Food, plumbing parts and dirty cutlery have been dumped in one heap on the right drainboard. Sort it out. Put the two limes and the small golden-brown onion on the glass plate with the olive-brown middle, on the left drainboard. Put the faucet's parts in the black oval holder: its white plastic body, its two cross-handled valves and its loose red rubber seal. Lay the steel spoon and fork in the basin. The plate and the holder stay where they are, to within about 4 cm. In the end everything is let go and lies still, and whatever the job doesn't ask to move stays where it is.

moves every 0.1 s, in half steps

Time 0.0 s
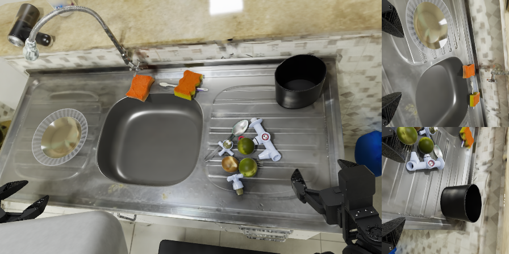C562 R535683304486558580599501516093e511672187 L343682300540558571587500451093e363663187

R492500502498494492460
R484502507495486486460
R471502512493478478460
R467504512490474472475
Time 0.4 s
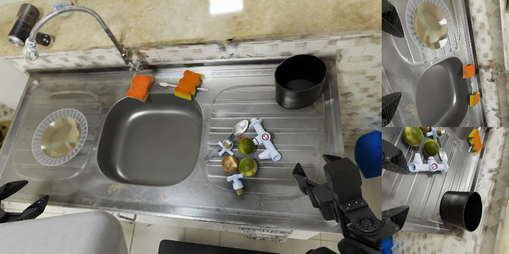C562 R532684306485563576596491526053e520670188 L343682300540558571587500451093e363663187

R455504516486466465490e613466520
R449504519484460461500e633454545
R443498523486454459500
R443500523486454459500
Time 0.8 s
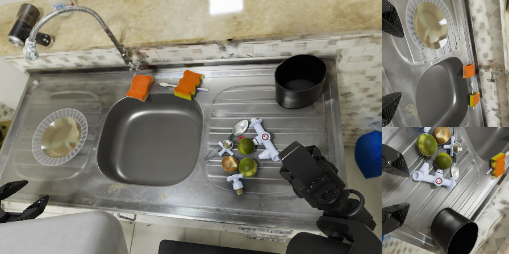C562 R523684309485575565580471553047e544660198 L343682300540558571587500451093e363663187

R445502523486454459500
R447502523486452461500
R451502523486452461500
R453502525484452463500
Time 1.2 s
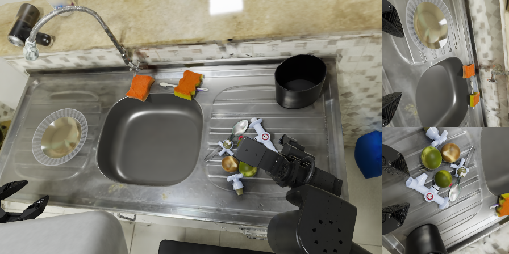C562 R512685313487585551548461579047e561645220 L343682300540558571587500451093e363663187

R453500525484450465500e520438611
R455496528486448467500e501454596
R453502527484448471500
R453500527483448475500
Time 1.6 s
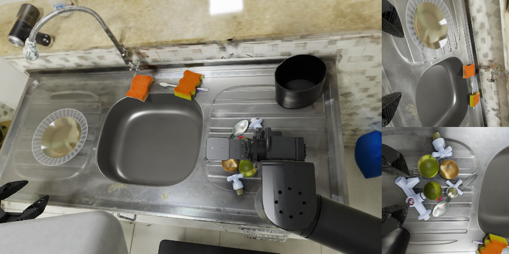C562 R502686317489593535506465594047e562635238 L343682300540558571587500451093e363663187

R455498528483448479500
R455498528483448481500
R455500526483448481500
R453500527483446483500
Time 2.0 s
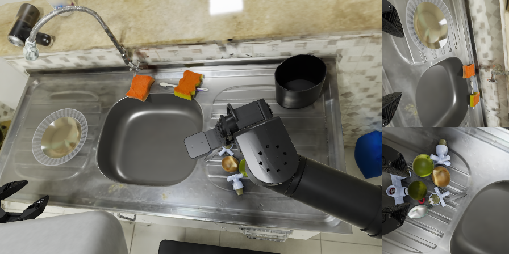C562 R491686321492598519465480591047e556631252 L343682300540558571587500451093e363663187

R455500526483446485500
R457498528483448485500e458460572
R463498524485458489500e460456566
R471496524487464489500
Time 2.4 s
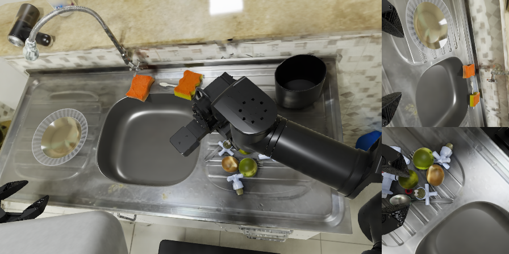C562 R483687325496600506436493577047e549626263 L343682300540558571587500451093e363663187

R479500517489472491500
R481500513492478494500
R492500508496490498500e489474519
R498500504e499476510
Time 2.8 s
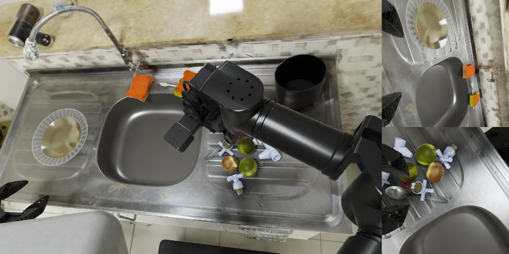C562 R479687327499600500425499566047e544622270 L343682300540558571587500451093e363663187

R506498502
hold
hold
hold
R500516500
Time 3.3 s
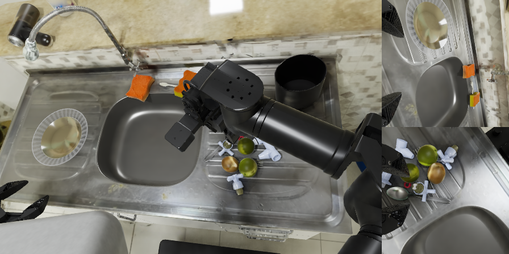C562 R480687327500600500425500566047e544621270 L343682300540558571587500451093e363663187

R500532500
R502554498
R500564498e494506502
R500562496e494504504
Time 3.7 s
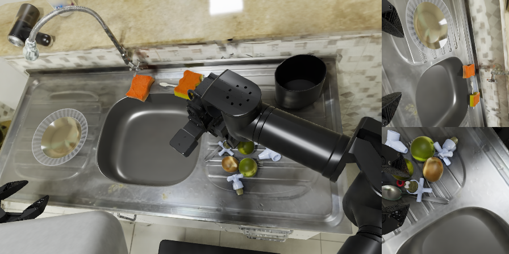C562 R479697328499600500425499566047e543623270 L343682300540558571587500451093e363663187

R504554498
R502544500
R502540496
R502522498498500498460
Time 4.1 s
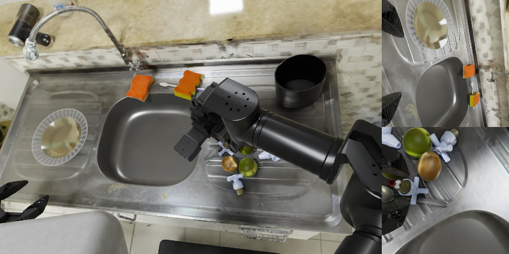C562 R480704328500600500425499566047e542625270 L343682300540558571587500451093e363663187

R502510498498500498460
R500502500500500500462
R500502500500500500472
R500502500500500500472
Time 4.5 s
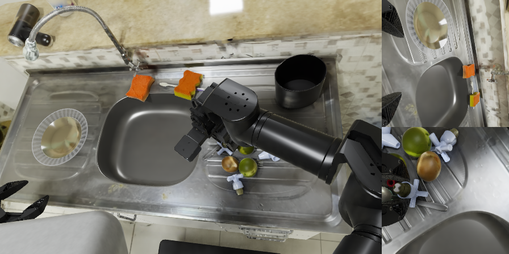C562 R480705328500600500425500566029e542625270 L343682300540558571587500451093e363663187

R500502500500498500472
hold
hold
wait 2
R500484500
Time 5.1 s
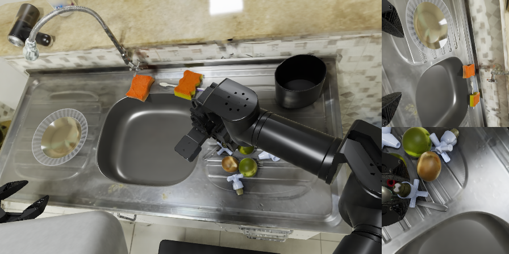C562 R480705327500600500424500566030e542625270 L343682300540558571587500451093e363663187

R500466500
R504428504502504500490
R507402510502506500490
R534404532506524496490
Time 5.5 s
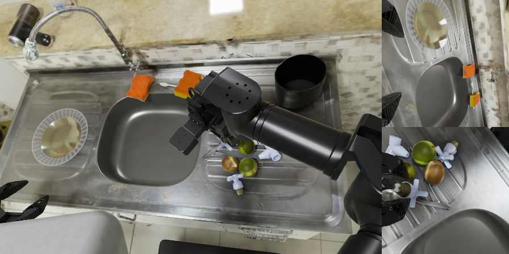C562 R482692328501600499428501570030e544620270 L343682300540558571587500451093e363663187

R561418553510542493490
R581438562510554491490e514452501
R588448565511558489490e506452506
R594454567511558489490
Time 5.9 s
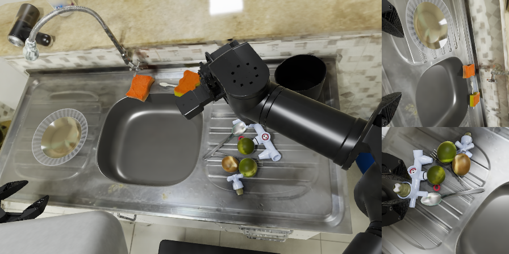C562 R498681340508600504460499592030e545613271 L343682300540558571587500451093e363663187

R592456565511558489490
R590456565514558491490
R586456565516558491490
R590456563516558493490e477462519
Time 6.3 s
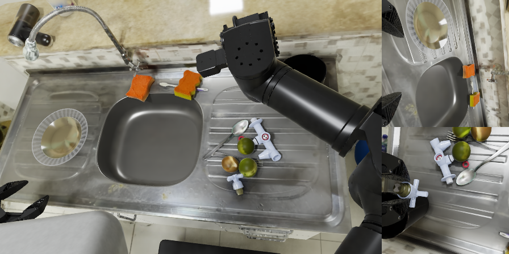C562 R517674353517598508501492600030e542609274 L343682300540558571587500451093e363663187

R588456563518558493490e469460524
R594452567520558493490
R590456565520558493490
R573502550514544495490
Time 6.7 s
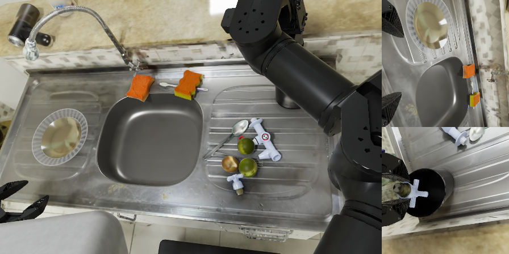C562 R535667366526596512539478589030e535605279 L343682300540558571587500451093e363663187

R550546537510528497490
R529586516502514500490
R514598505
R508602502
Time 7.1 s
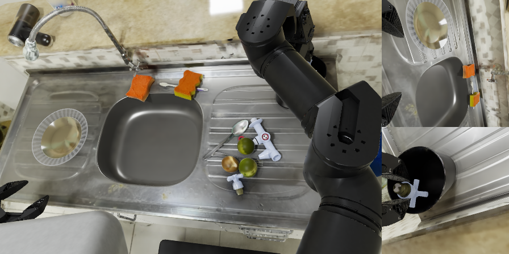C562 R541682370529595513547475585030e528612281 L343682300540558571587500451093e363663187

R508600502
R506584500
R504570500
R502550502
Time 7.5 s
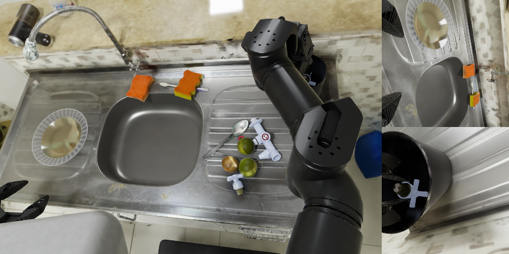C562 R543697371528595512547475585030e522619282 L343682300540558571587500451093e363663187

R502540500
R500520500500500502514
R498506500500500502507
R498498502500500502505
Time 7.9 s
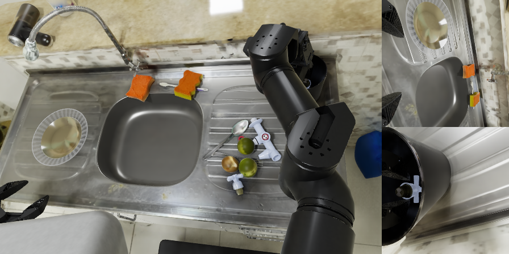C562 R543702370528595512547475585036e520622282 L343682300540558571587500451093e363663187

R496498502
R496498502
R494498502
R496498502
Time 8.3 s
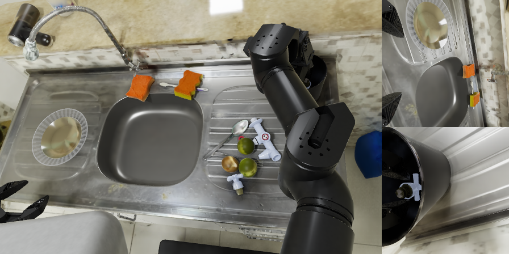C562 R543703370528595512547476585036e519622282 L343682300540558571587500451093e363663187

hold
hold
hold
hold
hold
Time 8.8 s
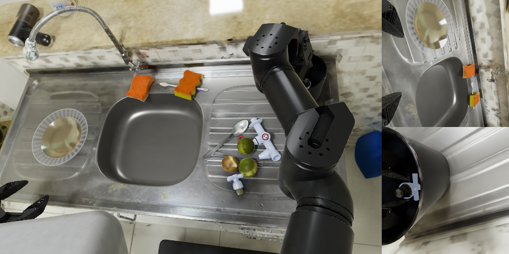C562 R543702371527595512547476585036e519621282 L343682300540558571587500451093e363663187

R498484498 L522502501500506506482
R496466498 L544502504501512512482
R496434500 L578504506503522520484
R492412498 L599506507503530526493e476460459
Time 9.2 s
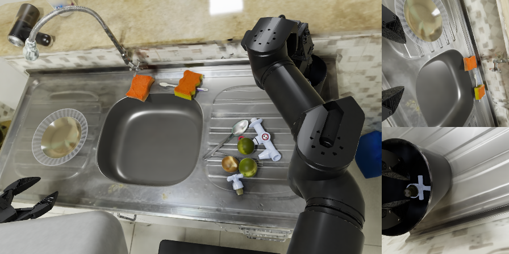C562 R542694369527596511548477585036e525618281 L352682302539561568581511443075e363661184

R495396488 L628510505504538530500e452446459
R501390476 L644512502502544534500
R523410443 L658512503504546534500
R537432416 L659510505504548534500
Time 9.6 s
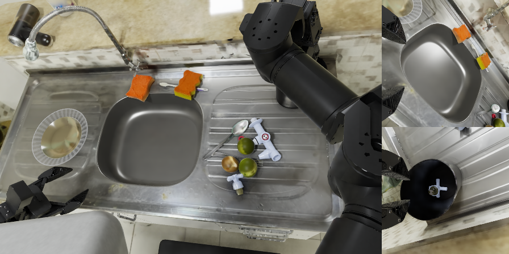C562 R543675361527596512548476584036e539609275 L378685304540570559558531425074e350653185

R554466391 L662510501504550532500
R556480385 L662508503506552532500
R558490379 L664508501504554530500
R556488381 L662508501504556530500
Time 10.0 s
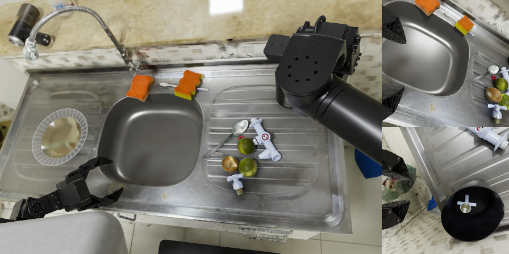C562 R555670338527595512548476585036e560606258 L406686306542577549525542413074e331651214

R548490395 L662508503506558532500e513512768
R543492410 L669512505508562536500e566522757
R529494436 L685516508510570538500e605526741
R522496455 L701516509512578541500e634520725
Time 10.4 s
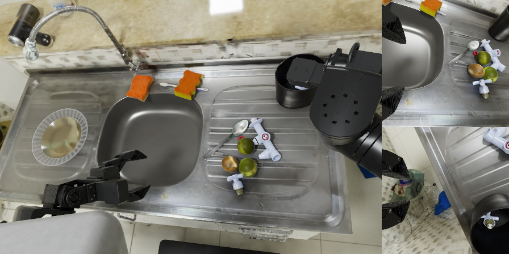C562 R563669322527595512547476585036e569604242 L430687307544581538494545411074e338655246

R509498479e509484477 L707514511514582541500e651510700
R504500492e504484492 L697512513514576537500e651494664
L649504518511554523500
L609504514505540516500
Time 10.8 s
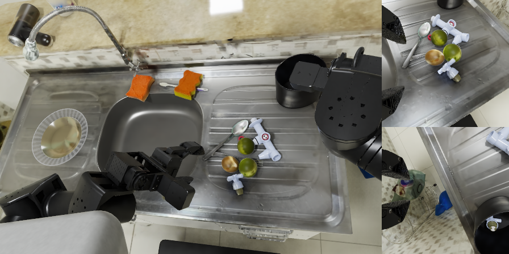C562 R563668320527595512547476585036e570602240 L464690309540588524446544428074e362656274

L579504510503530512500
L561500509504522508500
L530502504502510504500
L510500501
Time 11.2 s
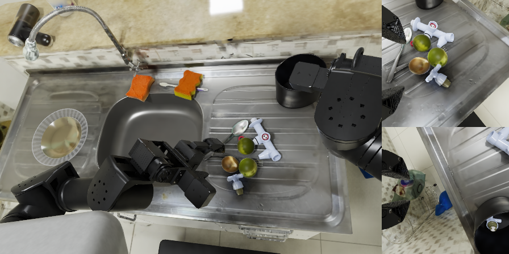C562 R563669320527595512547476585036e570602240 L474690310539590521436543437074e371654279

hold
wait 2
L508518504
L514534507
L520556507
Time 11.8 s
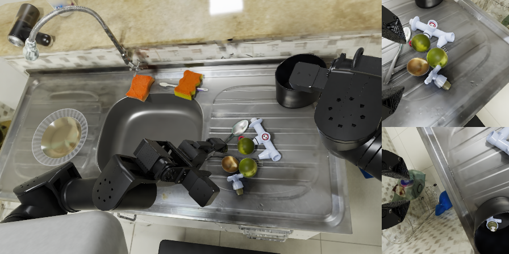C562 R563669320527595512547476585036e570602240 L476694311539589521436543437074e373655279

L527566509
L524564507
L520556507
L516546507
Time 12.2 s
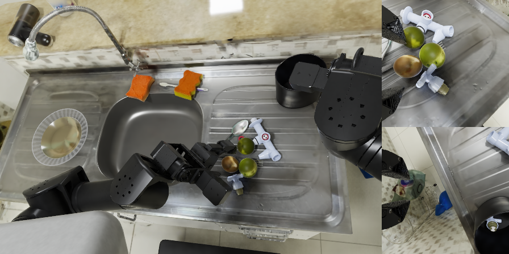C562 R563669320527595512547476585036e570602240 L481704313539589521436543437074e376657277

L514540505
L508524502498500502460
L502510498498500502460
L500502498500500500460
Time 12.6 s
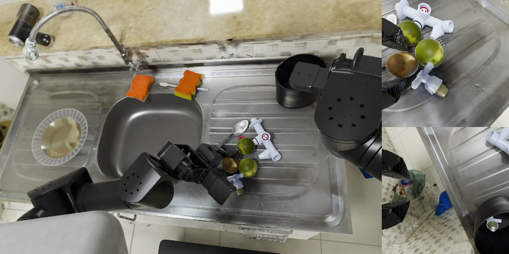C562 R563669320527595512547476585036e570602240 L482709314538590520435542436047e378658276

L500500500500500500460
L500500500500500500460
L500500500500500500460
L500500498500500500460
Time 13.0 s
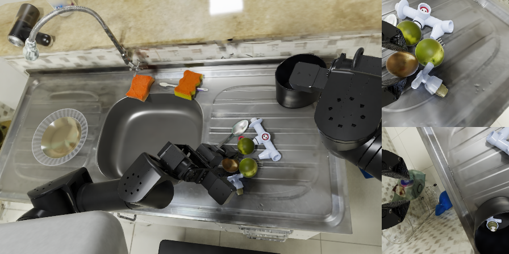C562 R563669320527595512547476585036e570602240 L482709314539590520435542436044e378658276

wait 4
L498484498
L498466498
L494434502
L490410505
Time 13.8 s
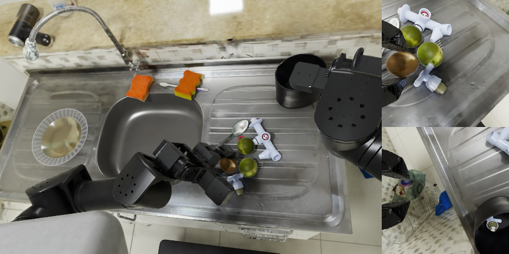C562 R563669320527595512547476585036e570602240 L481702312538591519435540436044e377656278

L461404516502496500490
L435412522502492500490
L400446537500486502490
L380474543498484504490
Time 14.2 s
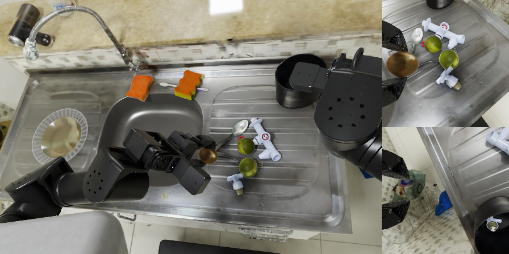C562 R563669320527595512547476585036e570602240 L466688316535591521438539432044e367651280

L364492547496482506490
L366492545496482506490
L366492545498480506490e407460475
L366490545498480506490e410456473
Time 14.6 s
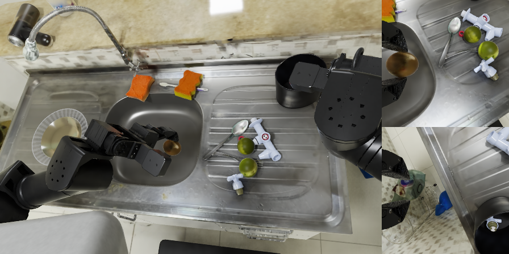C562 R563669320527595512547476585036e570602240 L440688324528594521445534423044e349645275

L364490545498482508490
L364490549500482508490
L364492547500480506490
L364492545500480506490
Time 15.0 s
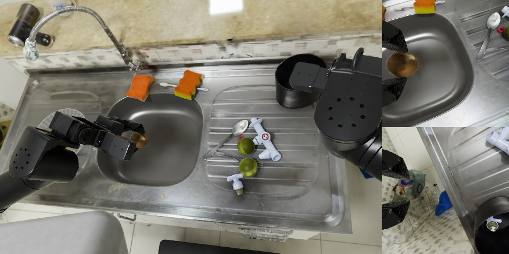C562 R563669320527595512547476585036e570602240 L414687332521595522453530417044e333636268

L362492548500480508490
L362492548500480508490
L362492546500480508490
L360492546500480508490
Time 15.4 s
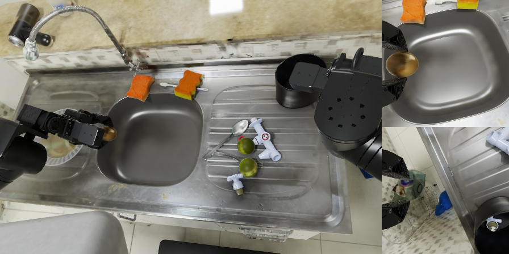C562 R563669320527595512547476585036e570602240 L388687340513596524463527411044e324627260

L360492546500480506490
L360492546500480506490e476472469
L360490546500480508490e483480475
L362492544500480508490
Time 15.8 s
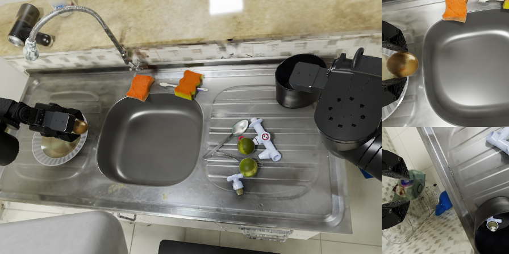C562 R563669320527595512547476585036e570602240 L361686348506597524473525407044e319621255

L362492544502480506490
L362492542502480506490
L372508539502482506490
L384524540502482506490
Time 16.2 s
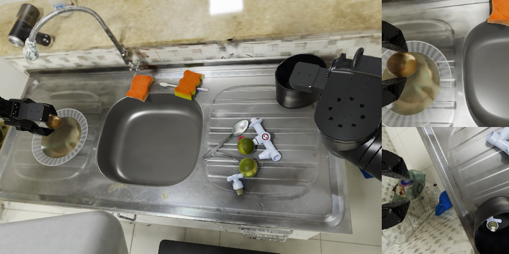C562 R563669320527595512547476585036e570602240 L335687356498597525483525405044e318619254

L424554530500488504490e517538513
L459578520500494500490
L488576509
L492558504
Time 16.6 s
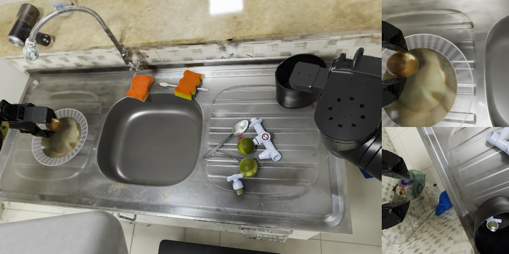C562 R563669320527595512547476585036e570602240 L327700359497597526487525404044e321625257

L498542504
L498536502
L498518502500498500516
L500506500500498500516
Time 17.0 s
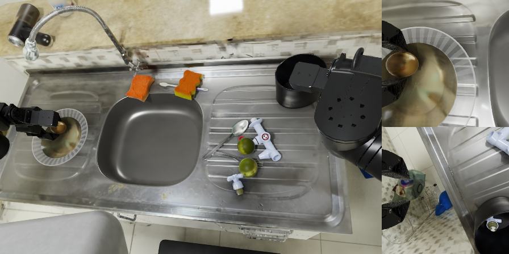C562 R563669320527595512547476585036e570602240 L327706359496597525487525404048e323628258

L500500502500500500514
L500498502500500500507
hold
hold
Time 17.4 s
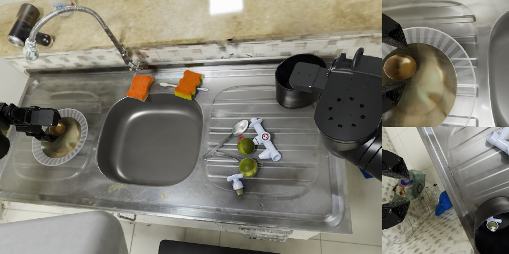C562 R563669320527595512547476585036e570602240 L327706360496597525487525404058e323628258

hold
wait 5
R488504497500490498510 L500482496
R475508491498480498510 L500464492
R457516482496466498508 L499428488
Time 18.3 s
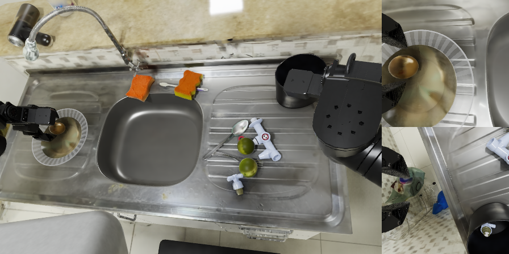C562 R560669319527595514538476589043e571603238 L327701358497597525488524404058e321625257

R445522479494458498500 L501406484
R428526472492448498500 L499392490
R420528468492442496500 L500392494
R418530464492438496500 L500416498
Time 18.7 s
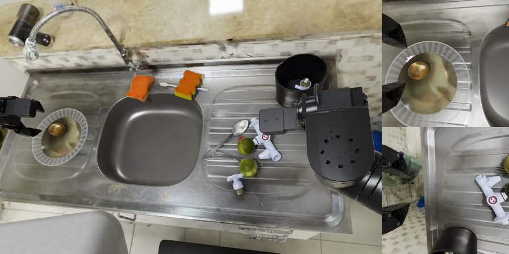C562 R545674314523595519501480598045e572603233 L328682356496597525487524404058e318618254

R418532466492438496500 L500440500
R418532466494438496500 L502474498
R416532466494438494500 L500488502
R418530464494438492500
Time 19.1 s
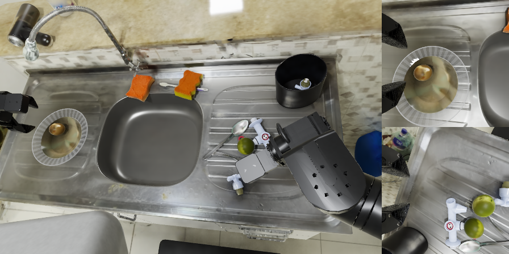C562 R529680308517596524458485589045e573604230 L328676356496597525487525404058e317615254

R416530466496438492500
R416532466498438492500
R416532466498438492500
R416532466499438490500
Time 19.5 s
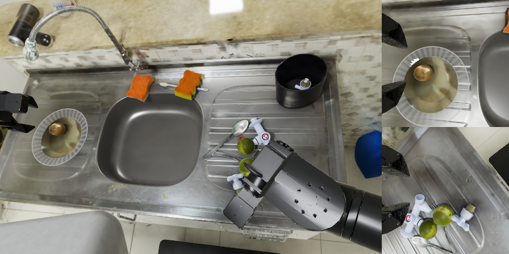C562 R512685302511595529422490562045e572606233 L328676356496597525487525404058e317615254

R416530468501438490500e488524531
R414532465499438490500e484528537
R416530466499440490500
R426526472501448490500
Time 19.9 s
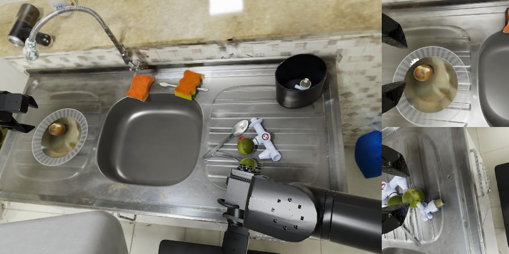C562 R497690297505594533404495528045e570610240 L328676356496597525487525404058e317615254

R437522475502454492500
R453518479500466494500
R465514486500474494500
R484508495500486496500
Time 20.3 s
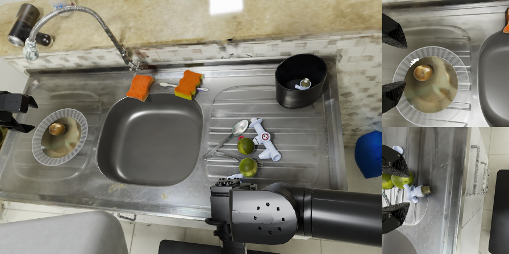C562 R486694292501594534400500501045e566612247 L328676356496597525487525404058e317615254

R496504500
hold
hold
hold
R500516506
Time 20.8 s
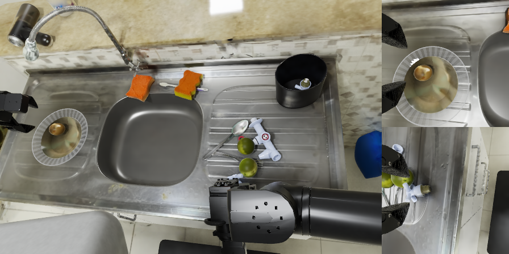C562 R486695293501594535400501500045e565612248 L328676356496597525487525404058e317615254

R501530512
R501548514
R501558516
R501558514
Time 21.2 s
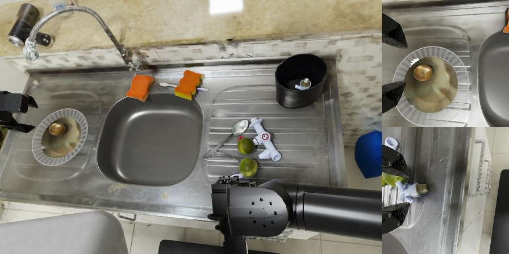C562 R486703297501594535400501500045e563615250 L328676356496597525487525404058e317615254

R501552514
R501542512
R503536510
R500522504500502500460e498516498
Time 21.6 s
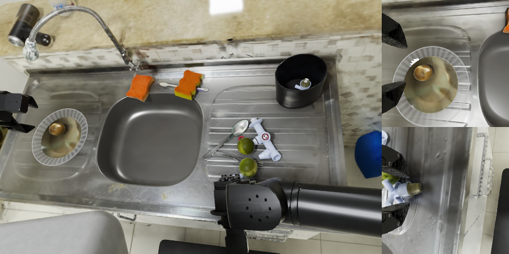C562 R486711299501594535400501500041e562618252 L328676356496597525487525404058e317615254

R500510500500502500460e500512494
R498502500500500502464
R500500500500500500473
R502500500500500500473
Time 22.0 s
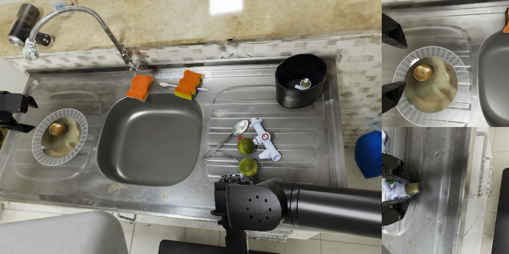C562 R486712299501594535400501500028e562619252 L328676356496597525487525404058e317615254

R500500500500500500473
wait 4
R492486498
R484470499
R476440499
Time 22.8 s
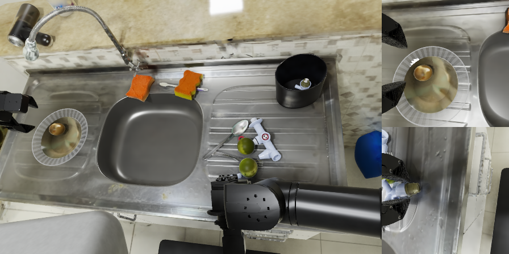C562 R485708298501594534400501501028e562618252 L328676356496597525487525404058e317615254

R478418501502502502490
R501414526501520512490
R527422547497538520490
R548440568497550522490
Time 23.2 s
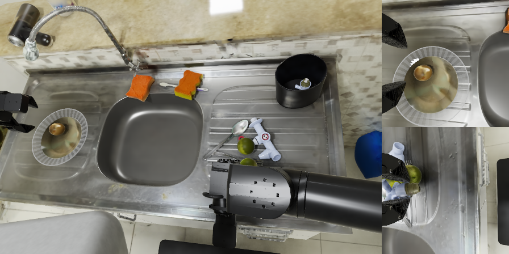C562 R486693303498595532402492519028e564613250 L328676356496597525487525404058e317615254

R552458573497554524490
R554468573495554524490e516500469
R554468573495554524490e513502475
R552470571493556526490
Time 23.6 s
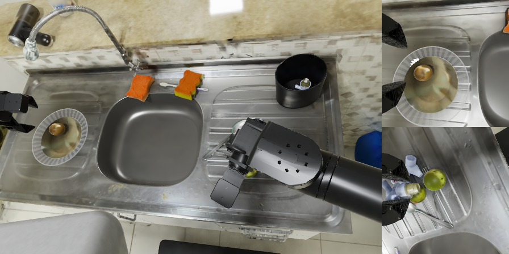C562 R496687317493595529419478554028e567612245 L328676356496597525487525404058e317615254

R554470569493556524490
R556468571493556524490
R554468571493554524490
R554468571491554523490
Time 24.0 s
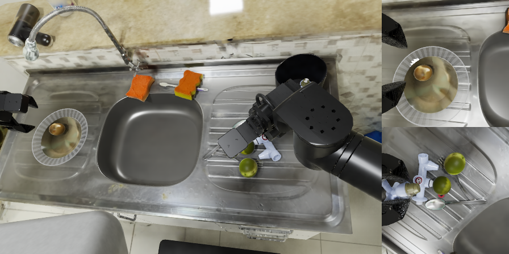C562 R507681331487595527451470582028e567611245 L328676356496597525487525404058e317615254

R550470569489554523490
R550468571489554523490
R552466573489556521490e480512533
R552466571487556521490e474512539
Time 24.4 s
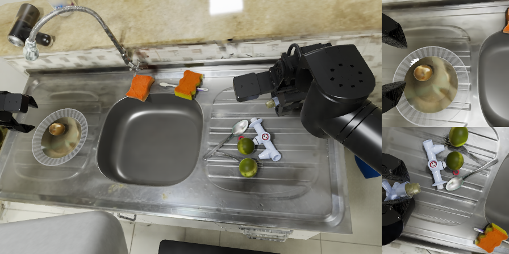C562 R518675345483596524492474596028e563611251 L328676356496597525487525404058e317615254

R546470570485554523490
R550468569485554523490
R550464571487554523490
R552466571487554521490
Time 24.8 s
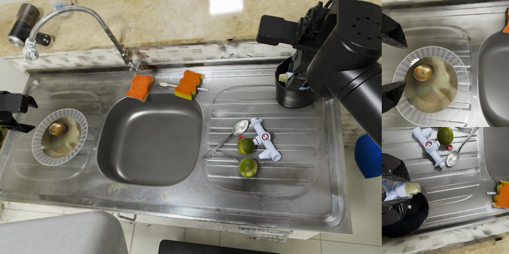C562 R528670358477595521532487594028e556611261 L328676356496597525487525404058e317615254

R550468571485554521490
R533506560489542517490
R519546549493530510490
R499584526494516506490
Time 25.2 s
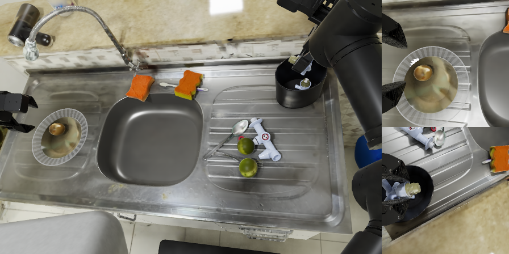C562 R534674369473594522556497583028e545611272 L328676356496597525487525404058e317615254

R489596515498506502490
R486598507
R484596507
R486582507e461540514
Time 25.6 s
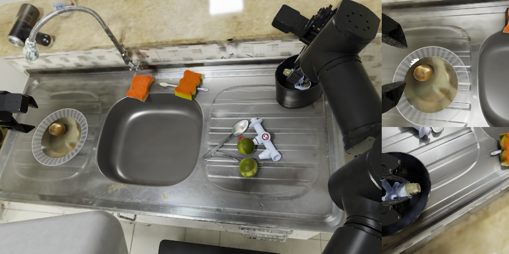C562 R532692372474594522557497582028e539618275 L328676356496597525487525404058e317615254

R488568505e461534514
R490552503
R494542502
R498522502500500500514
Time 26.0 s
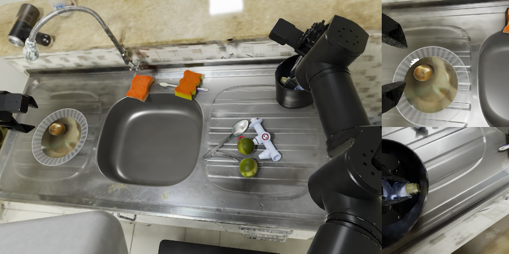C562 R530702372473594521557498582028e533623276 L328676356496597525487525404058e317615254

R498506500498500500507
R502498502500500500505
R500496502
hold
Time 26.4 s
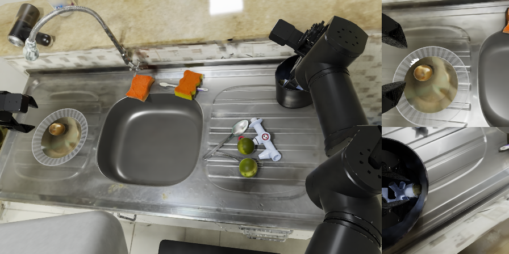C562 R530702372473594521557498582035e532623277 L328676356496597525487525404058e317615254

hold
hold
hold
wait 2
R504482498 L522502493502504500511
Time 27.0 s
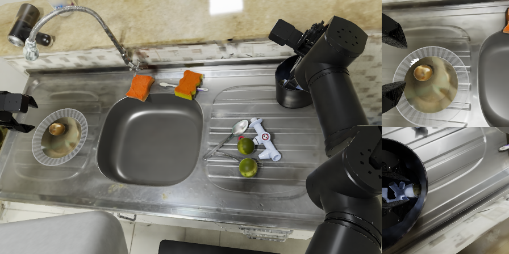C562 R530702372473594521557498582035e533623276 L328676356497597526487525404059e317615253

R506466496 L545504486502506498511
R510432495 L569508474500508498508
R510406493 L581508472500510498500
R519390483 L606510464500514496500
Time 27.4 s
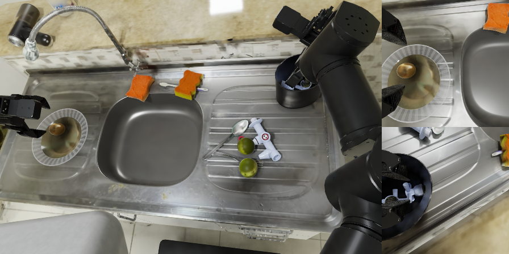C562 R532689370473594521558499582035e541619273 L342677351500596527483526405069e316615252

R526388471 L622512457500516496500
R545412439 L634516453500518494500
R555434415 L638518450500518494500
R568464390 L638516450500516494500e525564519
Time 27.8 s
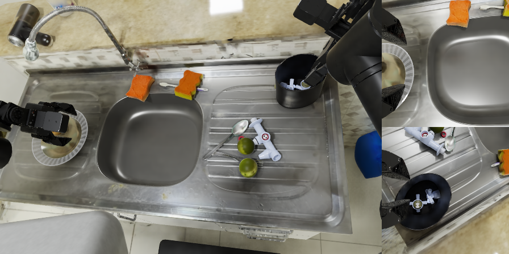C562 R542672356473594522558498582035e556614260 L367679343505596527474527408069e318620254

R566482384e580508389 L642516452502518494500e533574524
R568490380e568506386 L644514454502518492500
R566492380 L642514450500516492500
R558490393 L642514450502516492500
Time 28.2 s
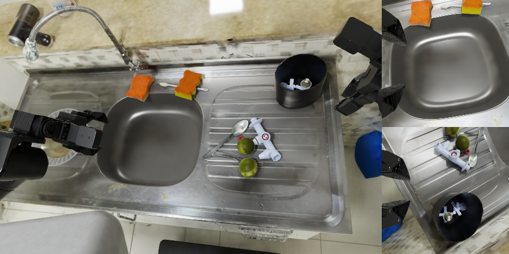C562 R555670333473594522558498582035e570613238 L394681335512595528466530411069e327633260

R553492407 L642516450502518494500
R536496434 L640516450500518494500
R528498454 L642514450502518494500
R511500477 L640514450502518494500e575534552
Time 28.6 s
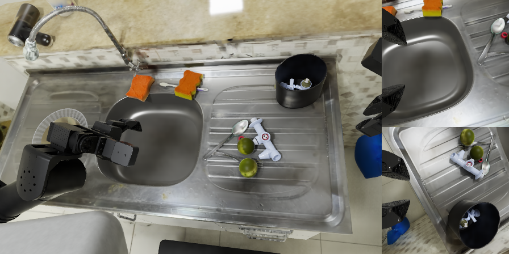C562 R562669321473594521558498582035e574609225 L420684326519594528458534416069e341644268

R506500492 L641516446502518494500e579526552
L638514450504518496500
L637516448502518496500
L635516449502518494500
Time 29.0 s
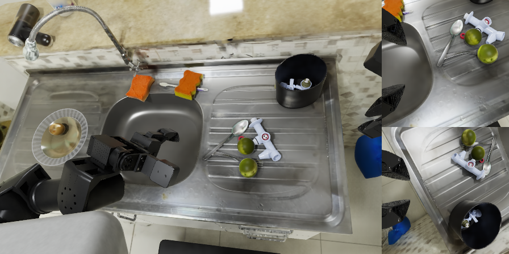C562 R562669320473594521557498582035e574608224 L447686317525592528450538422069e359650277

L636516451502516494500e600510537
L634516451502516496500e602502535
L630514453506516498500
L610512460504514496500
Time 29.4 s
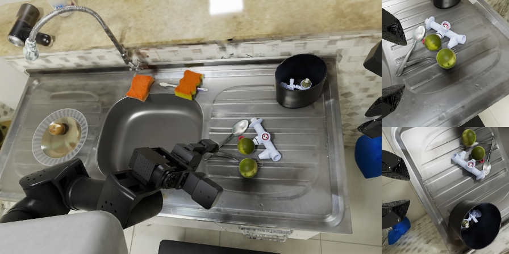C562 R562669320473594521557498582035e574608224 L473688309532591528444541428069e378652282

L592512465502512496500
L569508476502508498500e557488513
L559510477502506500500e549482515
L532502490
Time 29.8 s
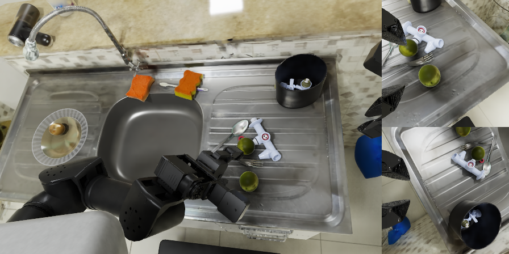C562 R562669320473594521557498582035e574608224 L487690304535590527441543432069e389651284

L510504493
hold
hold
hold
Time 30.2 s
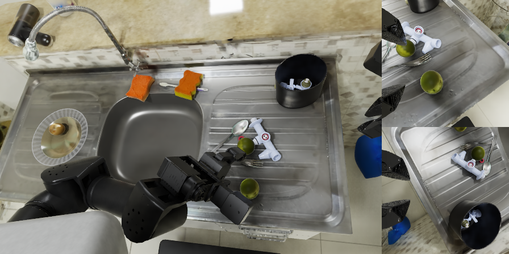C562 R562669320473594521557498582035e574608224 L488690304535590527441543432069e390651284

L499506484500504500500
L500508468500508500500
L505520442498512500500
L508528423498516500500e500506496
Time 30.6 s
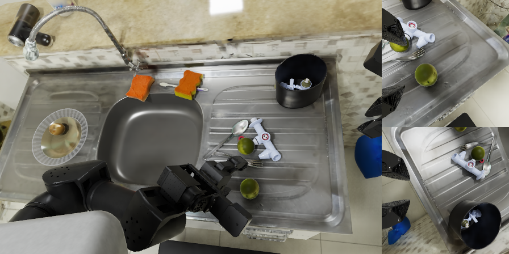C562 R562669320473594521557498582035e574608224 L488692296536590525437543435069e390652282

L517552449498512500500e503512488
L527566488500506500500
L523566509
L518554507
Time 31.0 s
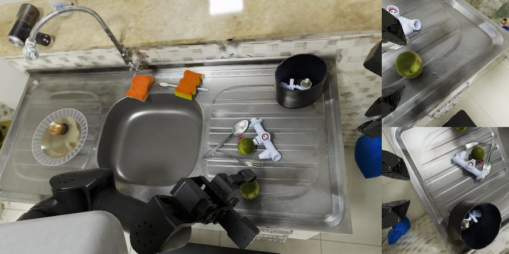C562 R562669320473594521557498582035e574608224 L492704293537590524435543438069e391656279

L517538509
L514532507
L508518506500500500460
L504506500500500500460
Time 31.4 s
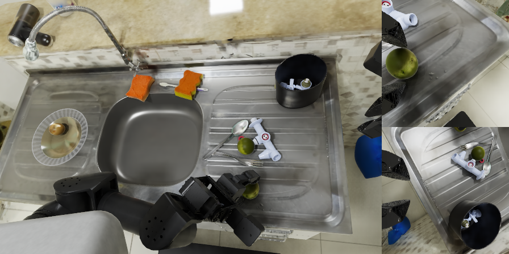C562 R562669320473594521557498582035e574608224 L495709295537590524435543438055e392658277

L502498500500500500460
L500502498498500500460
L500502498498500500460
L500502498500500500460
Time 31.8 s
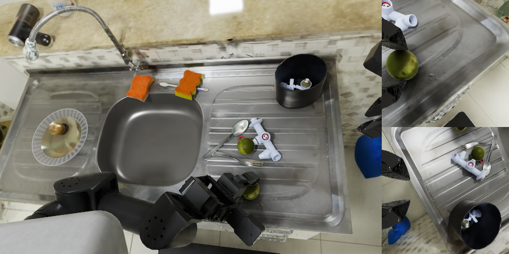C562 R562669320473594521557498582035e574608224 L495709295537590523435543438047e392658277

hold
hold
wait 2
L498482498
L496464496
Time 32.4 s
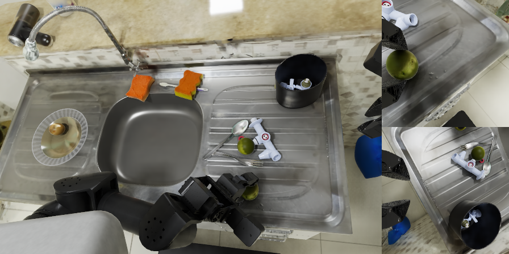C562 R562669320473594521557498582035e574608224 L494708294537590523435543437047e392657278

L494432500
L492408500
L463404514502496500490
L435412526500492500490
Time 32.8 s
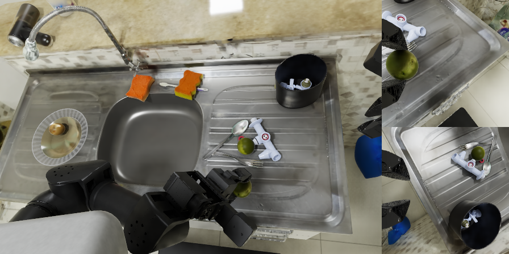C562 R562669320473594521557498582035e574608224 L490694293535591523435541437047e392651283

L400446545498488502490
L383474554498484502490e397464520
L369490557498482504490e386464508
L371488557498482506490
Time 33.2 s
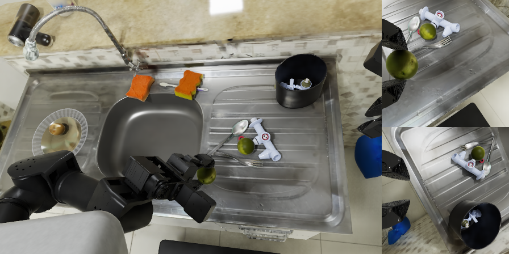C562 R562669320473594521557498582035e574608224 L464689303530593523441537428047e371644287

L371488555498482506490
L371488557498482504490
L369490555498482504490
L367488557498482504490
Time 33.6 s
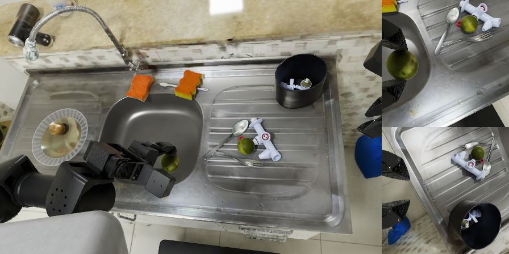C562 R562669320473594521557498582035e574608224 L439688313523595523448532421047e349638280

L369488557500482504490e399454449
L367488559500480504490e407452445
L365488557500480506490
L365488559500480506490
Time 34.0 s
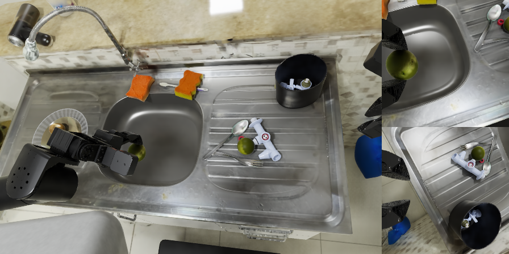C562 R562669320473594521557498582035e574608224 L413687323517596523457528414047e331630269

L365488559502480506490
L363488560502480506490
L363488558500480508490
L363488560502480508490
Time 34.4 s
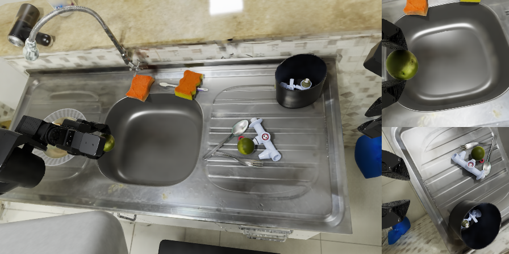C562 R562669320473594521557498582035e574608224 L390687331510597524466526410047e322621260

L365490559502480506490
L361490556502480506490e478472465
L361490556502480508490e485480473
L365490555500480506490
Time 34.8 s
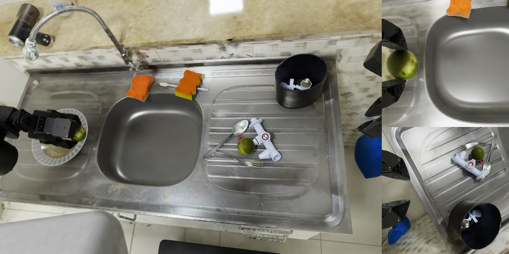C562 R562669320473594521557498582035e574608224 L360686343502597525478525406047e317614253

L375506553500482506490
L381518553502482506490
L420552536502488504490
L453578525502494502490
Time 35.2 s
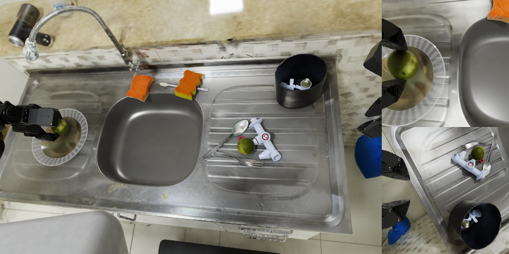C562 R562669320473594521557498582034e574608224 L341692352497596526486526404047e317615254

L484578507
L492562504
L500542506e510530505
L500534502e508528504
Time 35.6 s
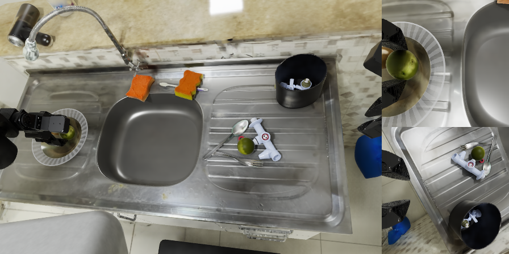C562 R562669320473594521557498582034e574608224 L339704352496597525486525404047e319621255

L502516504500500498516
L500502504500500500516
L500498504500500500514
L502498504502500500506
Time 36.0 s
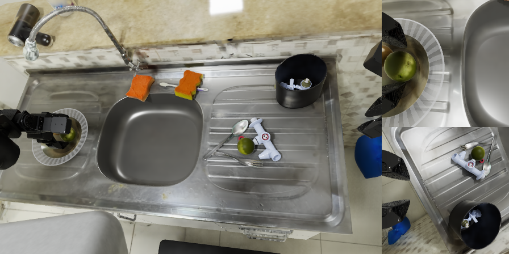C562 R562669320473594521557498582034e574608224 L339706353497597525487524404061e320622255

L502498504
L502496502
L500496502
hold
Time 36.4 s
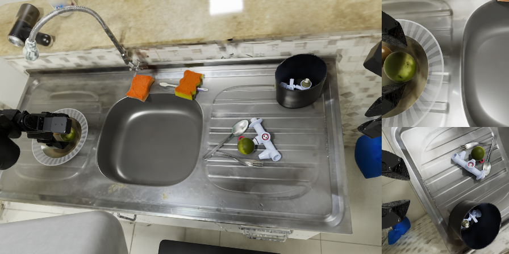C562 R562669320473594521557498582034e574608224 L339706353497597526487525404062e319622255

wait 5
L500484496
L502468492
L501436490
L501416486
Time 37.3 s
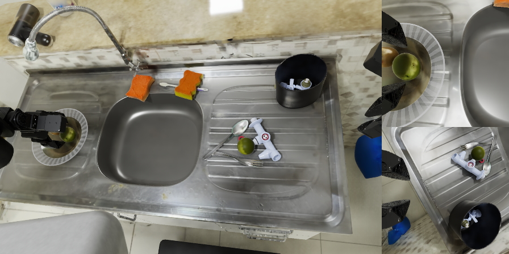C562 R562669320473594521557498582034e574608224 L340698351497597525487525404062e318618253

L511388489502504500505
L521376489500506502505
L567410486504520502500
L609452482506532500500
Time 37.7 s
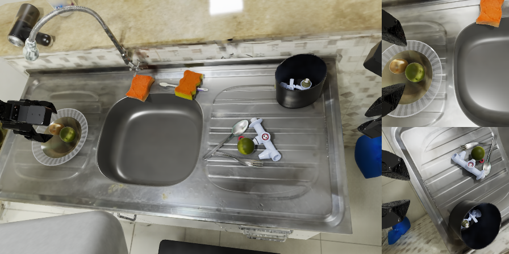C562 R562669320473594521557498582034e574608224 L348678348498596527478526406066e316612252

L633494473502540500500
L635508475502542502500e517550523
L639516470500542502500e526564529
L641516470502540500500
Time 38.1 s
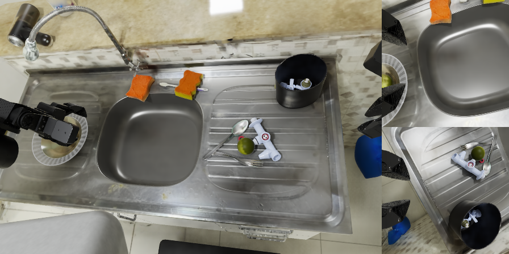C562 R562669320473594521557498582034e574608224 L374679343504596528452526416066e320620256

L641514472504540500500
L641516470502540500500
L641514470502540500500
L639514470504540500500
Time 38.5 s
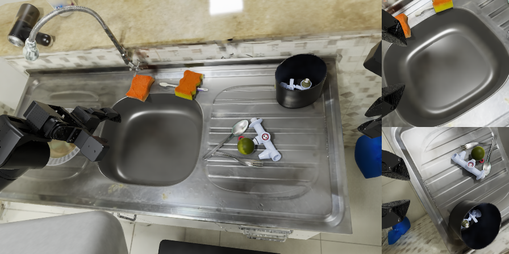C562 R562669320473594521557498582034e574608224 L401682338511595529432528433066e328631264

L639514470506542502500
L638516468506542502500
L638514468506540502500
L635516471506538502500
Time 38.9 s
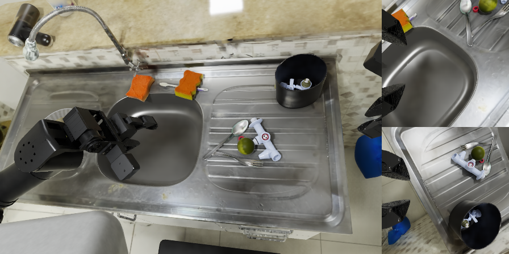C562 R562669320473594521557498582034e574608224 L428684332518594530415530456066e341639273

L637514471508540504500
L635516471510540503500
L637514471510540503500
L635516471508538504500
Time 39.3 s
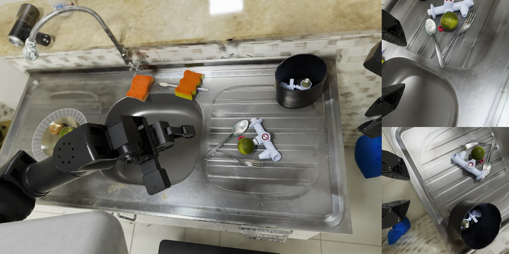C562 R562669320473594521557498582034e574608224 L451686328524592531407531479066e355644281

L635514471510538503500
L631514473510538503500
L611512476508532504500
L591510481508526504500
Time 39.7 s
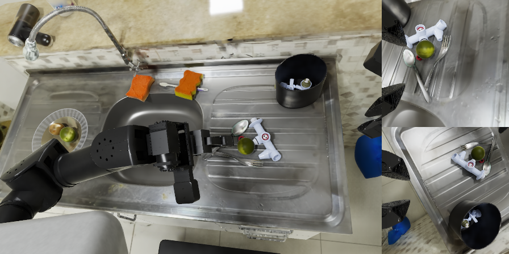C562 R562669320473594521557498582034e574608224 L479689322530590530405530507066e374644288

L569508486506520502500
L555508487504516502500
L528506494504508502500
L510502497
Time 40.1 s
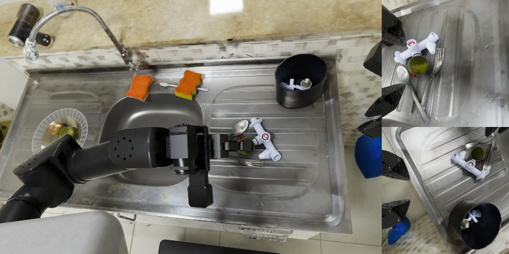C562 R562669320473594521557498582034e574608224 L488690320533590530406529516066e382643290

hold
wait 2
L506518504
L513534509
L517556515
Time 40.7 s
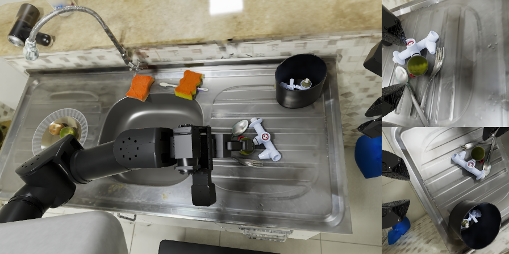C562 R562669320473594521557498582034e574608224 L489694322533589530406529517066e383643289

L521568517
L517566515
L517556513
L513546513
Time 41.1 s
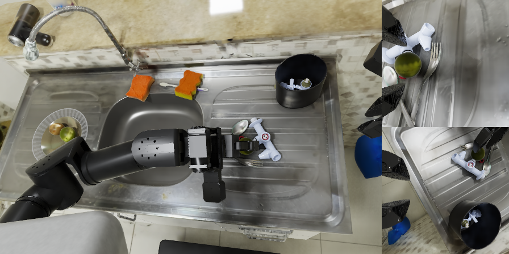C562 R562669320473594521557498582034e574608224 L493704325533589530406529517066e387645288

L511540509
L506524504498500502460
L502510498498500502460
L500504498500500500460
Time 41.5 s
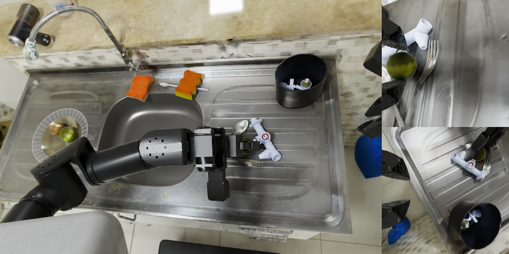C562 R562669320473594521557498582034e574608224 L495708327532590530406529517052e390645288

L498504500500500500460
L498504500500500502460
L498504498500500502460
hold
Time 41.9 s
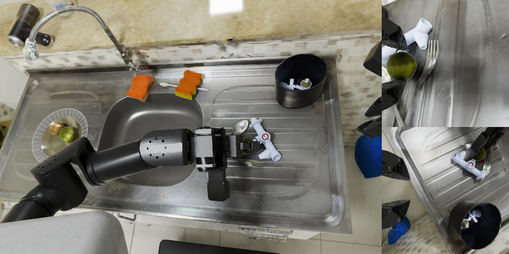C562 R562669320473594521557498582034e574608224 L495709327532590530406528517052e390645288

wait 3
L498482498
L496464496
L494430498
L492400500
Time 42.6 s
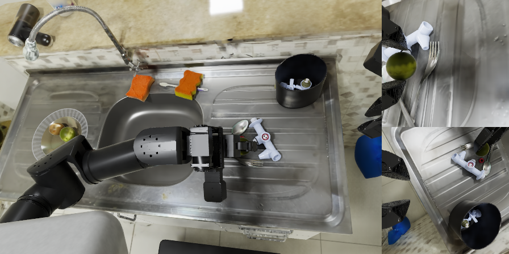C562 R562669320473594521557498582034e574608224 L492701325530591529405526517052e387643289

L460398506502502498490
L428410510502502500490
L389446522502500506490
L373470523502502506490
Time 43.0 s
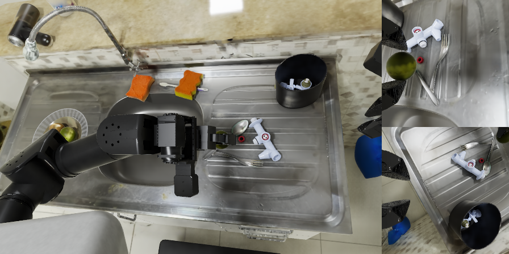C562 R562669320473594521557498582034e574608224 L479689325529592528405524518052e377639291

L359486524502502508490
L359486524502502508490
L361488522502502508490
L361488524502500508490
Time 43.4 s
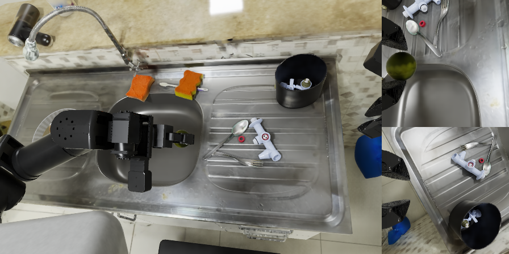C562 R562669320473594521557498582034e574608224 L447688329522594528404517520052e353633286

L361488524500500508490e412474457
L361486524500502508490e419474452
L361488524502500508490
L359488524502500508490
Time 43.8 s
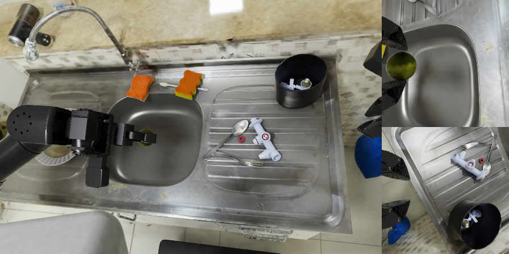C562 R562669320473594521557498582034e574608224 L423687332517595527403511522052e338628278

L357488522500500508490
L355488524501500510490
L357486526503500510490
L359486526503500510490e462474458
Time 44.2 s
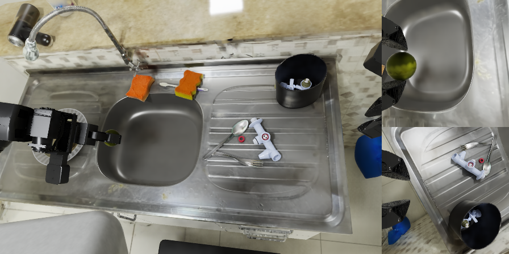C562 R562669320473594521557498582034e574608224 L391687335510596526403503525052e326619268

L357486526502500508490e470480462
L359488524500500508490
L357488522500500508490
L361488524500500508490
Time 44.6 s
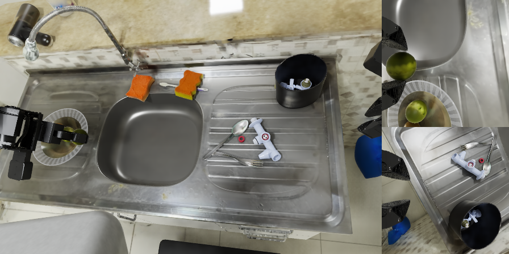C562 R562669320473594521557498582034e574608224 L362686338504597525404497527052e321615262

L359484524503500510490
L361484522502500508490
L369498521500500506490
L379512521500500506490
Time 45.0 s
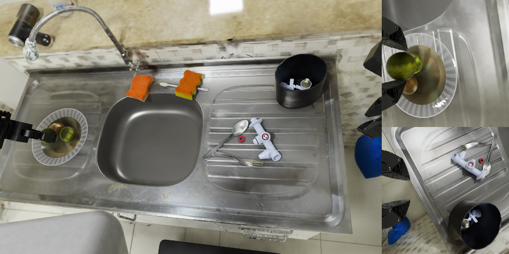C562 R562669320473594521557498582034e574608224 L334687342498597525404491528052e319612259

L423546514
L455576510500500504490
L484580501
L498564500
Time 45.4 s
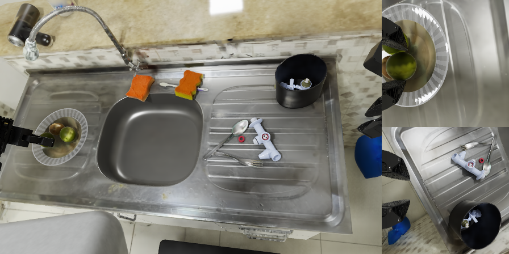C562 R562669320473594521557498582034e574608224 L325699344495597525405488528052e319614258

L504542504
L502536504
L504518504500500498516
L504506502500500498516
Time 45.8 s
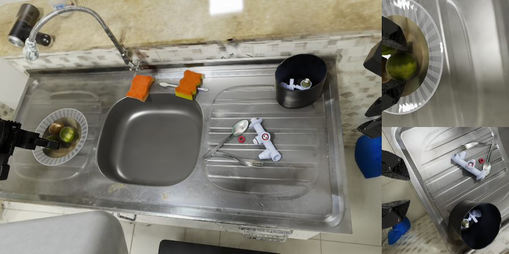C562 R562669320473594521557498582034e574608224 L325706344496597525405489528056e320616259

L504496504502500498514
L502496506502500498507
L502496504
L502496506
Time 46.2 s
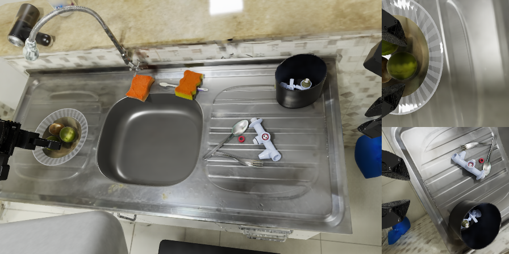C562 R562669320473594521557498582034e574608224 L325706344496597525405489528067e319616258

L504496504
L502496504
hold
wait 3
R482506505500494498494 L502482496
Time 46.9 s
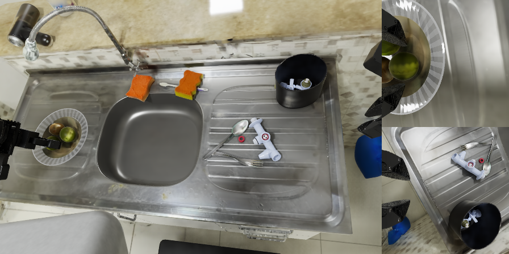C562 R562669320473594521557498582034e574608224 L325705344497597525405489528067e319616259

R464510508500486494494 L502464492
R427522512501470490495 L499428488
R403528517503460486500 L499406486
R377536521501450482500 L498392492
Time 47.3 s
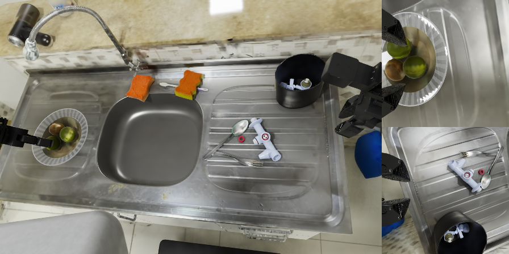C562 R548673323478596517538493592029e572612230 L326691341497597524405490528067e318611257

R367540523501446480500 L498390496
R359542526501442482500 L500414500
R361542526499442482500 L502440504
R361540526499442482500e443542589 L496476496
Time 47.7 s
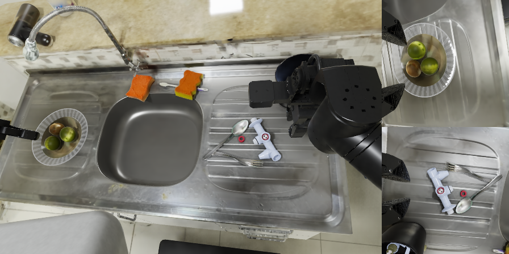C562 R521682328486599510497490599029e564620246 L327676341497597526405490528067e317606257

R363540525497442484500e433536592 L492494496
R363542525495444484500 L496504496
R369540527495446484500 L498504496
R381536522495450486500 L498502496
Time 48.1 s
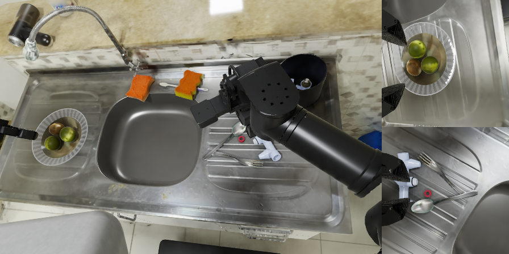C562 R494690333494600503457495590029e550625263 L326675341497597526405489528067e317605257

R399532522495456488500 L498502496
R429522518495470490500
R453514513498480494500e458480538
R480506509500490496500e483480519
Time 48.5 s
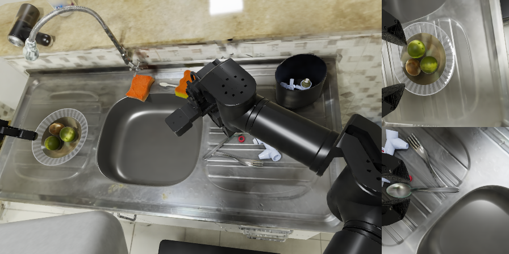C562 R480694336499600500440500580029e539625272 L326675341497597526405489528067e317605257

R498500506
hold
hold
hold
R502514500
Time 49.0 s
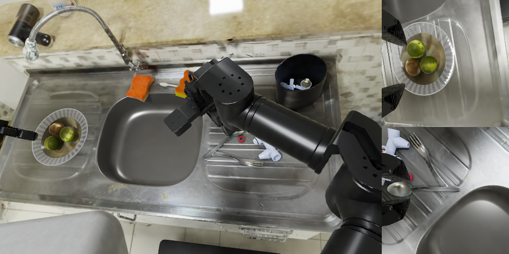C562 R480695336500600500439500579029e538624273 L326675341497597525405489528067e317605257

R502530498500502500500
R502548494
R502556494
R502556496
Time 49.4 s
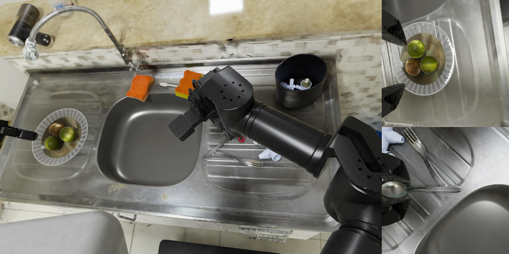C562 R480703336500600500440500580029e537627272 L326675341497597525405489528067e317605257

R500554496
R500546496e492506500
R500540496e494504502
R502520500500502500472
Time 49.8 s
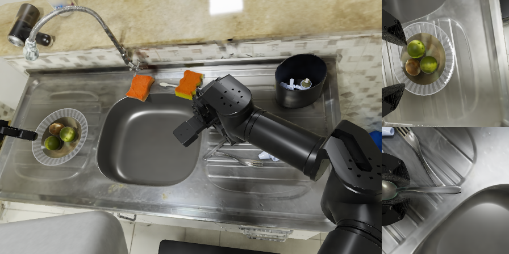C562 R480711336500600500440500580025e536629272 L326675341497597525405489528067e317605257

R500506500500502500472
R498502498500500500480
R498502498500500500491
R498502498500500500491
R498502498500500500491
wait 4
R500482500
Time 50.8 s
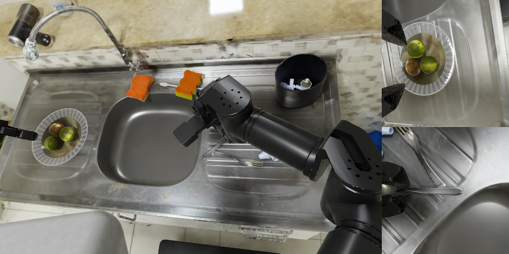C562 R480711335500600500440500580010e536628272 L326675341497597525405489528067e317605257

R500464500
R494428504
R490404509502500504491
R439420511509492512491
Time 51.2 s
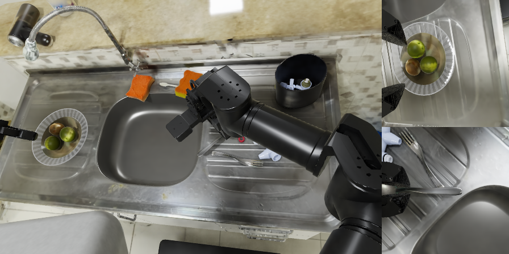C562 R478699335498600500440499580010e537625274 L326675341497597525405489528067e317605257

R399448514515488515491
R364478505517484519491
R360492506517484519491
R360500504515484519491
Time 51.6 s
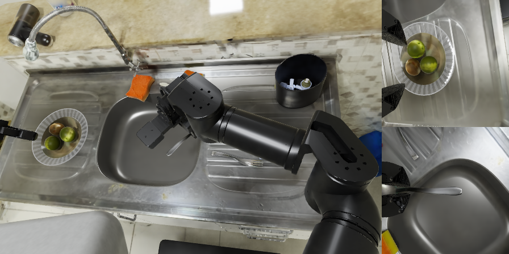C562 R451695337485598511433482572010e529627277 L326675341497597525405489528067e317605257

R360500506517484519491
R382530508515488515491
R400562505511490511491
R442598505504494506491
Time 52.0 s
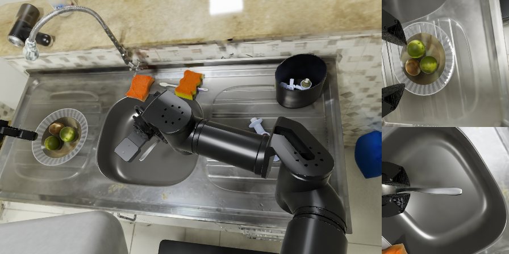C562 R428703338473595518429468563010e517633278 L326675341497597525405489528067e317605257

R472614506
R494620506
R494614504e457544482
R498592506e463536484
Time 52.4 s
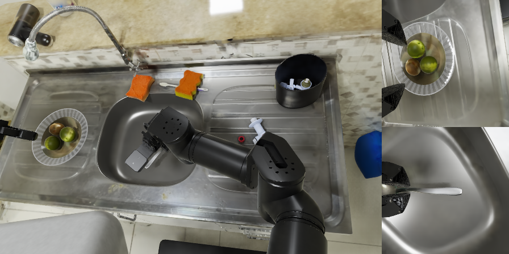C562 R425725339473594518429467562010e509641276 L326675341497597525405489528067e317605257

R500572504
R500548506
R502540504
R502520504502500500516
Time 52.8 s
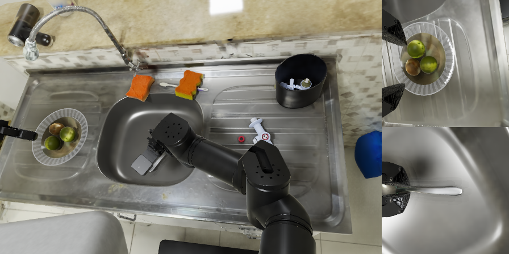C562 R424735339473594518429467563011e504644274 L326675341497597525405489528067e317605257

R504508504502500498516
R502500504500500500513
R502498504500500500506
R502496506
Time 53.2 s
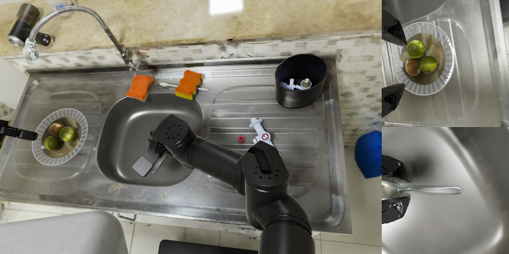C562 R424736339473595518429468562024e503644274 L326675341497597525405489528067e317605257

R502496506
R502496506
R502498504
hold
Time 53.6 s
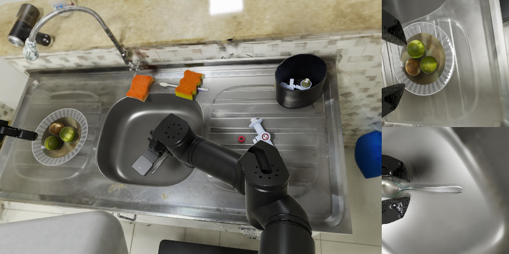C562 R424735340473594519429467562025e504644274 L326675341497597525405489528067e317605257

hold
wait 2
R502482498
R506464496
R504426496
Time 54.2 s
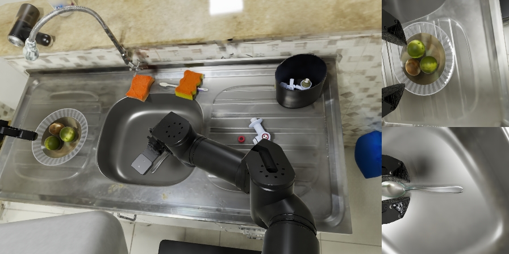C562 R426731339474595518429468563025e507643275 L326675341497597525405489528067e317605257

R504400494
R502372496
R506360496
R522358491498510502500
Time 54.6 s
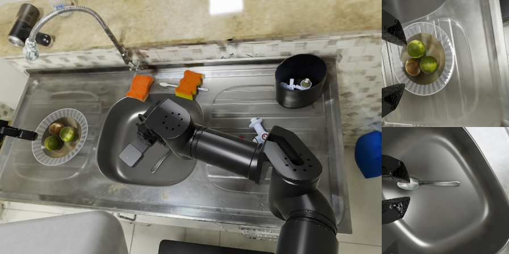C562 R429706338474595518430469564025e516637277 L326675341497597525405489528067e317605257

R539366486494520504500
R567418474488538505500
R590464469484552505500
R600498459478556505500e556532459
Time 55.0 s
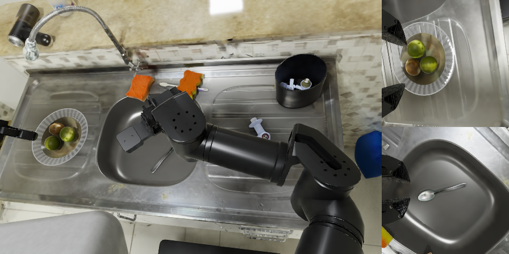C562 R444692333478596516454475585025e527634274 L326675340497597525405489528067e317605257

R598504459478556505500e550530459
R596508459480558505500
R598508461482558503500
R598508463482556503500
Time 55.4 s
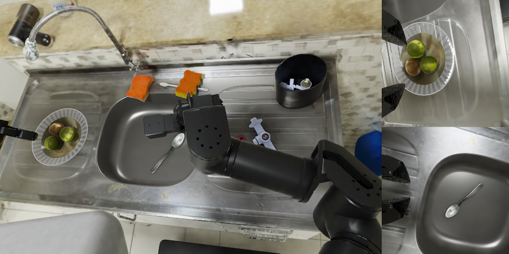C562 R465693326481598511495488599025e536638267 L326675340497597525405489528067e317605257

R598506465482556503500
R588506467484552501500
R579504472486546501500e533484484
R555504479492530500500e526482491
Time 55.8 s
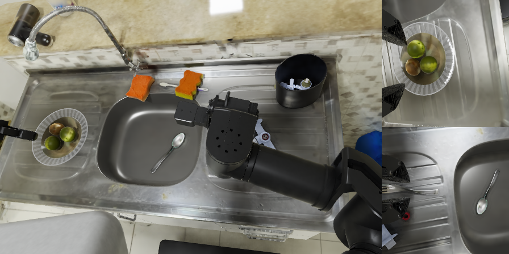C562 R482695319483598506530499596025e543637263 L326675340497597525405489528067e317605257

R540500490496520498500
R514498493498510500500
R504500498
R500504496
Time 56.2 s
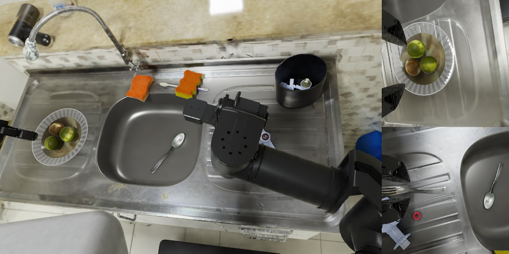C562 R486694319483598506536500593025e544637262 L326675340497597525405489528067e317605257

hold
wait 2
R496516500
R494530500
R492548500
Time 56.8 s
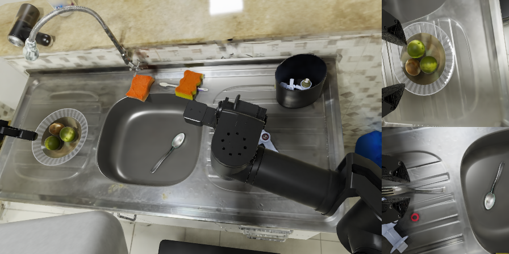C562 R485698319483598507536500593025e543639261 L326675340497597525405489528067e317605257

R492556502
R490556501
R492552500
R492542500
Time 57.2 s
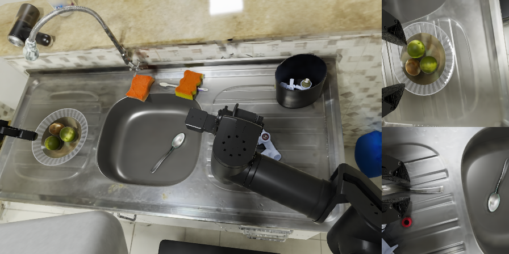C562 R484708319483598506536500593025e540645258 L326675340497597525405489528067e317605257

R494536500
R496520500500500498475
R500508500498500498475
R500500500500498500483
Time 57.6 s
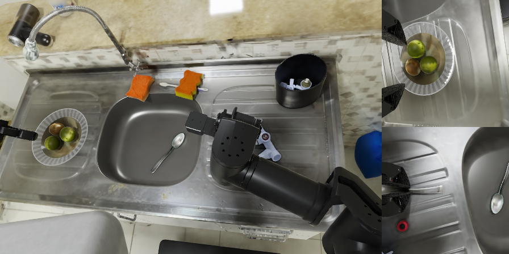C562 R483712319484599506536500593009e539648258 L326675340497597525405489528067e317605257

R500500502500498500492
R500500500500500500492
R500500500500500500492
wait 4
R500484500
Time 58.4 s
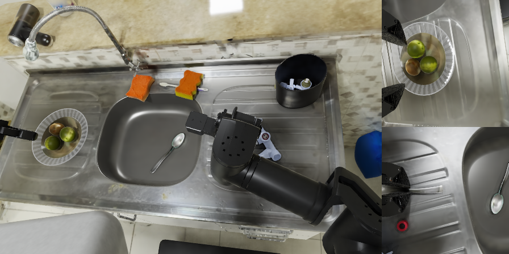C562 R483712319484599506536500593009e539647258 L326675340497597525405489528067e317605257

R500466500
R498436502
R496416502
R455424514512494501492
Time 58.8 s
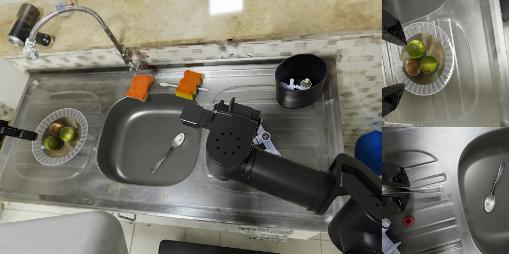C562 R482699320484598507536499593009e539642262 L326675340497597525405489528067e317605257

R417444523518490503492
R379476517518486507492
R373496521520488507492
R367502519520488505492
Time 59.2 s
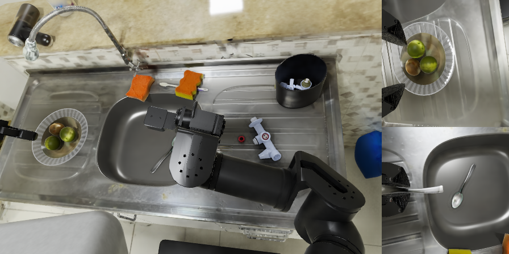C562 R459693325479596520528486595009e525646267 L326675340497597525405489528067e317605257

R369502519520488505492
R369504521520488505492
R371506521520488505492
R397544518516490503492
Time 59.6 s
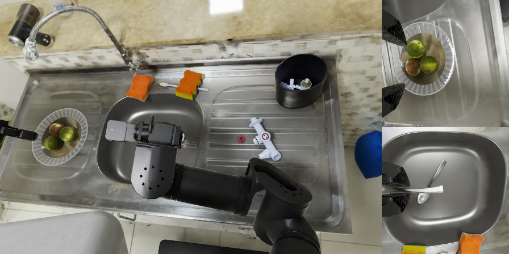C562 R433693331474590534520471594009e507653267 L326675340497597525405489528067e317605257

R423582514510494501492
R460614506
R478620503
R494616504
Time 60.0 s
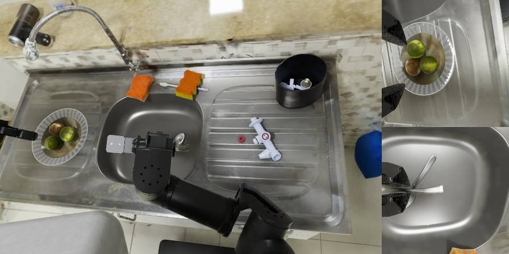C562 R425714334473589537518467593009e498662257 L326675340497597525405489528067e317605257

R494610502
R496586502
R500564502
R498546502
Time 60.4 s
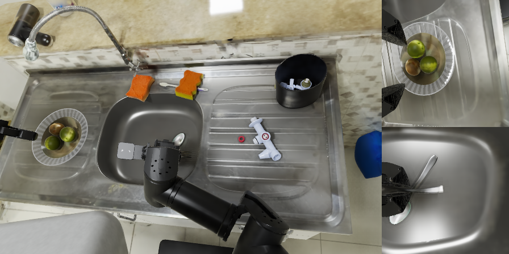C562 R423729334472589535519469593009e496664255 L326675340497597525405489528067e317605257

R500538504
R500520504500500500516
R502506502500500500516
R500500502500500500514
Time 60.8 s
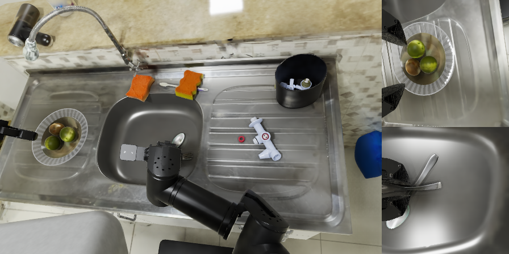C562 R423733335472589535519469593020e496663256 L326675340497597525405489528067e317605257

R502500500500500498506
hold
hold
hold
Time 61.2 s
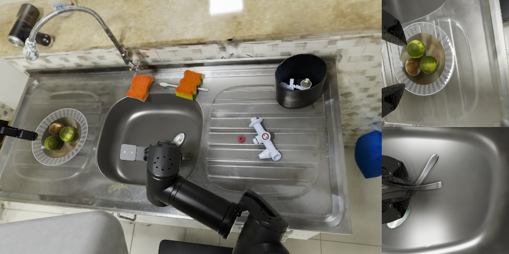C562 R423733335473590535518469593024e497663256 L326675340497597525405489528067e317605257

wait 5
R502482498
R506464494
R506426494
R508400492
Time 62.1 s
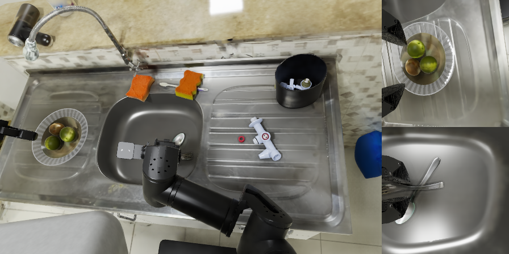C562 R425724333474590534519470594024e499661259 L326675340497597525405489528067e317605257

R504370494
R506358494
R526358497502492498510
R548366499500488492510
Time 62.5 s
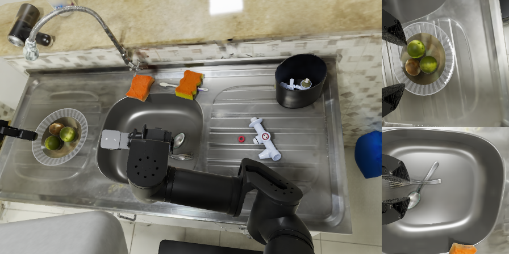C562 R429698330474591532516472595028e507650269 L326675340497597525405489528067e317605257

R597424509495480482508
R627476515493470476500
R653514516487470473500
R647516514485470475500
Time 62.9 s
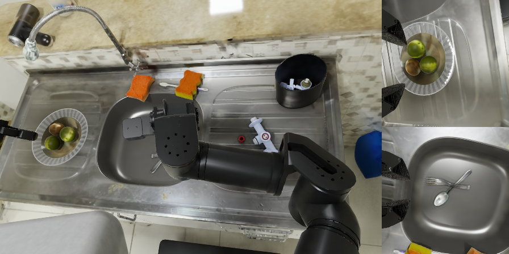C562 R453693331483597520491478597033e526636273 L326675340497597525405489528067e317605257

R647516516483470475500
R649518516481470477500
R633516515483474481500
R619514514485478483500
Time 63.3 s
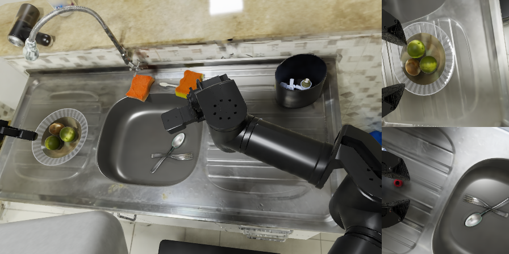C562 R480697334495600505467494594033e540629270 L326675340497597525405489528067e317605257

R583510508489484489500
R560506507492490492500
R526504503496494496500
R510500501
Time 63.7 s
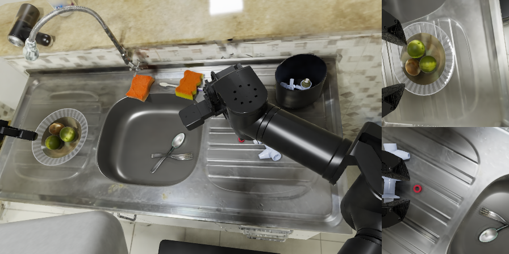C562 R490698335500600500461500592033e543626269 L326675340497597525405489528067e317605257

hold
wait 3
R502518498
R504536496
R506554494
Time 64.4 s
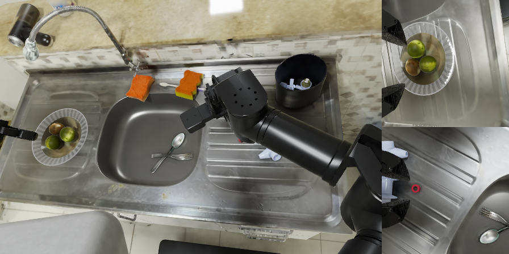C562 R491702335500600501461499592033e543627268 L326675340497597525405489528067e317605257

R504560494
R502552496
R498544494
R500526498500500500467
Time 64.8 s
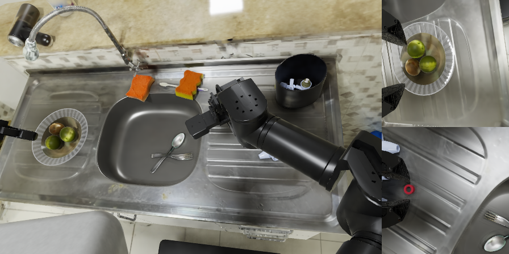C562 R491710335500600501461500592033e542630268 L326675340497597525405489528067e317605257

R500512496498500500467
R500504500498500500475
R498502500500500500485
R498502498500500502485
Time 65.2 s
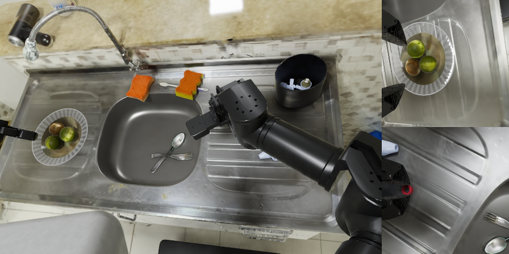C562 R491712334500600500461500592016e542631268 L326675340497597525405489528067e317605257

R498502498500500502485
hold
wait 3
R500482498
R500466498
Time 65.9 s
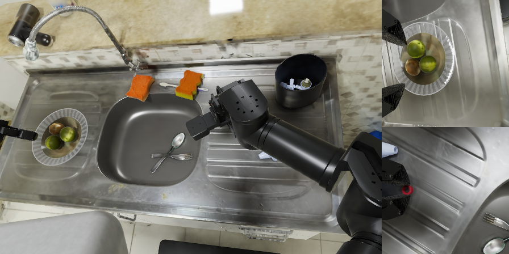C562 R491711333500600499461501592016e543630267 L326675340497597525405489528067e317605257

R502430508
R505404514504502500490
R530394536508508500490
R553396553508514500490
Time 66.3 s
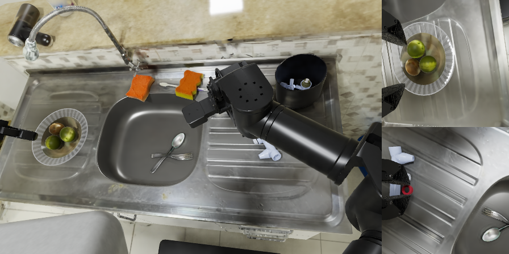C562 R495694336500600500464500593016e545624268 L326675340497597525405489528067e317605257

R582408570510520499490
R590416579512522499490e516444505
R601428583512524497490e510446507
R603432587514524497490
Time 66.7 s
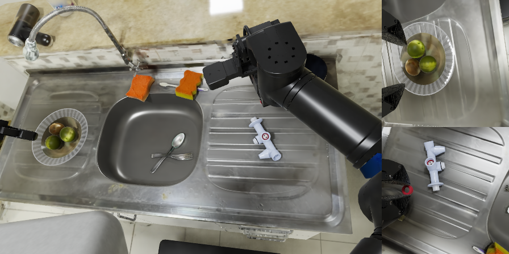C562 R512679351501600507478494597016e547615269 L326675340497597525405489528067e317605257

R607446586512526499490
R607454588512528501490
R599480583512526501490
R592504575512524499490
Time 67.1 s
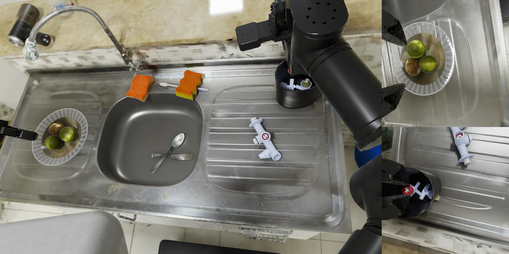C562 R532674367503599514495486599016e544611273 L326675340497597525405489528067e317605257

R554550541506514500490
R523580515502506500490
R502600500
R502600498
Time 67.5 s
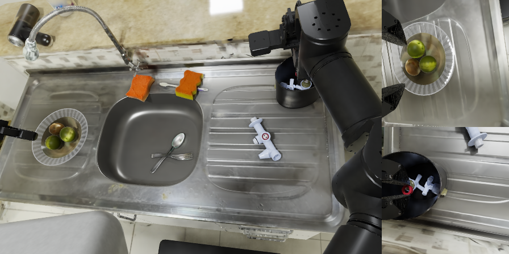C562 R537689371503599516499484599016e539616275 L326675340497597525405489528067e317605257

R502584498
R502570498
R502550500
R502540500
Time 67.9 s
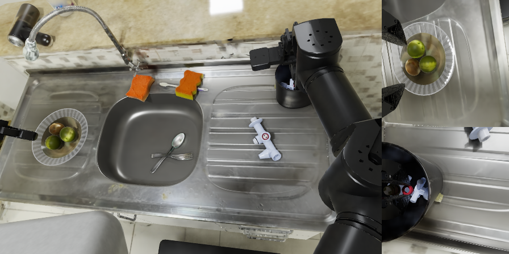C562 R537702371503599516499484599016e535621276 L326675340497597525405489528067e317605257

R504520502500500498514
R502506502500500498507
R500498502502500500505
hold
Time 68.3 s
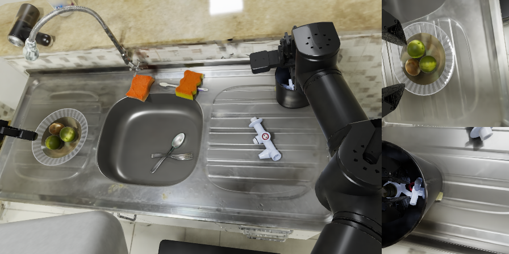C562 R537704370503599516499484599022e534622276 L326675340497597525405489528067e317605257

R502498502
R502496504
R502496504
R500498502
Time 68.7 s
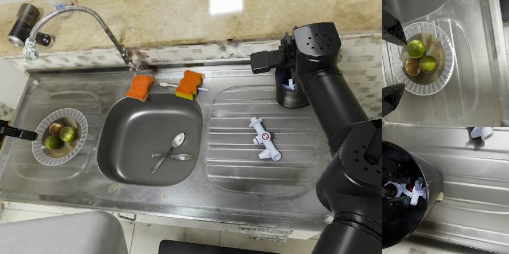C562 R537704371503599516499484599022e535622276 L326675340497597525405489528067e317605257

hold
hold
hold
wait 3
R500482500
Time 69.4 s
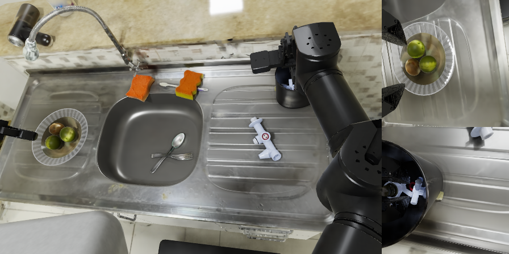C562 R537704371503599516499484599022e535622276 L326675340497597525405489528067e317605257

R500464500
R500430504
R500406504
R498386506
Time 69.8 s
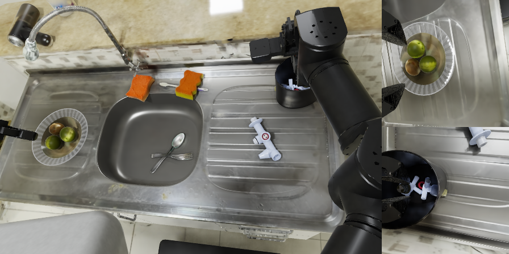C562 R538690370504599515499485599022e539617275 L326675340497597525405489528067e317605257

R496382504
R483410491498474498520
R471440478496452494520
R468476468494444492516
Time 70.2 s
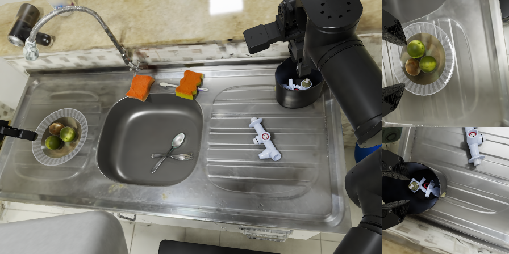C562 R534675368503599515482486597036e543610273 L326675340497597525405489528067e317605257

R466494468494442492506
R466506464494440494500
R466508464494440494500
R468510466494442494500
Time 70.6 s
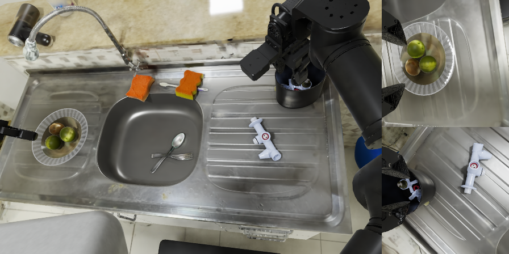C562 R526675360502599511437492578042e544609272 L326675340497597525405489528067e317605257

R468512468494442494500
R468514468494442494500
R468518468494442494500
R466522468494442496500
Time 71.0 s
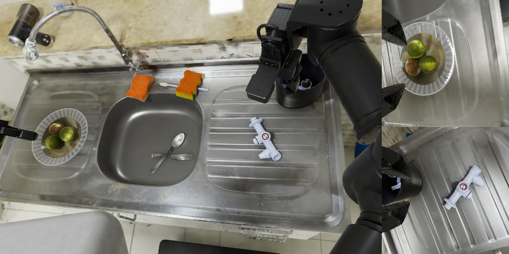C562 R520678354501600508413497549042e542608275 L326675340497597525405489528067e317605257

R466526468494442498500
R468528470494442498500
R468528470496442496500
R466528468496442498500
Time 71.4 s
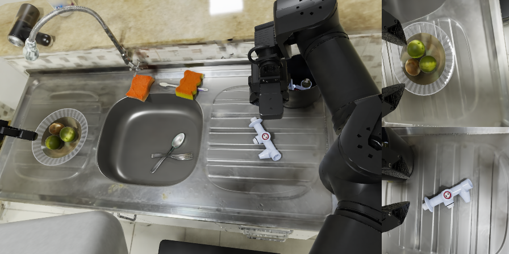C562 R513684347501600504400500507042e534608279 L326675340497597525405489528067e317605257

R464530468494442500500
R469528474494450500500
R471520478496458498500
R487510483500466496500
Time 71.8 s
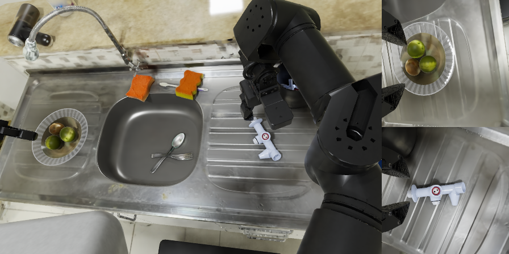C562 R506690342499600501404499472042e529605282 L326675340497597525405489528067e317605257

R489512485498474496500
R498506492498486498500
R498500496500494498500
hold
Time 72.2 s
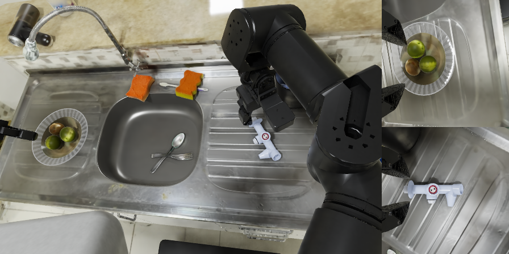C562 R505691340500600500408500461042e529603282 L326675340497597525405489528067e317605257

hold
hold
hold
R500516500
R500532502
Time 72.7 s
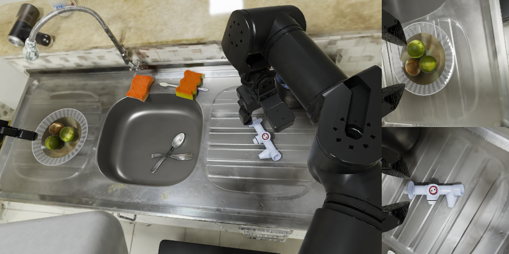C562 R505692340500600500408500461042e529604282 L326675340497597525405489528067e317605257

R500552498
R498562496e496512500
R498562494e496508502
R508554494
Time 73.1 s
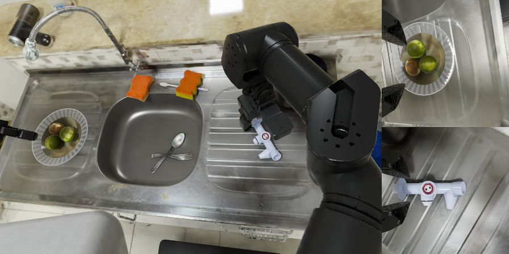C562 R505704340500600500408500461042e528607282 L326675340497597525405489528067e317605257

R506544498
R500540494
R500524496498500500460
R502510498498500500460e496494502
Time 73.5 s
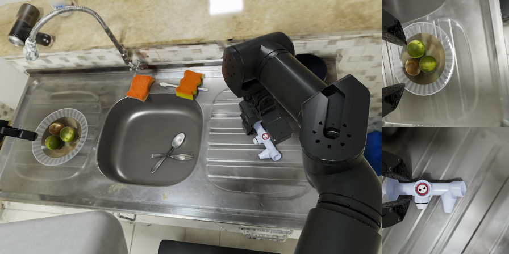C562 R505710340500600500408500460028e527609282 L326675340497597525405489528067e317605257

R502502500500500500467e500490502
R504500500500500498478
R502500500500500498478
R502500500500500500478
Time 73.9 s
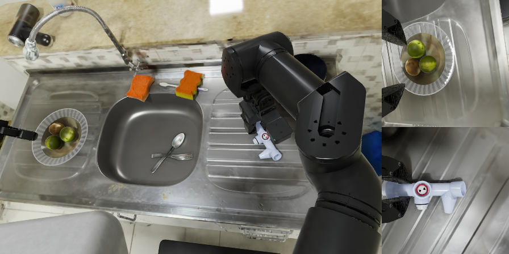C562 R505710340500600500408500460023e527608282 L326675340497597525405489528067e317605257

hold
hold
hold
hold
R498482500
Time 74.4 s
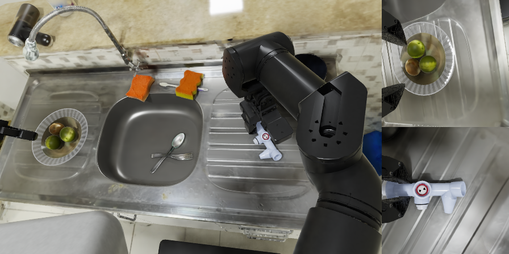C562 R505710339500600500408500460023e527608282 L326675340497597525405489528067e317605257

R498464500
R502432506502500502490
R504410508504500502490
R516392529517496511490
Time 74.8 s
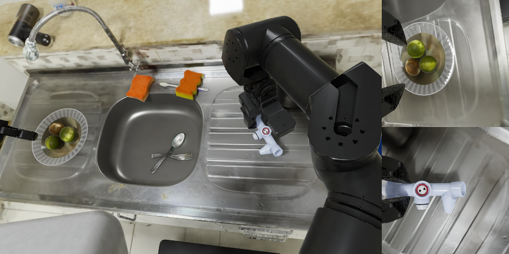C562 R505697340498600501409499460023e532601280 L326675340497597525405489528067e317605257

R524384545527490523490e583426451
R541386560538488530490e608436428
R550390563544484534490
R552402563546486536490
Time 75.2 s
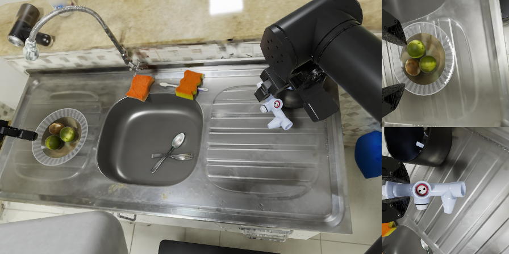C562 R513675353474593527414491450023e550593267 L326675340497597525405489528067e317605257

R548406564548486535490
R547416562548486533490
R551426561548488531490
R551440559548490531490
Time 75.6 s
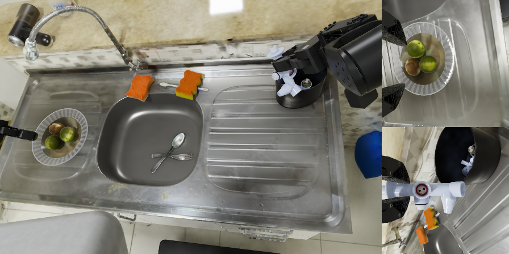C562 R521657367449569552423491437023e563596253 L326675340497597525405489528067e317605257

R553448559548492531490
R555482553542494528490
R551512547537496524490
R533566522519498513490
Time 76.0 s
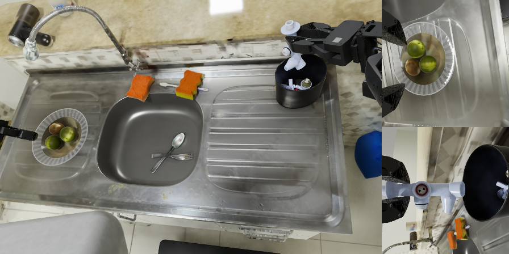C562 R529652377436540566428497431023e565606250 L326675340497597525405489528067e317605257

R518602501
R506610494
R506606494
R508592494
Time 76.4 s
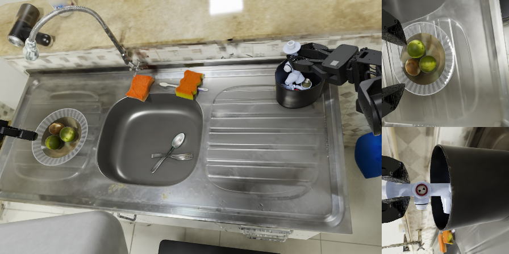C562 R530672377435539566428497431023e561615254 L326675340497597525405489528067e317605257

R506576494
R506556496
R504546496
R504526498500502500514
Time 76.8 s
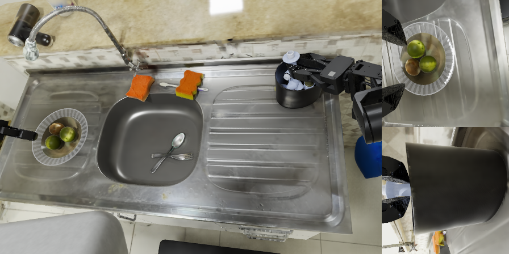C562 R531679377435538566428497431023e558621256 L326675340497597525405489528067e317605257

R504522494498502498507
R504520492496500498505
R502504498
hold
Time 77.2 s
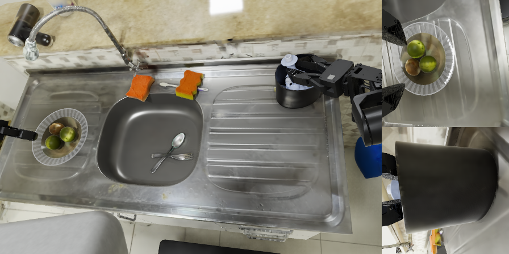C562 R531682376436539566427497431029e558621255 L326675340497597525405489528067e317605257

hold
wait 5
R511490489
R521482477
R542464460
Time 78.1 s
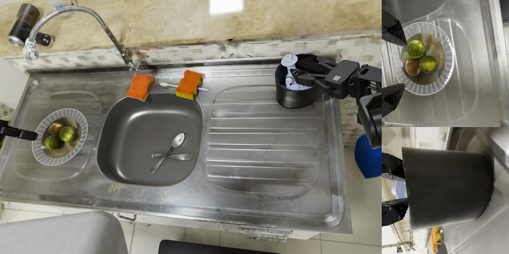C562 R533681374436539566427496431029e560620253 L326675340497597525405489528067e317605257

R549452449
R557442445
R553436445
R538448458
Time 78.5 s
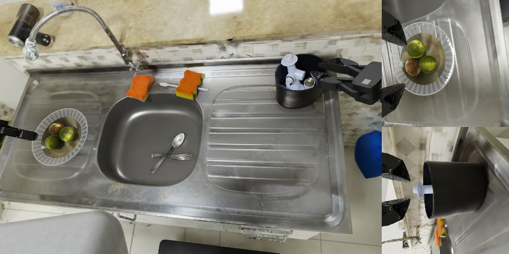C562 R545670362436539566427496432029e568613241 L326675340497597525405489528067e317605257

R527462473
R507482488
R504492496
hold
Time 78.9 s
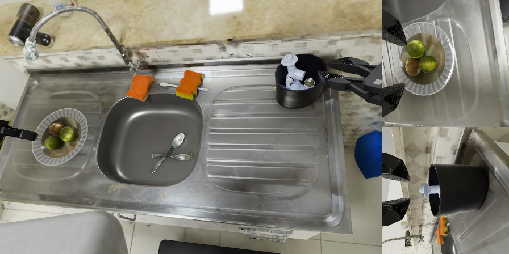C562 R547667360436539566427496431029e570611238 L326675340497597525405489528067e317605257

hold
hold
hold
hold
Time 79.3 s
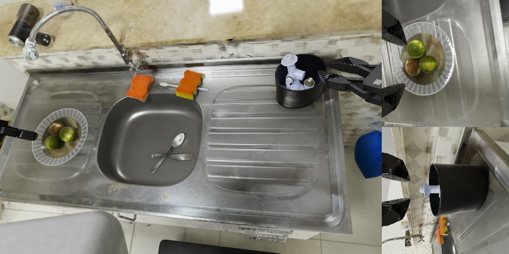C562 R547667360436539566427496431029e570611238 L326675340497597525405489528067e317605257

hold
hold
hold
hold
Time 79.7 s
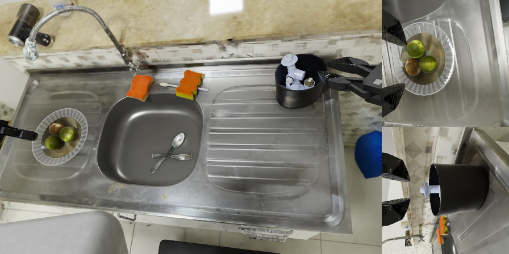C562 R547667360436539566427496431029e570611238 L326675340497597525405489528067e317605257

hold
hold
hold
hold
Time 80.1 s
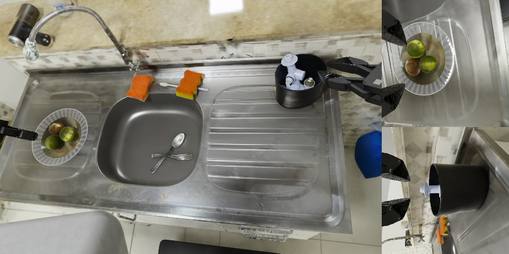C562 R547666360436539566427496431029e570611238 L326675340497597525405489528067e317605257

done
